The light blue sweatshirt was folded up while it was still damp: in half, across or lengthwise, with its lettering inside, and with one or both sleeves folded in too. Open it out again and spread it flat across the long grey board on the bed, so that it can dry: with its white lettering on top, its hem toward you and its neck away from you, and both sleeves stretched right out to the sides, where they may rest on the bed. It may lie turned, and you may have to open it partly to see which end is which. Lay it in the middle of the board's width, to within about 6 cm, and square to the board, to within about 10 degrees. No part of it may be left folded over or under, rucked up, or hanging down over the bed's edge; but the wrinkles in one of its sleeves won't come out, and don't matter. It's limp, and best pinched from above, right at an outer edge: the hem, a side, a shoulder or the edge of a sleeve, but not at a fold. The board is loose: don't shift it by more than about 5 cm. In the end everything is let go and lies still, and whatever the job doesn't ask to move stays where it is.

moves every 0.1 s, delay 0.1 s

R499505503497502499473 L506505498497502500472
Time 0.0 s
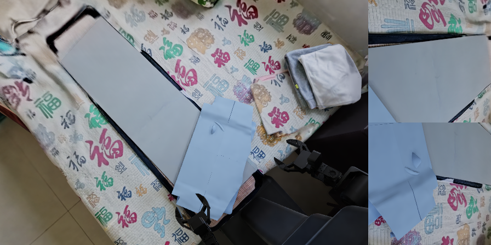C579 R598755268437558552563500577095e693688180 L494755213454557568583501555095e575709106

R497510506494504499473 L511510497493505501472
R494513511493505499460e497518520 L518515496491507501460e479494482
R494516514493505499460e498520527 L522517495492507501461e479492480
R494517513492506497474 L523517494490510501475
R496515512490509497487 L522517495488512500487
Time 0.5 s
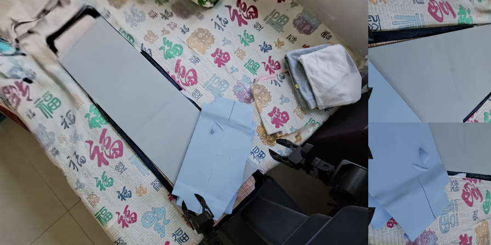C579 R597762271443566548569507572049e690695186 L501761211459564564588509547048e568707101

R494512513489510498500e477525516 L521515496488514501500
R494513515489510497500e476525521 L522515497488514501500
R494516516489510496500 L525518496488514501500
R493517516489510497500 L525517497488514501500
R493517516489510497500e463522520 L526519495488514501500
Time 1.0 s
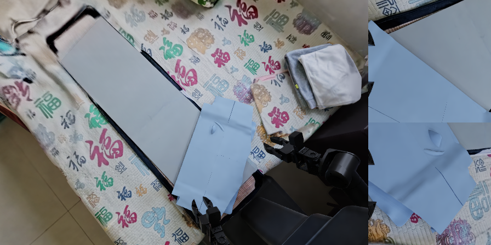C579 R595771276455579542581516556041e676708194 L512771208472578556596518522041e555706098

R494518517489511497500e469519527 L525518496488514501500
R494518517490511496500 L525519495489514499500
R494519516490512495500 L524518495490515499500
R494519515491512495500 L523519494491516499500
R495519514491512495500 L524519494491517498500
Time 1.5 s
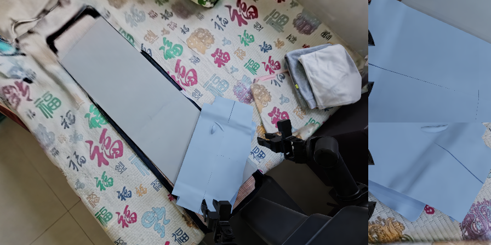C579 R592780283469589533592518535041e660716205 L525780205486588545598519493041e541705101

R494519513491512495500 L522519494491516498500
R494519513491512495500 L522518494491516498500
R494518512491513495500 L521518494492516498500
R494518511491513495500 L519517494492516498500
R493517509491512495500 L518516495492516498500
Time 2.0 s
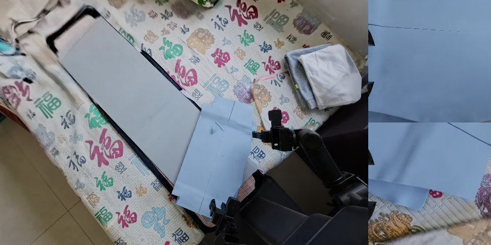C579 R590790289485596523599513510041e650719217 L537790201501594533592511463041e528704107

R493517508491511495500 L517515496492516499500
R493518507494508496500 L514516496494512499500
R494518506497505497500 L511515497497508499500
R496516504498503498500e504498518 L509513497498505499500
R496512503498502499500e508497519 L508510498498504499500
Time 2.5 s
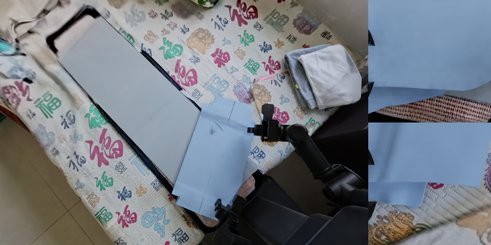C579 R588798293495599515600506494041e642718226 L544797199510597522583504444041e521704115

R501511504499501497500 L507507499499503499500
R497508501 L506506499
R497507502499501499500 L505506498499502499500
R498507502e507497514 L505506498
R498507502499502500500e510496516 L504506499499503500500
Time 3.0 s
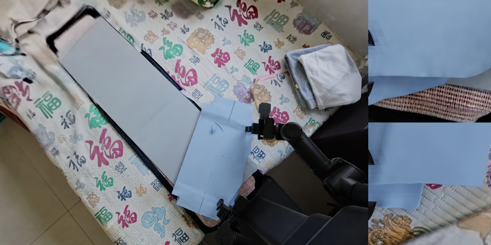C579 R587803295497599513600504491041e643717232 L547801198512597520581502441041e522705117

R501507502 L505505500
R498504499 L503503500
hold
hold
hold
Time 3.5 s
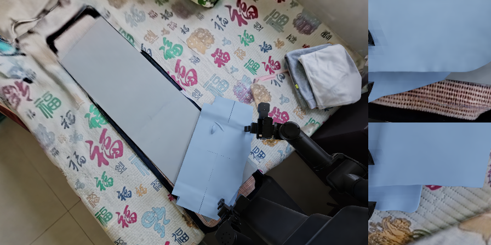C579 R587805295498599512599503490041e645716236 L549802198513597519579501439041e522705118

R499503501 L500503500
R499506501 L500506500
R499506500 L500506501
R499506500e505497511 L499506500
R498507500e506496513 L499506500
R501507500 L499506500
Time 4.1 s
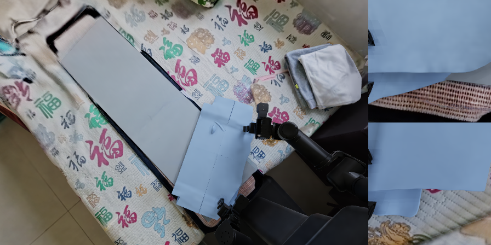C579 R586807296497599512599504489041e645716238 L549805198513597519579502439041e522706118

R499507498 L499507500
R500500500 L500500500
R500500500 L500500500
hold
hold
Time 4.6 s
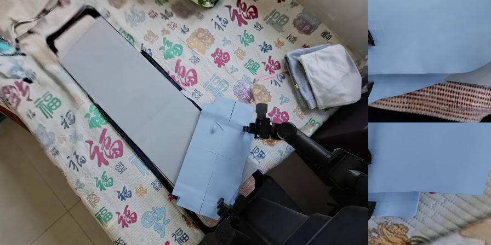C579 R585809296498599512599503490041e646715240 L549806198513597519579502439041e523706119

hold
hold
R500500500500500500460 L499500500500500500460
R500500500500500500460 L499500500500500500460
R500500500500500500468 L500500499500500500469
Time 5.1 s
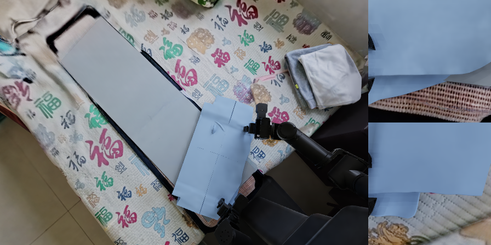C579 R586809296498599512599503490023e646715240 L549806198513597519579502439021e523706119

R499500499500500500488 L500500500500500500489
R499500499500500501492 L501500500500500500491
R499500499500500501492 L501500500500500500491
R499500500500500500492 L501500500500500500491
hold
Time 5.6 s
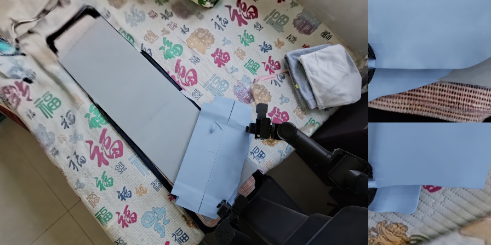C579 R586809296498599512599503490009e646715240 L548806198513597519579502439010e523706118

hold
hold
hold
R497481501502500501492 L502485501503500496491
R496464503505499502492 L504471502506499493491
R493456506507499504492 L504463503507498492491
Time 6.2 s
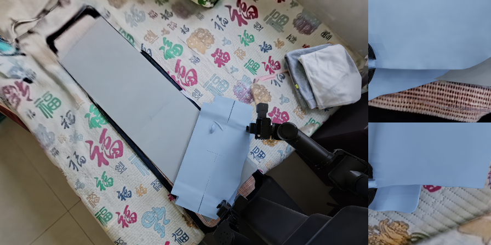C579 R585804296498599514599504490009e647715239 L548803198515597521580501440010e522705116

R495456507508499504492e523499496 L506461505508497492491
R491457509510500506492e524498498 L505458507508497494491
R489458509512499507491 L504457506507496495491
R485459508512499507491 L501458506506495494491
R482460509511500507491 L499459507506495493491
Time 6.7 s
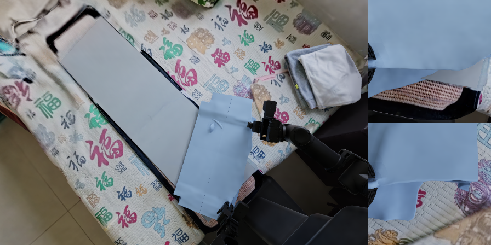C579 R580783300488595530599515493010e656715236 L549784200523591533583499445009e519697106

R478461509509501508491 L496460507505495489491
R476462508509501508491e502498505 L495462506503496486491
R474464508508502508491e499498508 L491462508503496484491
R472465508507502509491 L489462509504496483491
R469466507504502510491 L484464509505495485491
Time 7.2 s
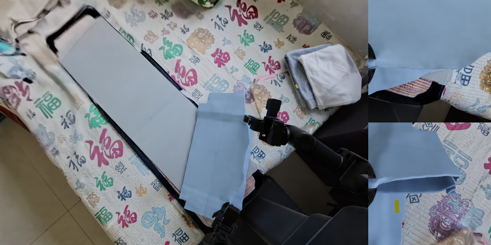C579 R569764305477586546595529493010e656715236 L546766202539583541586482452010e517690099

R468467506503502510491 L481466509505495487490
R466469506501503511491 L478467509506495490490
R464471505500503511491e484497513 L476468509507494492490
R462474504498502510491e483495519 L475470509507493494490
R461476503498501509491 L474472508507493496490
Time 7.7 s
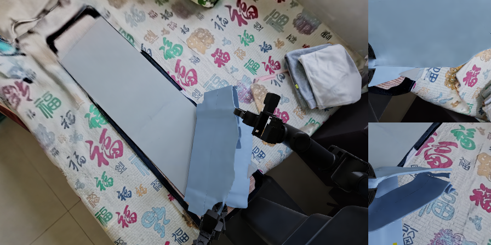C579 R553748310464579550587547488010e648715239 L535751205549570551586469460010e517685094

R462480502497501508491 L474476508507494498490
R464484501496500507491 L475479507506494499490
R473489500497499505491e489492519 L482483506505495500490
R473490501496499504491e490489524 L480484506505495502490
R472492501496498503491 L479485506504495502490
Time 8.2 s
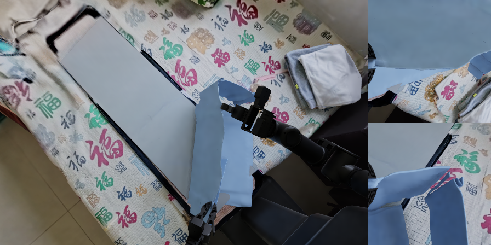C579 R537739312455576547580557483010e638713245 L523742207544565562590470467010e519684091

R472491501496498503491 L479486505504496502490
R483496498 L488491504503498501490
R486498498498499500491e495490516 L490493503502498502490
R486499498497499499491e495488520 L490493504501497503490
R485497498498498499491 L489493504501497504490
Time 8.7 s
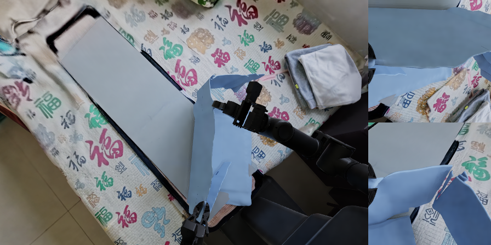C579 R527736313453577542579559481010e632708252 L515739208538564566593474472010e520684090

R487498498 L491494504501498503490
R489499497498498500491 L492494503
R490499496e497491513 L493495503501499502490
R490498497498498500491e498489515 L493495503501499503490
R490498497 L493495503501499503490
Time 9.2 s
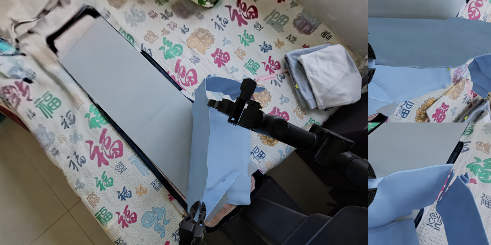C579 R522735314453579539579558480010e629705257 L511738209533566568594478476010e520684090

R491498497 L494494503
R494499496 L496495502
R496500496e499496505 L498496502
R497500495e500496505 L499496502
R498500496 L499496502
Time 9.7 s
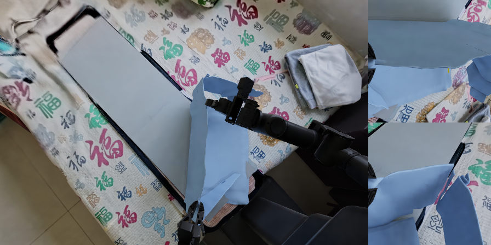C579 R520734314453579539579557480010e627702260 L509737209531566568595479477010e520684090

R498500496 L500496502
R498500496 L500496502
R498500496 L500496503
R498500496 L500496503
R498500496 L500496502
R498501496 L500496502
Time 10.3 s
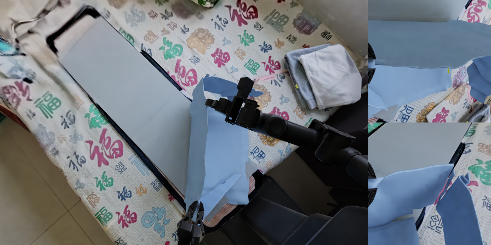C579 R520734314453579539579557480010e627702261 L509737209531567568595480477010e520684090

R498501496 L500496502
R489500493498495498491 L502492498501497501490
R479499491496491496491 L505488495501494501490
R484497493498494497491 L505490497502496500491
R486498493499496497491 L504490498502497500491
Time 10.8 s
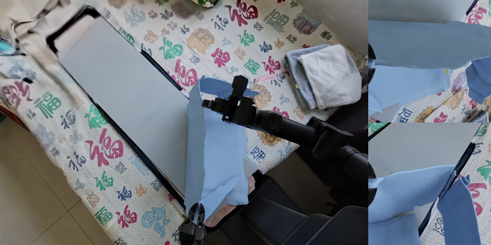C579 R516734313453581534582555484010e624699263 L510736207526567569596480482010e524685088

R485501492500495497491e489486510 L505490497501497500491
R484499492500495497491e489484512 L506489497501497500491
R492500495500497497491 L506491500
R493500495500497498491 L504492501502499500491
R492500494501497498491 L504493501502498500491
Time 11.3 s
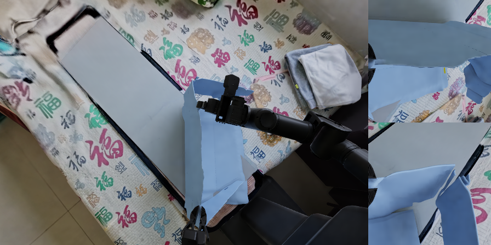C579 R510733311455583531585551488011e619694267 L510734205522567571597480488010e529686086

R491500494501497498491 L504492500
R491500494501498497491e493489507 L504492500501499500491
R492500494500498497491e493487508 L504492500
R492500495501497498491 L505492501502499500491
R494500496 L505493501
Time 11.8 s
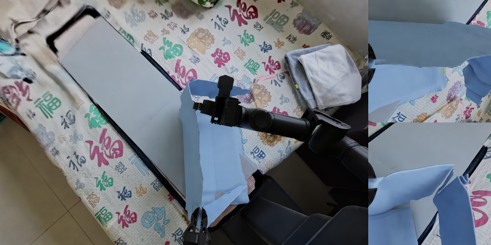C579 R507733310457585531587548492011e615690268 L511732204519567572598481492010e532686085

R497501496 L504494502
R499501497 L503495503
R499501498 L503495503
R499501498 L503495503
R499501497 L503495503
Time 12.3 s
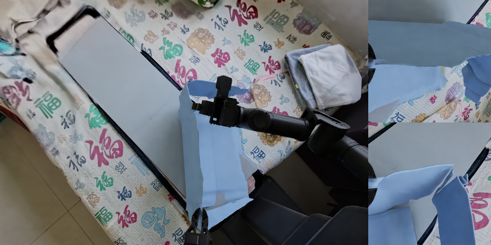C579 R506733309457585531588548493011e614689269 L511732203518567572598481493010e533687084

R500501497 L502496503
R500501497 L502496503
R499501498 L502496503
R499501498 L502496503
R499501497 L502496503
R500500497 L502496503
R500500498 L502496502
R499501498 L502496502
R499501497 L501497502
R499501497 L501497502
R499501497 L501497502
R499501497 L501497502
R493502496500498499491 L502491501501499500491
R488503495500496499491 L502486501501497500491
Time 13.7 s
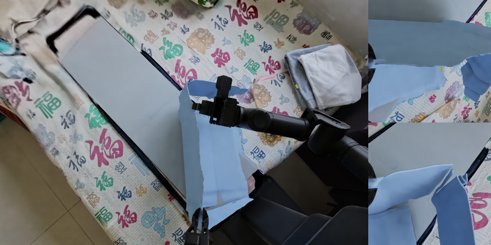C579 R505733309457585531588547493011e614689269 L512731204519566572598480493010e533687085

R487502495500496500491 L502485501501497500491
R493502497 L500489502
R494503497499498500491e496492505 L499491501501499501490
R493503497499497500491e496490506 L499492501501498501490
R493502498 L500491502
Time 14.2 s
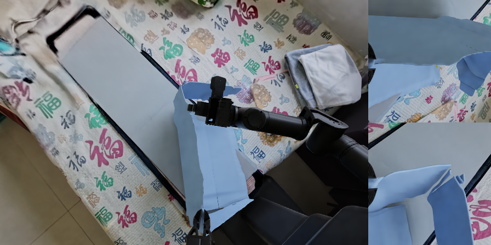C579 R501734308455585529588548497011e611686269 L513727203516566573598480497010e535688085

R494503497500498499491 L500491501501498500490
R493503497500498499491 L499491501
R494502498 L499492501500499501490e497498500
R497501499 L499495501
Re501496504 L499497501
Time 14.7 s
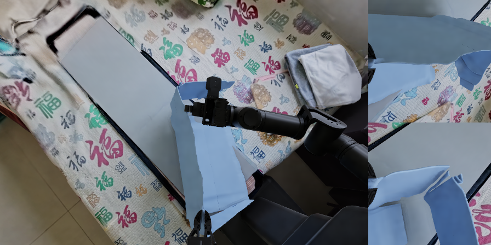C579 R498735308455585528588547499011e608683269 L513724203514566574598480500010e536689086

Re502496504
hold
hold
hold
hold
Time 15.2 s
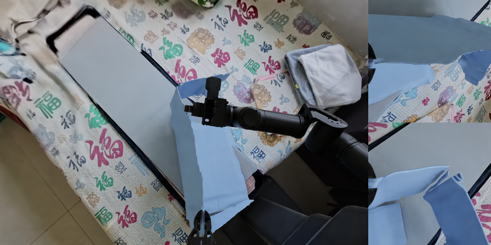C579 R498735307455585528588547499011e608682270 L513724203514566573598480500010e535689086

hold
hold
R500500499500499500531
R500499499500499500531
R500500499500499500526
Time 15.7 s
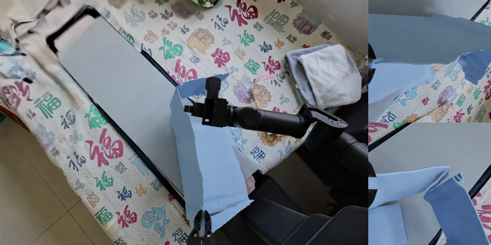C579 R497735307455585527588547500022e608682270 L513724203514566574598480499010e535689086

R502500503500500500511
R502500503
R502500503
hold
hold
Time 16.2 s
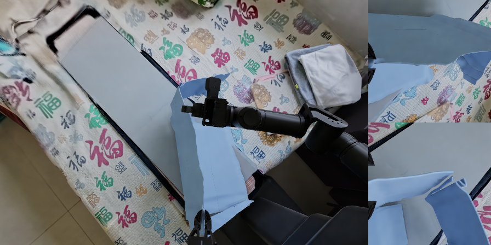C579 R497735307455585527588547500040e609682270 L513723204514566574598480499010e535689085

R508489497 L485503495500497502490
R515478493 L471505490499495504490
R517474490 L466507487498494504491
R520489490501499499500 L467511487497495504491
R525503493501499497500 L467515487498495504491
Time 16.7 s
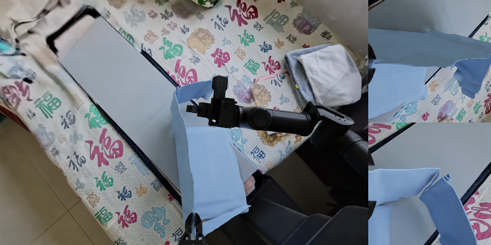C579 R503727305455585527589546500040e615684273 L502725200506567574599485505010e535687084

R528511494500499496500 L467518486497494504491
R527513495500498497500 L468520484497493503491
R526516495500498497500e523503507 L468521485497494504490
R527517496500498496500e522501506 L469522485497494504490
R525518495501498495500 L469522486497494503490
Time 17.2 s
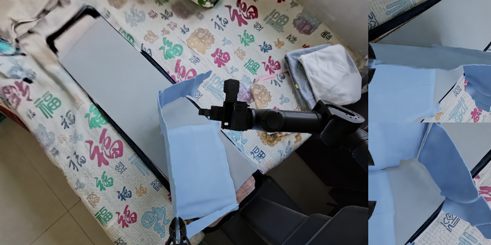C579 R517732303459587527591541503040e626687275 L486732195495569572599493514010e535685083

R525520494501498495500 L468522487497494503490
R525521494501498496500 L467521488497494504490
R525523495500498496500 L467520490496494504490
R523524495500498496500 L467521490495494504490
R522524495500498496500 L468520491495494504490
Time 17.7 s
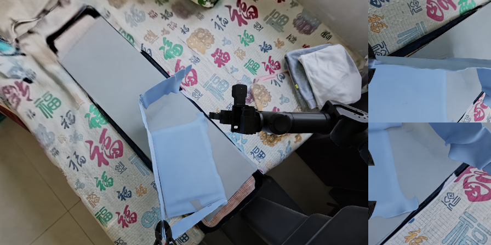C579 R529742302465590527594535506040e635689276 L471741190484572568597500523010e533686084

R522524495501498496500 L468522490495494503490
R521525495501498495500 L470526490494494502491
R520526495500498495500 L474533488493493500491
R500500500500500500500 L500500500500500500491
R500500500500500500500 L500500500500500500491
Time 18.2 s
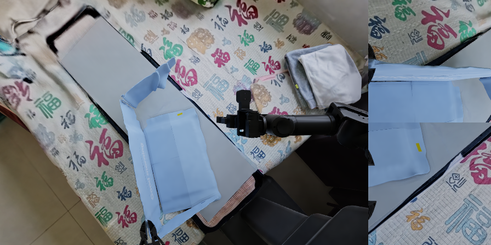C579 R538752300470591527595529509040e641691275 L456744189473572564595509530010e527687088

L502504499
R504505498 L493506497
R501502498 L502506498
R501502499 L502506498
R501502499 L502505498
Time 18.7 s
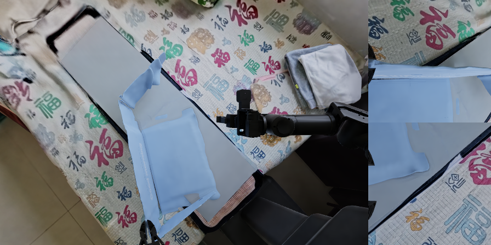C579 R538751300470591527595529509040e641690275 L455743189472571564595510530010e527686088

R501502499 L502505497
R501502499 L501505498
L501505498
L502504498
L502504498
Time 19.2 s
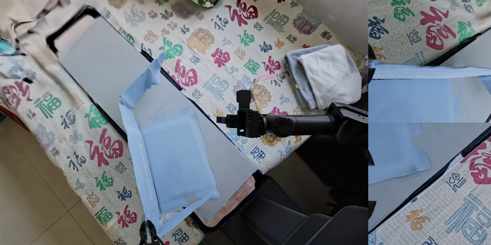C579 R538752300470591527595529509040e641691275 L455743189472571564595510530010e527686088

L502504498
R497511490499499500500 L502503498497500499491
R494522480499498501500 L502503498496499498491
R493529473498497500500 L502502499495499498491
R497518483 L502501499496500498491
R496516484499498500500 L501501499496500499491
R494521480499497501500 L500501499496500499491
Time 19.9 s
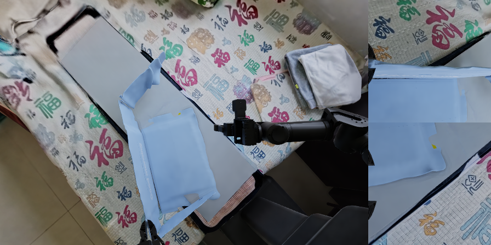C579 R536761292468592525595530512040e640694272 L456743189473575560595509530010e524685089

R493528471497496501500 L500500499495499498491
R496517483 L500500499497499499491
R496516484499498500500 L500500499497500499491
R494521480499498501500 L500500499497500499491
R493528472497497500500 L500499499496499499491
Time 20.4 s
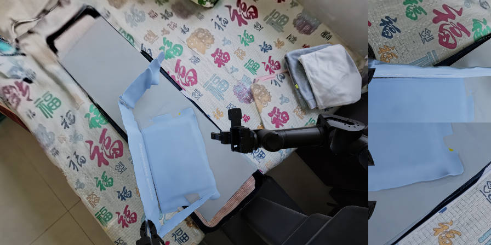C579 R533770283465591521593532516040e638698268 L456743189475579556595509530010e520685091

R497517483 L499499499497499500491
R496516485499498500500e496509488 L499499500497500499491
R494521480499497501500e495511485 L500499500496500499491
R493527472497497501500 L499499500495500499491
R496516484 L499499500497500500491
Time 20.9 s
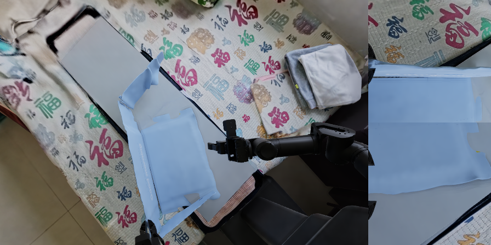C579 R530781272463592517592533519040e635703262 L456744189476583551595509530010e517684093

R497517484499498500500 L498498500497499500491
R494522482499497501500 L498499499496499499491
R495527476498497501500 L498498500496500499491
R497519485 L498499500
R498516490499499500500 L499499500498499500491
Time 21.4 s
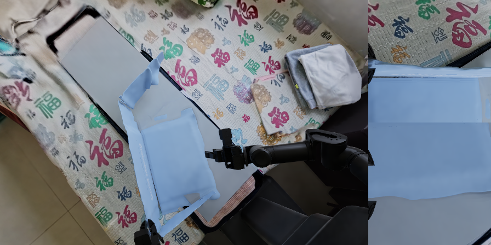C579 R527792262461591513591535523040e631706257 L456743189477586546595509530010e513683096

R497515492
R499516492 Le494492500
R499513493 L499499499499500500491e493491499
R499510495 L498499499
R499508496
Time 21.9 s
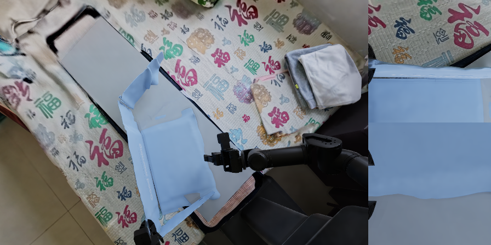C579 R526799259461591512591536523040e628707253 L456743189477587545595510530010e511681096

R499507497 L500500500499500499491
R499507497500499500500
R498507496
R498506496
R498503498 Le495491499
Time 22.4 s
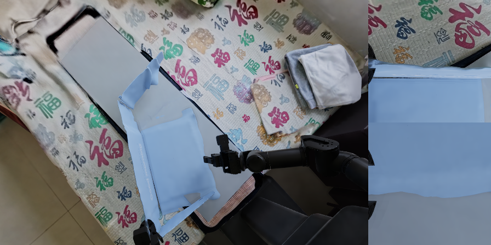C579 R526803257461591511590536524040e626708251 L456743189478587544595509530010e510681097

Le495491499
hold
hold
hold
hold
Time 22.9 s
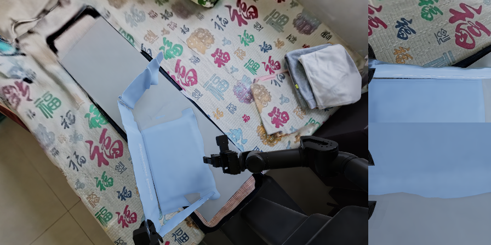C579 R526803257461591511590536524040e626708251 L456743189478587544595509530010e509679096

hold
hold
hold
hold
R500503500502501495500
R500506500504501491500
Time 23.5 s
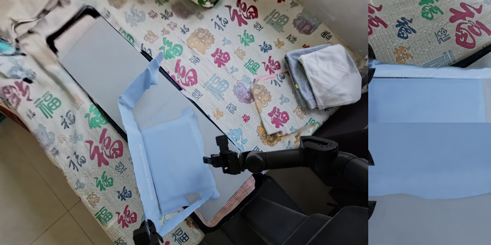C579 R526803257462592512591534524040e625708250 L456743189478587544595509530010e509678096

R497503499503500494500
R500504502503501493500
R502507502505502490500
R498503499503501494500
R499502500
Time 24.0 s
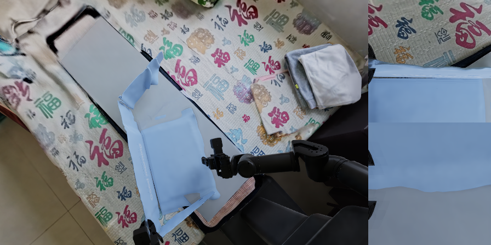C579 R525806256475595519595520524040e616706246 L456743189478587544595509530010e509678096

R503504503
R501503500
R500503499
R501503499
R501503499e496496504
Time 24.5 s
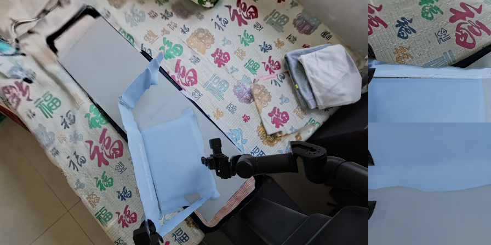C579 R525807257477595519595519523040e614706245 L456743189478587544595509530010e509678096

R500503499e496496504
R501502503
R501502502
R500503500
R500503499
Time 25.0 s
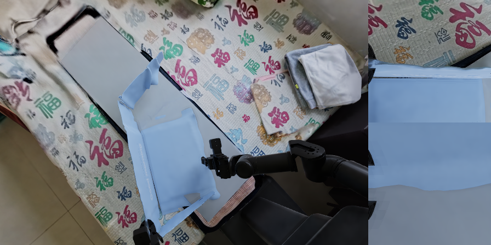C579 R525808257477595519595519523040e613705246 L456743189478587544595509530010e509678096

R501503499
R501503500
R501503500
R500503499
R500503499
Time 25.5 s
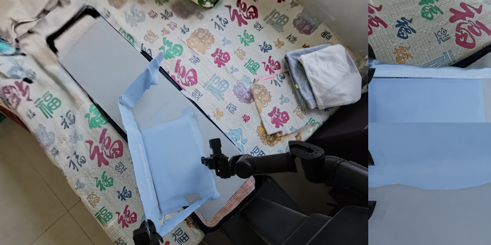C579 R525810257477595519595519523040e612705245 L456743189478587544595509530010e509678096

R500502499
R501502499
R500503499
R501503499e495497502
R501503500e496497502
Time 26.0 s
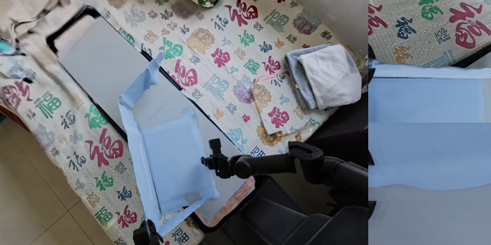C579 R525811257477595519595519523040e611705245 L456743189478587544595509530010e509678096

R500502503
R501503501
R500502499
hold
R501499499
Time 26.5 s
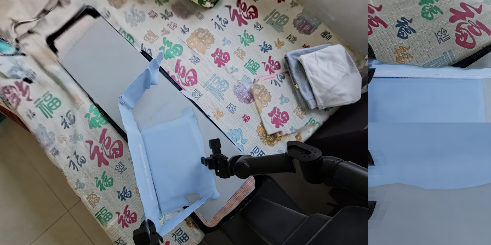C579 R525812257477595519595519523040e610704245 L456743189478587544595509530010e509678096

R500499499500500500460
R501500500500500500460
R501501500500500499469
R501500500500500500489
hold
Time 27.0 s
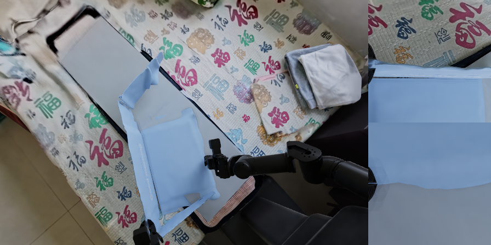C579 R525811257477595519595519523000e610704245 L456743189478587544595509530010e509678096

hold
hold
hold
hold
hold
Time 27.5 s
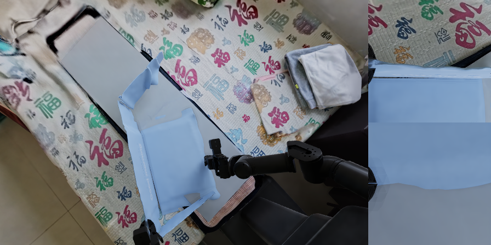C579 R525811257476595519595519524000e610704245 L456743189478587544595509530010e509678096

hold
hold
hold
hold
hold
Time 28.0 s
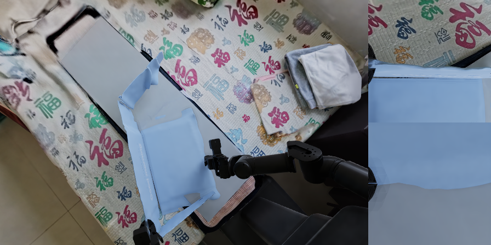C579 R526811257476595519595519524000e610704245 L456743189478587544595509530010e509678096

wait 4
R500500497499500500540
R500500494498500500540
R500500494498500500534
R500500494498499501515
R500500493
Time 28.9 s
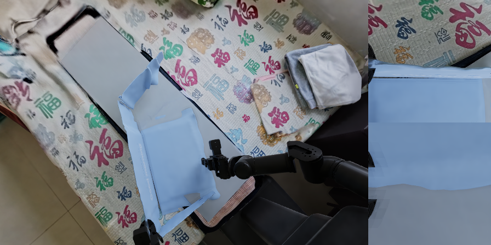C579 R526811255476596517595519524038e611704245 L456743189478587544595509530010e509678096

R500500494498500501500
R499500493
R500500493497500501500
R500500494
R499500495498500501500
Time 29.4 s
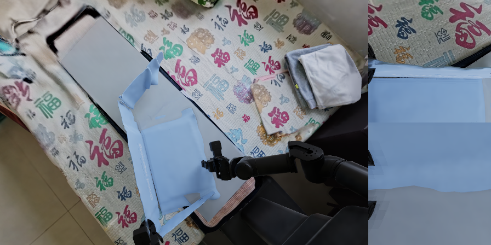C579 R526812252475596514595521523040e612705245 L456743189478587544595509530010e509678096

R499500493498499501500
R499500493
R500501497
R499501498
R499502499
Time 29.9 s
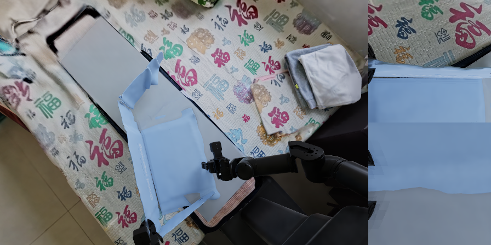C579 R526812250474596512594523524040e613705245 L456743189478587544595509530010e509678096

R499503499
R500503499
R500503499e496497503
R500503499e496497502
R499501502
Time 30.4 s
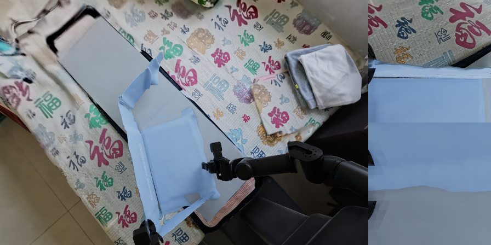C579 R526813249474596511595523523040e612705245 L456743189478587544595509530010e509678096

R499501501
R498502500
R499502499
R499502500
R499503500
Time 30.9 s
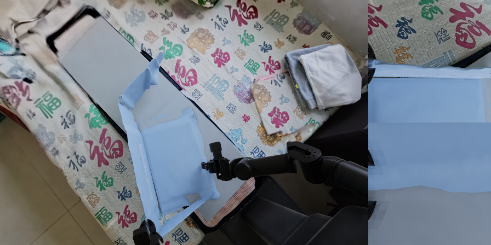C579 R526814250474596512595523523040e611704245 L456743189478587544595509530010e509678096

R499503500
R499502499
R500502500
R499502500
R498502501
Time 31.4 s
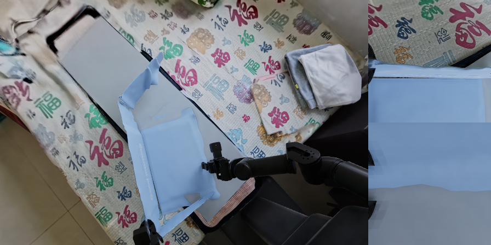C579 R526816249474596511594523523040e610704244 L456743189478587544595509530010e509678096

R499500501
R500500500500500500500
hold
hold
hold
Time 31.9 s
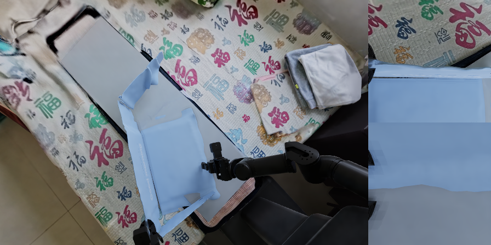C579 R526816249474596511594523523040e609703245 L456743189478587544595509530010e509678096

hold
R500499500
R500499500500500500460
R500499500500500500460
R499499500500500500469
R501501500500500500482
R503502499500500499488
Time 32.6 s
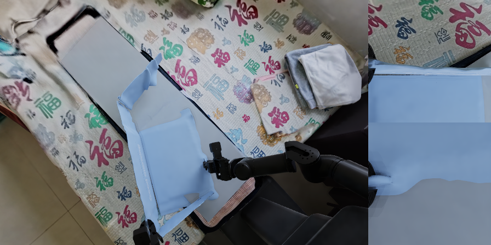C579 R525815250473596511594524523013e609703245 L456743189478587544595509530010e509678096

R503501499500500499488
R502501500500500499488
R502501500
R502501500
R502501500
R502501500
R502501500
R502501500
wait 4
R516497502 L495502499498498500491
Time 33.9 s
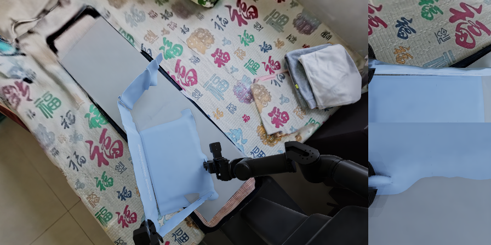C579 R525815249474596511594523523013e611704246 L456743189478587544595509530010e509678097

R530493503500502500490 L489504497497496499491
R534492503 L486505497497496499491
R530492497499502502490 L485511496497496499491
R529494497500502502490 L484515496497496500491
R532497496500503501490 L483517495497495500491e492498509
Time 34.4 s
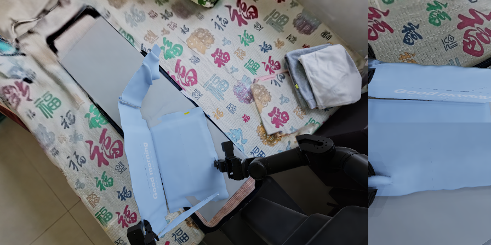C579 R543813251475596513595522520013e628706254 L450747188477590538593509536010e506679101

R532498493 L485522494497495500491e494499508
R531497492499502501490 L486526492497496500491
R530497491e534504499 L487528492497496500491
R527497493e532503498 L491531492498496499491
R526498493 L494532491499497499491
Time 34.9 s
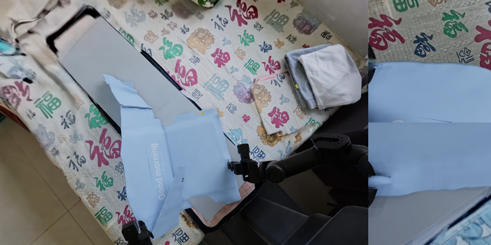C579 R560813248476596513596522518012e643707257 L444760184475591531590511542010e505681104

R523496495 L495534490498497500491
R510496497 L498520494
R508497498 L498521495499498500491
R509496497 L496527494
R516498496 L499536491499498499491
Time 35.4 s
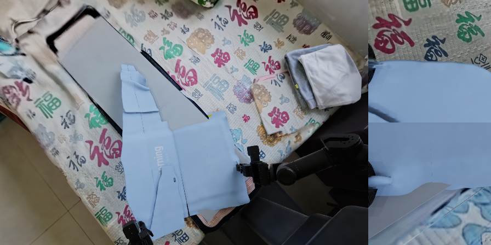C579 R571813245476596513596522517012e653707257 L442773180473592528589512545010e507686107

R513498496 L499536492
R511498498 L498535495499498500491
R510498498 L497535495
R506499499 L496520497
R504500500 L495519497499498501491
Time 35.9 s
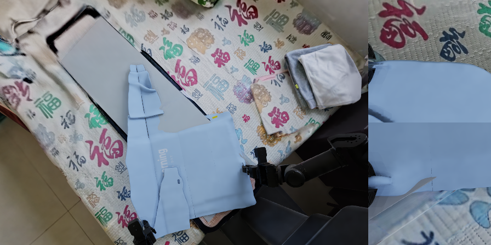C579 R578813243475596513596523517012e659705257 L443792177475593526588510547010e509692111

R504501502 L493526499
R506502502 L496532498
R503501501 L496521497
R501500502 L498517498
R500499502 L499517500
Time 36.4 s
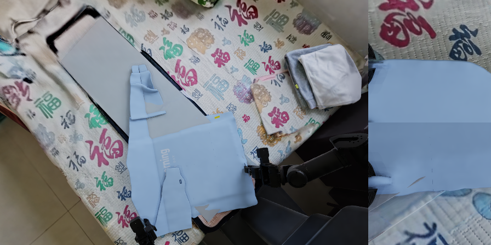C579 R581814243475596513596523517012e660705257 L442803176473593525587512548010e511697117

R500499502 L500517500
R499499502 L500513500
R498499502 L501511501
R498499502 L501509501499500499491
R498499502 L501509501
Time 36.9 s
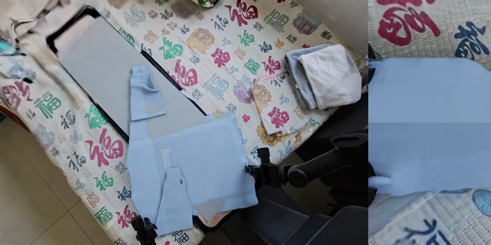C579 R582814243475596513596522517012e661705257 L442810176473593525587512548010e512700122

R498499502 L502508501
R498499502 L502508501
R498499502 L503508501
R499499502e503501497 L503506501
R499499502e503502497 L503504501
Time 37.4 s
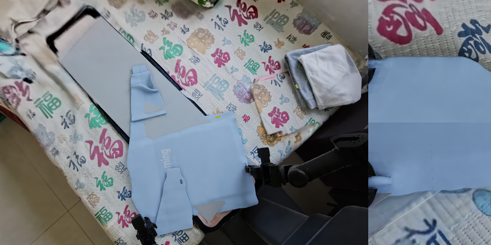C579 R582814243475596513596523517012e661705257 L441813176473593524587512549009e512701125

R499499501 L503502501
L503502501
L503502501
L503501501
L502501501
L502501500
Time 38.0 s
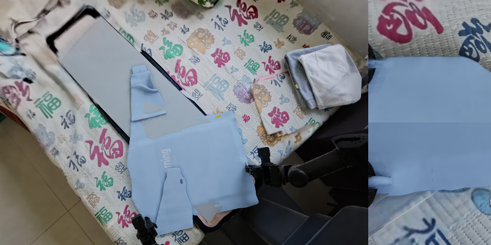C579 R582814244475596513596523517012e662705257 L441814176473593524587512548009e512701125

L502501500
hold
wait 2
L501501500500500500531
L501501500500500500531
L500500500500500500526
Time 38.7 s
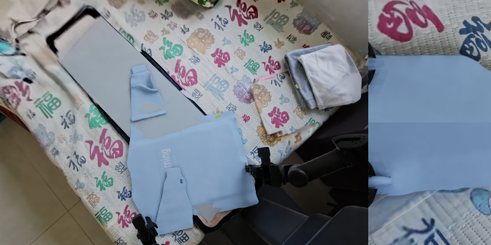C579 R582814244475596513596523517012e662705257 L443814176474593524587512548021e512701125

L496497500500499501511
L495497500
L496498500
L497499500
L498499501
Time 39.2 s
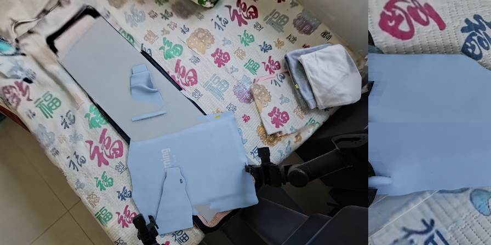C579 R582814244475596513596523517012e662705257 L443814176474594524587512548039e512701125

L501478505
L505457509501498500500
L508456518502496499500
L515469523503494498500
L518483525504489497500
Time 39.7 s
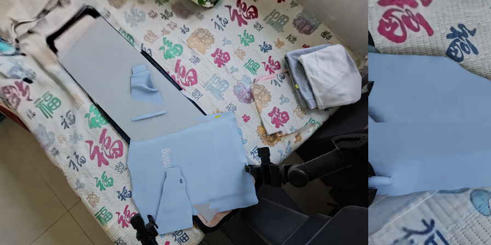C579 R582814244475596513596523517012e662705257 L444800180473593524584511553039e512699119

L516491522504485496500
L518497524505484494500
L517498527505483495500
L517499529505483495500
L518499530506484495500
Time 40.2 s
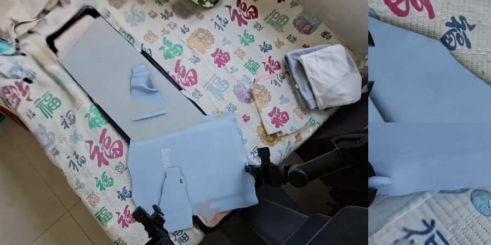C579 R582814244475596513596523517012e662705257 L454797194474594523565499576039e521707127

L517499529505483495500
L518500528505483495500
L518499530506484495500
L518500530505483495500
L519499532505483495500
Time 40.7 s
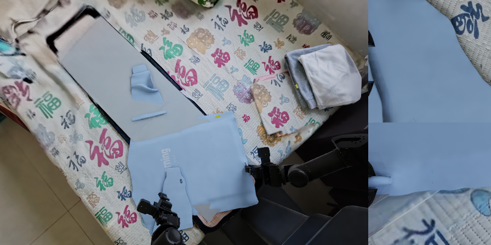C579 R582814244475596513596523517012e662705257 L462797206474594523542490590039e531714140

L520499534505483495500
L512500520503490497500
L513500521504490497500e507501506
L514500524504486497500e511502509
L517503518502492497500
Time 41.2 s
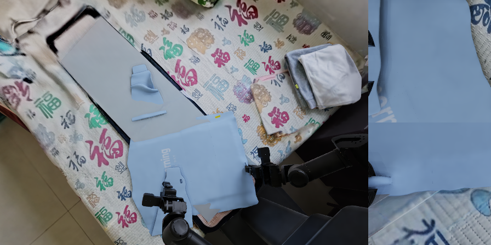C579 R582814244475596513596523517012e662705257 L468796219474594523517481597039e540717151

L517503520502491496500
L515502523503486496500e508500508
L522503532505485495500e505500505
L519506525503487496500
L514506515501492498500
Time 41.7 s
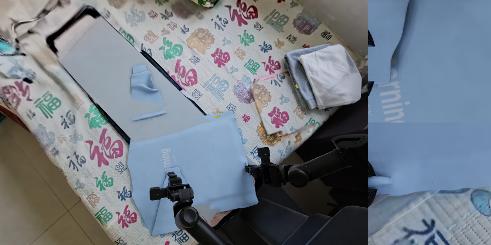C579 R582814244475596513596523517012e662705257 L476797231475594523493475596039e544717155

L510507513501496499500
L508510512501496499500e494498502
L509511512501497498500e493498503
L507509509500498499500
L506506508
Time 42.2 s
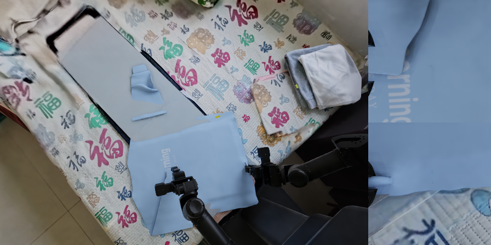C579 R582814244475596513596523517012e662705257 L481802237475594522483473595039e543716158

L506505508501499500500
L504505507501498500500e491498498
L505505506e488498497
L503505504499500500500
L505504506
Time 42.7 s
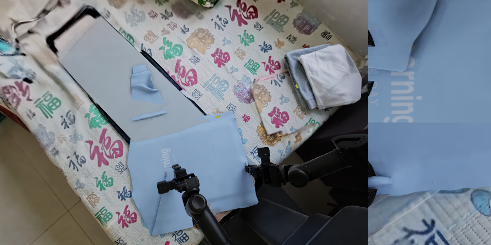C579 R582814244475596513596523517012e662705257 L482804239475594522479473594039e541716158

L503502504
L502501502e496499498
Le496500497
hold
hold
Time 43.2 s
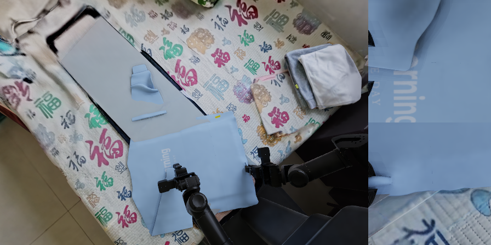C579 R582814244475596513596523517012e662705257 L483805240475594522479473594039e540715159

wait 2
L499502500499501500500
L497505499498501499500
L497504499498501499500
L497504499497502500500e485495500
L497505498497502500500e482494501
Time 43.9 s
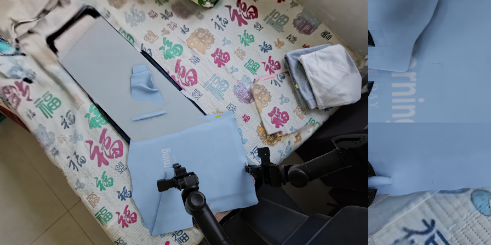C579 R582814244475596513596523517012e662705257 L483807240477595520480475595039e538714161

L495504496497502501500
L497504498497502500500
L496505498497502499500
L496503499497502499500
L499502500
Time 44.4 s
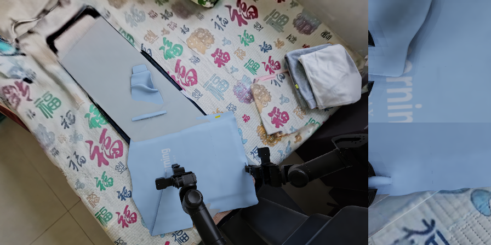C579 R582814244475596513596523517012e662705257 L481809239478596516483480597039e532712162

L501502500e492497498
L501503500e491497497
L497503498
L499503500
L500503500
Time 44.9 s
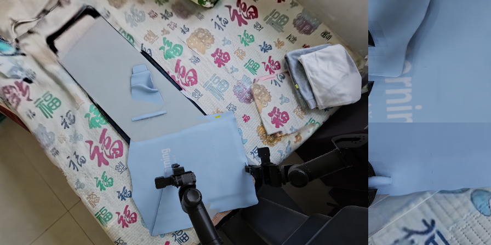C579 R582814244475596513596523517012e662705257 L481810239478596515484481597039e529710163

L500502500
L500502500
L500503500
L500503500e493497499
L500502500e492497499
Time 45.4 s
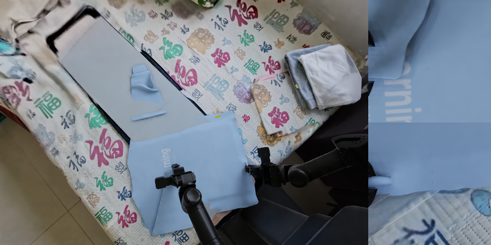C579 R582814244475596513596523517012e662705257 L481811239479596515483481597039e529710164

L500500500500500500500
L500500500500500500500
hold
hold
L499500499500500500460
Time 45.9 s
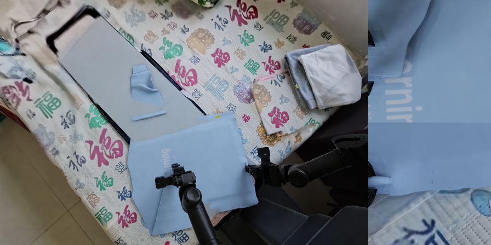C579 R582814244475596513596523517012e662705257 L481811240479596515483481597039e527709164

L499500499500500500460
L500500500500500500470
L501502498499500500489
L501502498499500500491
L500501498499500500491
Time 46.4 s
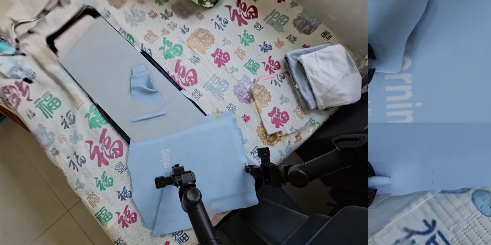C579 R582814243475596513596523517012e662705257 L481811240478596516483480597010e527709164

L500501498500500500491
L500501498
hold
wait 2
R499499501500501500490 L500486499501501499491
R499498500 L500471499503502499491
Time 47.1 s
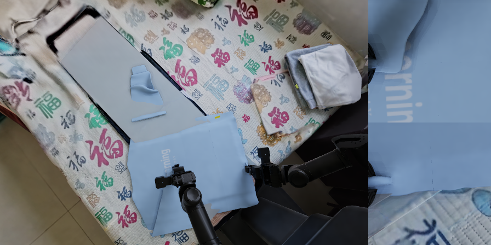C579 R582814243475596513596523517012e662705257 L481810240479596516483480597010e527709163

R498497500500502500490 L499463500504502499491
R499498501 L500477502503501499491
R499499501 L500476502504502499491
R500499499499502500490 L502468499504502498491
R499499498 L501461499505502499491
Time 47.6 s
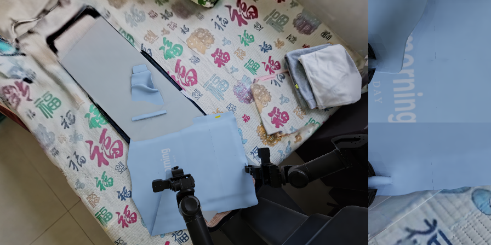C579 R581813243475596513596523515012e662705256 L480797238481596520485477596010e525711152

L502475502504502499491
R499500498 L502476499504502499491
R499500497499501499490 L503468495504502499490
R499500496499502499490 L503461495505502499490
R498500497 L503475500504502499490
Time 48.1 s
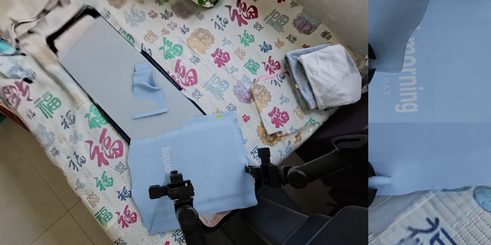C579 R581813243476596513597522513012e662706256 L481782235483595525487472595010e523711141

R499500497 L503477497504502500490
R499500497499501500490 L504470491504502500491
R499500497499502500490 L503463488505502500491
R499500497 L503476495504502500491
R499500496499501499490 L503478492504501503491
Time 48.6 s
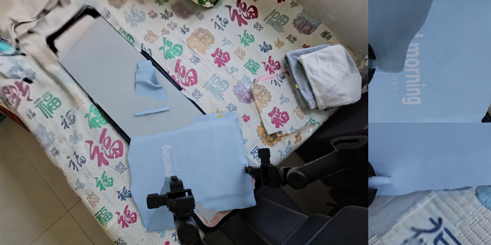C579 R581813242476596513597522510012e661706255 L481769230484594531489467594010e523709131

R500500497499502499490 L504472487504501505491
R500500497 L503466482505501506491e497490467
R501500498 L501478490504500503491e494490478
R502501498499502499490 L500479489504501504491
R502501497498503499490 L500474483504501505491
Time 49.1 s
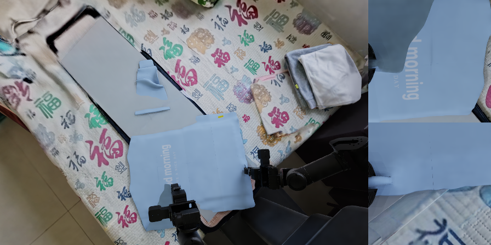C579 R580812241477597512597522508012e661707254 L483759222479591535492462592010e522706119

R502501497498503498490 L500469478505500506491
R502501499 L500480487504500504491
R502501498500502499490 L499483485503500505490
R502501497499503499490 L498478478504500506490
R503501496499503498490 L498474472505501506490e504474461
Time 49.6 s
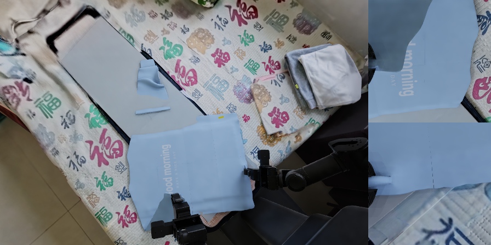C579 R580812239478597511598522504013e660707253 L483749212472587540496457590010e524701106

R503501499 L499483484503501504490e501481475
R503501498499502499490 L497486482499501504490
R503502497498503499490 L496484475497502505490
R503502496498504498490 L495481468495502506490
R503501498499503498490 L497487482497501503490
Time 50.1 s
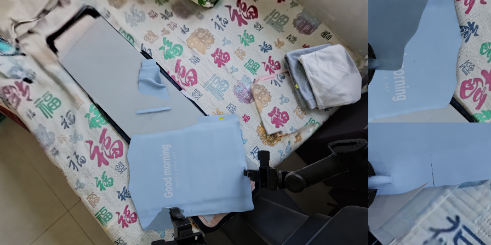C579 R580812238479597509598521500013e660708252 L482742199466586539501459591011e525690093

R503501499500503498490 L496490481497502503490
R504502498499503498490 L493490473496503505490
R503502496498504498490 L492488467495503506490
R504502499499503498490 L495491480497501503490
R504502498499503498490 L493495480497501503490
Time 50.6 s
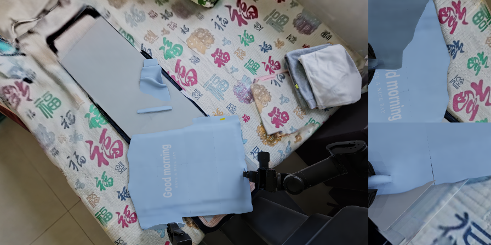C579 R579812236481598508598520495014e659709251 L480738186462587533506467594011e528681084

R504502498499504498490 L490497473495502505490
R504502496499504498490 L487497466494502506490
R505502498499503498490 L491497480497501504490
R504502498499503498490 L488502478494501504490
R504502497499504498490 L485507469490503505490
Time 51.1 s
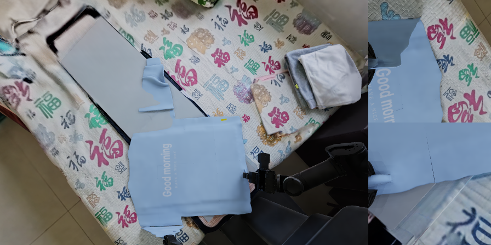C579 R579812234482598507598519490014e659710249 L476737175458586529512474596011e532676078

R503502497499504498490 L482510465489502505490
R500500500500500500490 L500500500500500500490
R500500500500500500490 L500500500500500500490
L503502500
L498500497
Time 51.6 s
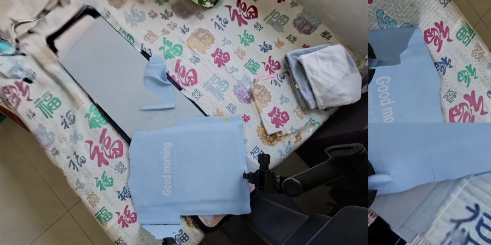C579 R579812233483598507598518487014e658711248 L476737173457586527516478596011e533675078

L498499499
L498499499
R502501500501493498490 L500492498500492500490
R501501501502486496490 L502484497500485500490
R501501502502486497490 L504481496499486503490
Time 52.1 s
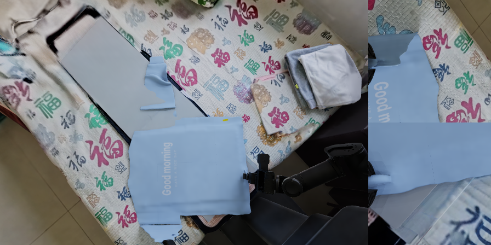C579 R579812233484599507598516493013e658710249 L476735171455587522509480598011e533675077

R500501502501489498489 L504482493498491506490
R499501501500494498490 L501489481494497509491
R498500501500499499490 L498495472490501511491e512483487
R498500500499501500491 L494500466488503511491e514479486
R498500500499502500492 L493502467489503511491
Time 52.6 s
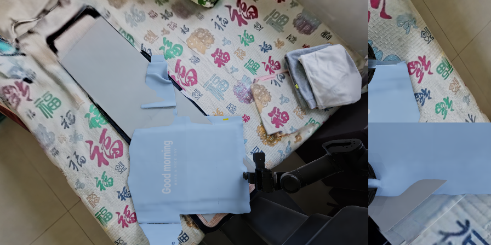C579 R579813234487599506599513504009e655709252 L475731160441581506502493600010e538675076

R499500500500501499492 L495502478493502507491
R499500498499502499492 L495506479493502507491
R498500497499503500492 L489509474490503510491
R499501498 L494510479492501507491
R501501497499502499492 L494512481495502504491
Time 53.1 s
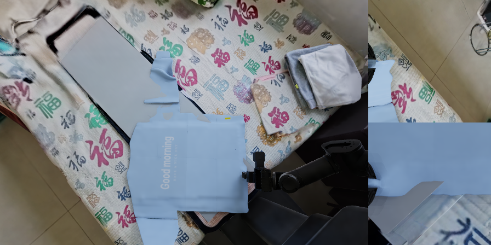C579 R578812235488599506599512499010e655709252 L471735146428570495506513599009e545669072

R501500496498503499492 L489516478495503505491
R501500497 L490515477495501504491
R501501496499502500492 L489517481498502499491
R502501495499503499492 L486521482501504496491
R501501494498504499492 L485520481501503496491e504496498
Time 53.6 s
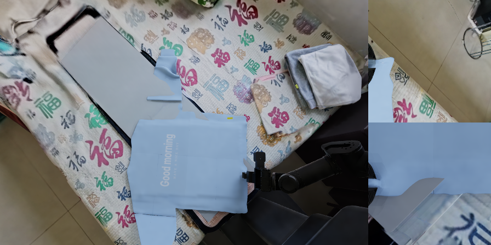C579 R578812234489599505599512494009e655710251 L466743137427568496511518598009e547667070

R502501493498504499492 L485522483500503496491e500501500
R502501493498504499492 L482525486501503496491
R503501492498503499492 L482523489501503497491
R502501492498503499492 L482524492501503497491
R503501491498504499492 L481528494501503496491
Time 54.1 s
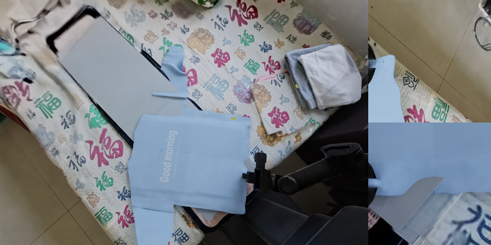C579 R578812232490599504599511487010e655711248 L459755129432573500518516597009e545667071

R502501491498504499492e503504490 L482526496501503496491
R502501491498504499492 L482526499502503496491
R502501491498504499492 L481528501502503496491
R502501491498503499492 L482526501501503497491
R501501491498504499492 L481526504501503496491
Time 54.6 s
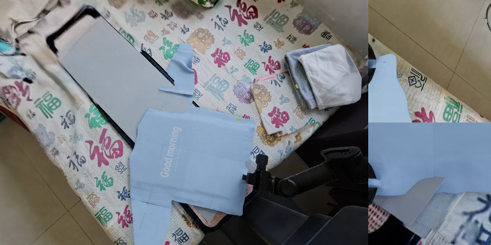C579 R578812230491600503597510479010e655713245 L450770127437578505524514596009e536670075

R501501491497504499492 L480528506502503495491
R501501491497504499492 L481525507502503496492e483516515
R501501492498504499492 L482526508502504496492e484518517
R501501491498504499492 L481528510502504495491
R500501491498503500492 L482525510502504495491
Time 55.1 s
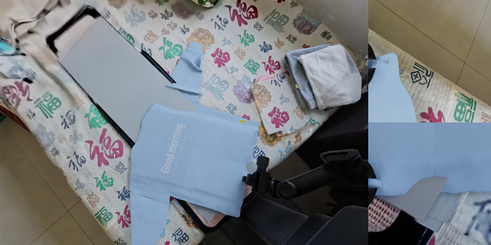C579 R578812227492600500595508471010e654714242 L442785128445583510531510594009e526677082

R500501491498503500492 L482525512502504495491
R500501491498504499492 L482528514502504495491
R500501492498504499492 L483525515502503495491
R500501492498503499492 L483525517501503497491
R499501492498503500492 L483525519500504499491
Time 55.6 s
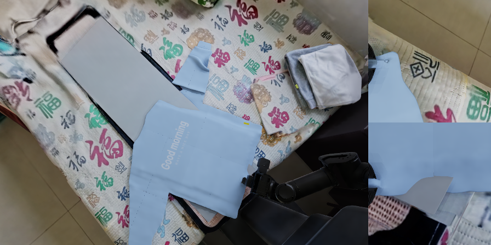C579 R578812224493600498593506465010e654715240 L434799132454587514539505592009e518686094

R500501493498503500492 L485523518501504499491
R500501495 L490513514
R500500495499502500492 L491510511500501501491
R500500495 L491510512499502503491
R500500496499502499492 L492510513500502503491
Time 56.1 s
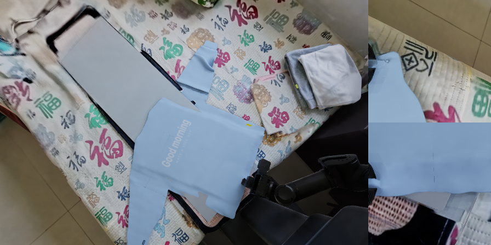C579 R577812223492600497592506460010e653715238 L429809137455588516544506590009e514694107

R500501496 L493508511500502502491
R500501497 L494506510
R500501497499501500492 L494504509500501502491
R500500497 L494503510
R501500497 L495504509501502501491
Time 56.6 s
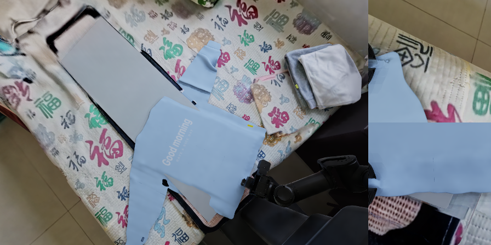C579 R577813222493600496591505458010e653716237 L427813139453587515546510588009e514698114

R500500497 L495504509
R500500497500501500492 L495503508500501502492
R500501497 L496500507
R501501498 L497498506
L498498505
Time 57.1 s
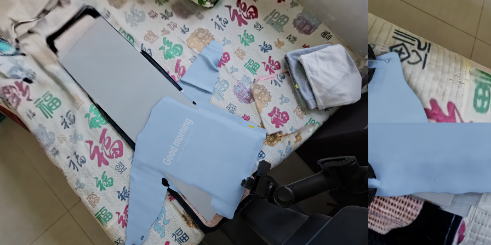C579 R577813221493600496590505457010e653716236 L426815141452586515547511588009e513699118

L498498505
L497498505
L498498505
L499498504
L499499502
hold
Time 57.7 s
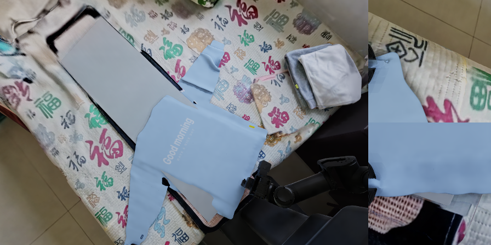C579 R577813221493600496590505457010e653716236 L426815142452586516547511587009e513699118

hold
hold
hold
L500500500500500500532
L500500500500500500532
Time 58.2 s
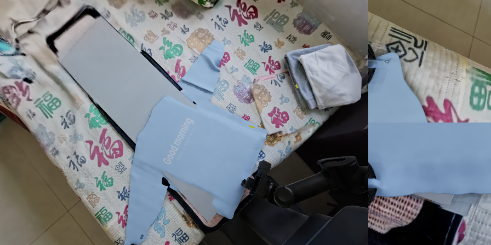C579 R577813221493600496590505457010e653716236 L426815142452586516547510588011e513699118

L500500500500500500527
L500500500500500500511
hold
hold
hold
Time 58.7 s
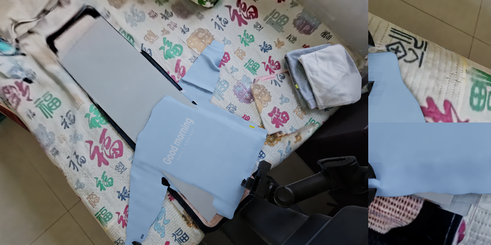C579 R577813221493600496590505457010e653716236 L425815142452586516547510588039e513699117

hold
L505478505
L510456509500500499500
L522455518501502498500
L534466525500502496500
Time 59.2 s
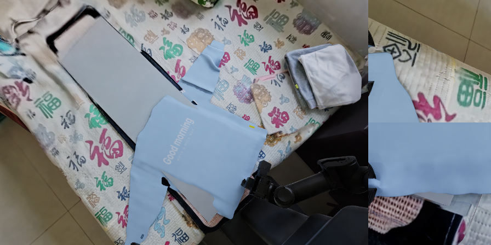C579 R577813221493600496590505457010e653716236 L427803144451586515546510588039e514694107

L539485526500501494500
L533494526500501495500
L533500524500500495500
L521501516
L520501515500500497500e508508501
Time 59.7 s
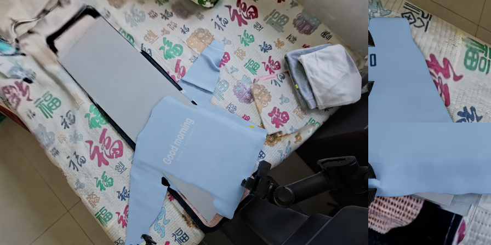C579 R577813221493600496590505457010e653716236 L442796156458589515547507588039e516690100

L526501518499500496500
L533501526501500496500
L520501516
L521502515500500497500
L526502518499500496500
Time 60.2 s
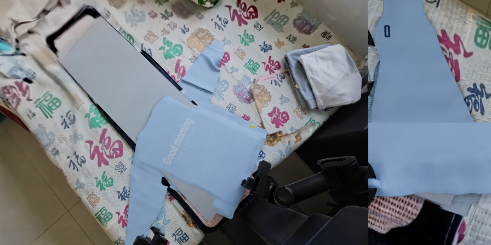C579 R577813221493600496590505457010e653716236 L452796164461591514546506589039e519694101

L533501527501500495500
L521501517500500497500
L521501517500501497500
L526500520500500496500
L533501526501500495500
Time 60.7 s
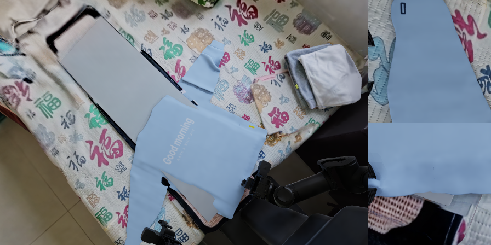C579 R577813221493600496590505457010e653716236 L465797174467593513545503589039e522698104

L521501517
L521501517500501498500e510511508
L526500520499500497500e512514511
L532500528501500496500
L518499517
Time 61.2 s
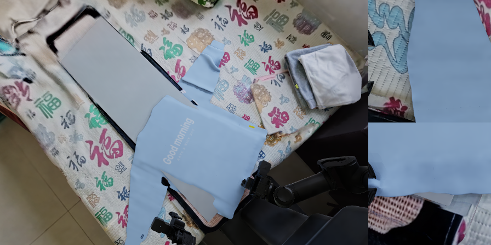C579 R577813221493600496590505457010e653716236 L475797182471595512545502589039e527703108

L521501517500500497500
L526501520499500496500
L534501527501501495500
L520500516
L520504516500500498500
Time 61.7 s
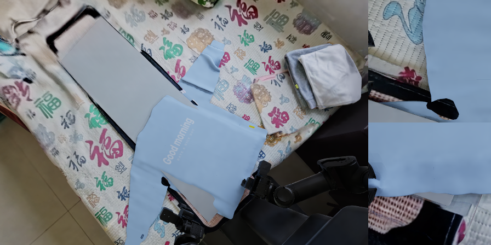C579 R577813221493600496590505457010e653716236 L486797192476596513544500590039e530708113

L525507520500500497500
L531509524500500496500
L518506514
L513509511
L511512509500500499500
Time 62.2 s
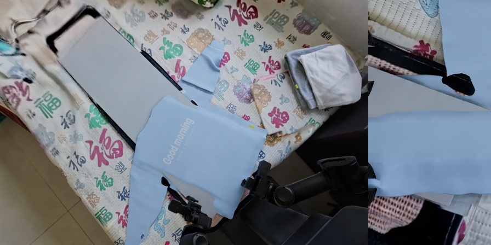C579 R577813221493600496590505457010e653716236 L496800200479597512544499590039e534712119

L514513509
L510510508
L509508506500500498500
L508506506
L507506505
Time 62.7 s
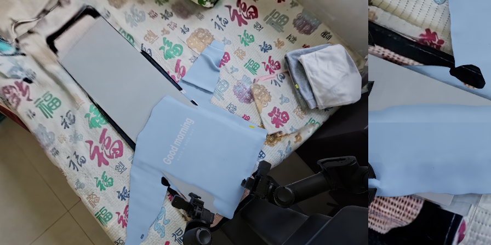C579 R577813221493600496590505457010e653716236 L500805203480597511543498590039e536714123

L507506505
L507506504
L507505505
L506503503
L504502502
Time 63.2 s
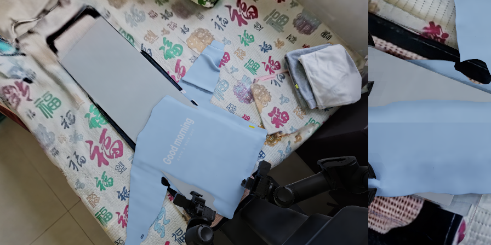C579 R577813221493600496590505457010e653716236 L502807204481597511543498590039e537715125

L502501501
L502501501
L502500501
L502500501
L502500501
L502500501
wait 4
L500503500
L500506500
L499506499
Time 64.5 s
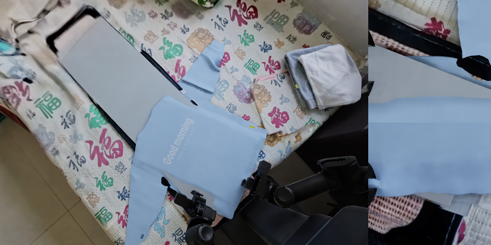C579 R577813221493600496590505457010e653716236 L503808205481597512544497590039e537715125

L499506500
L499507500
L499505499
L498505499
L498507500
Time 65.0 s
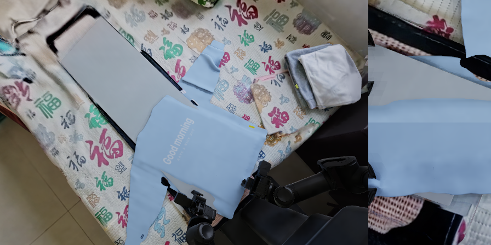C579 R577813221493600496590505457010e653716236 L503811205481597512544497590039e537715126

L499506500
L499504499
L498502500
L498503499
L498503500
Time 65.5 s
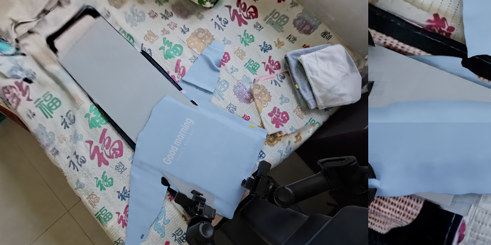C579 R577813221493600496590505457010e653716236 L503813205481598512544497590039e537715127

L499503499
L499502500
L499503499
L498503499
L498503499
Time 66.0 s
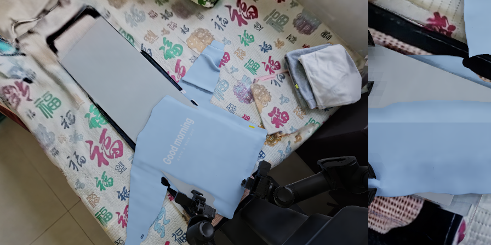C579 R577813221493600496590505457010e653716236 L503814205481598512544497590039e537715128

L498503500
L499503500
L499503499
L498503499
L498503499
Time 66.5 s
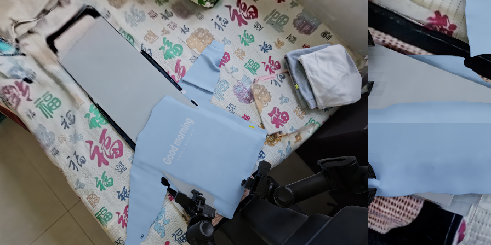C579 R577813221493600496590505457010e653716236 L503815205481598512544497590039e538715128

L498503499
L500500500
L500500500
hold
hold
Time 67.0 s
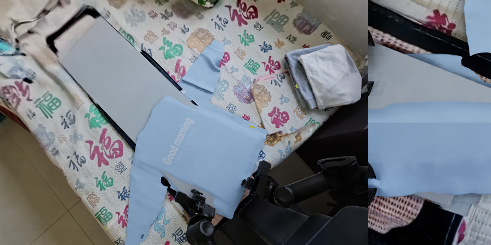C579 R577813221493600496590505457010e653716236 L503816206481597512543497590039e538716129

L499499499
L499499499
L499499499500500500460
L499499500501500500460
L499500499500500500470
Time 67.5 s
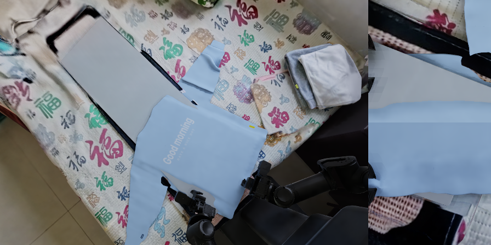C579 R577813221493600496590505457010e653716236 L503815205481597512543498590021e537716129

L503499501501500499488
L503498501501500499491
L503499501501500499491
L503500501501500499491
L503500501
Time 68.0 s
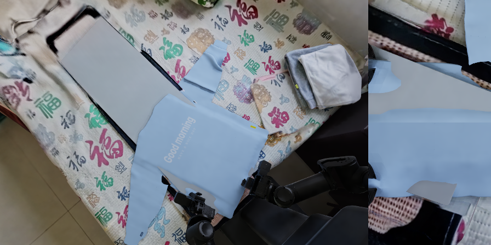C579 R577813221493600497590505457009e653716236 L502815205481597512543497590010e537715128

L503500501
L502500502
L502500502
L502500501
L502500501
L502500501
L502500502
R488499495498503503492 L487497505500504501491
R476498491496506506492 L473494508500508502491
R479498492497505505492 L476493507500506503491
R479499493497505505492 L477497508501506503491
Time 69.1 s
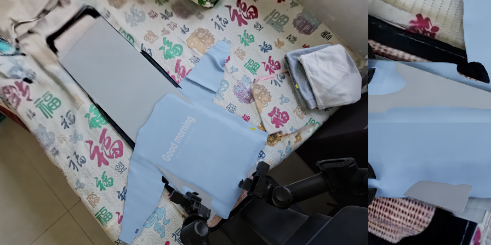C579 R572812219488599494588507453009e651716234 L497813206480597514548498587010e533714129

R475501490496507506492 L472500510501508502491
R478499493497505505492 L476498508500506502491
R478499494497505505492 L477498510500506503491
R474500492496508507492 L472500513500508503491
R478498494497506505492 L477499510500506502491
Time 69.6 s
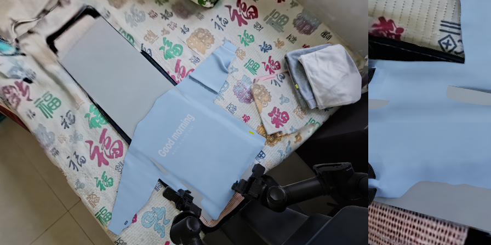C579 R561813215479597490582512444010e647718230 L485813211479596517558498581010e525711134

R480499495497505504492 L480499509500505502491
R479501495497505505492 L479500509500506502491
R477499495497505506492 L477499510500506502491
R487499497498503503492 L487500506500504501491
R489501498499503502492 L490500504500503501491
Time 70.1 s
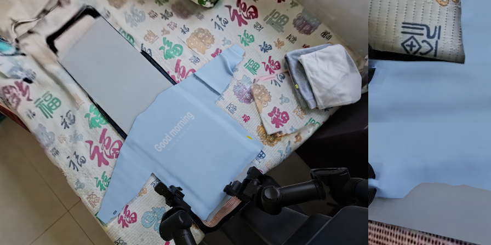C579 R551813212469594487576515436010e643718226 L475813215478595520566500575010e518708142

R488502498499503502492e491499503 L489501505500503502491
R487501498499503503492e491499505 L488501505499503502491
R490500501500502502492 L491501505500503501491
R491500501499502502492 L492500504
R491500500 L492500503500502501491
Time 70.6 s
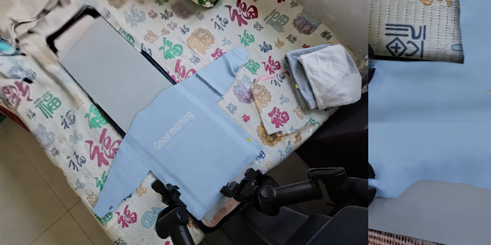C579 R547813211466593486572516433010e640718226 L470813218477595521569500572010e516706146

R491500501500502502491 L492500504
R491500501500503502491 L492500504499502501491
R494500501e494499507 L494500503
R497500502e496499509 L497500501
R499500503
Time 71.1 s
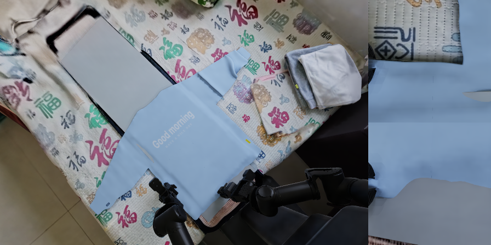C579 R543814210463592485570517430010e638718226 L467813219477595522571501570010e514705149

R500500503
R500500503
R500500503
R500500503
R500500503
R500500503
R500500502
R500500502
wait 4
R500500501500500500531 L500500500500500501531
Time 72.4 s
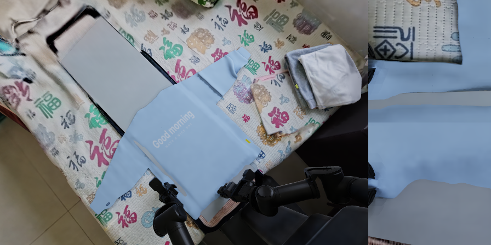C579 R543814210463592486570517431010e637718227 L467813219477595522571501570010e514705149

R500500501500500500531 L500500500500500501531
R500501500499500500527 L500500499500500500526
R502502497499500499512 L498499500501500500511
R502502498 L498499500
R501500497 L498499500
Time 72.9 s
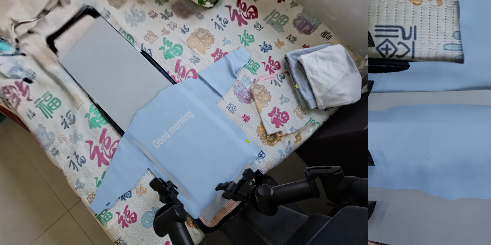C579 R543814211463592486569518430040e637718227 L468814219477595522572501570038e514705149

R501500497
hold
R503482500 L499482499
R505463503 L500463499
R508456509 L499456494
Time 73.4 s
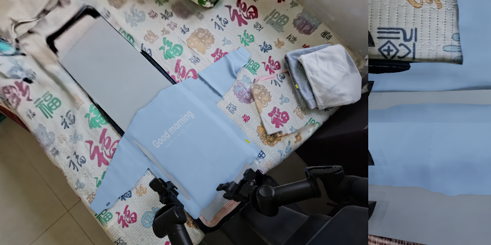C579 R544807212464592486570517430040e641717229 L467807218477595521571501570039e513704144

R514459513 L501459489
R521465519 L502466480
R522466520 L502467479
R523468522 L502469476
R523468524 L502469477
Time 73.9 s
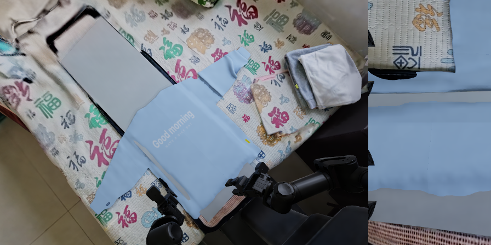C579 R553791219464592486570517431040e651716237 L468790211477595522571501570039e511702130

R514480515 L500482486e504499485
R503492506 L500495495e504503497
L503500500
L501500500
hold
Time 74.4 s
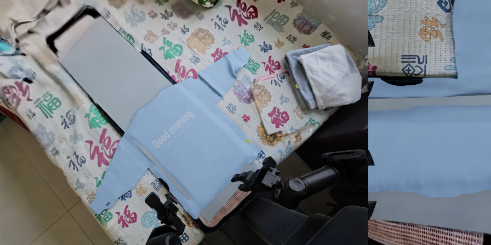C579 R558784224463592486570517430040e657713242 L468784206477595522572501570039e512701124

hold
hold
hold
hold
hold
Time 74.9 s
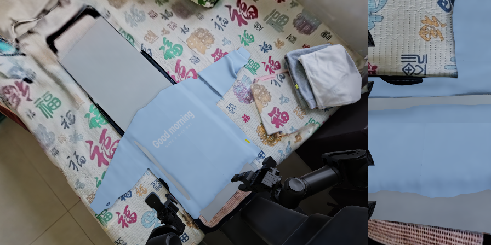C579 R558784224463592486570517430040e657713242 L468784206477595522572501570039e512701124

hold
hold
hold
hold
hold
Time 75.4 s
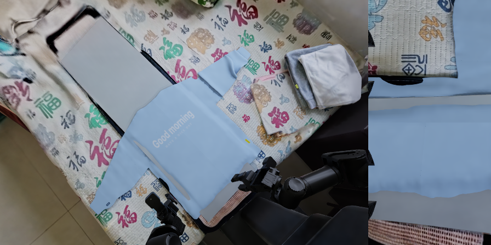C579 R558784224463592486570517430040e657713242 L468784206477595522572501570039e512701124

hold
hold
hold
hold
hold
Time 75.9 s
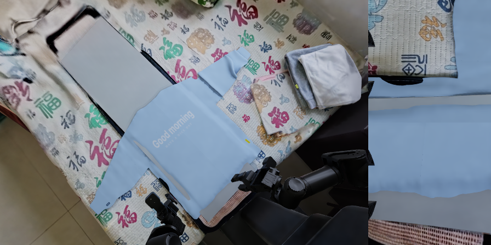C579 R558784224463592486570517430040e657713242 L468784206477595522572501570039e512701124

done
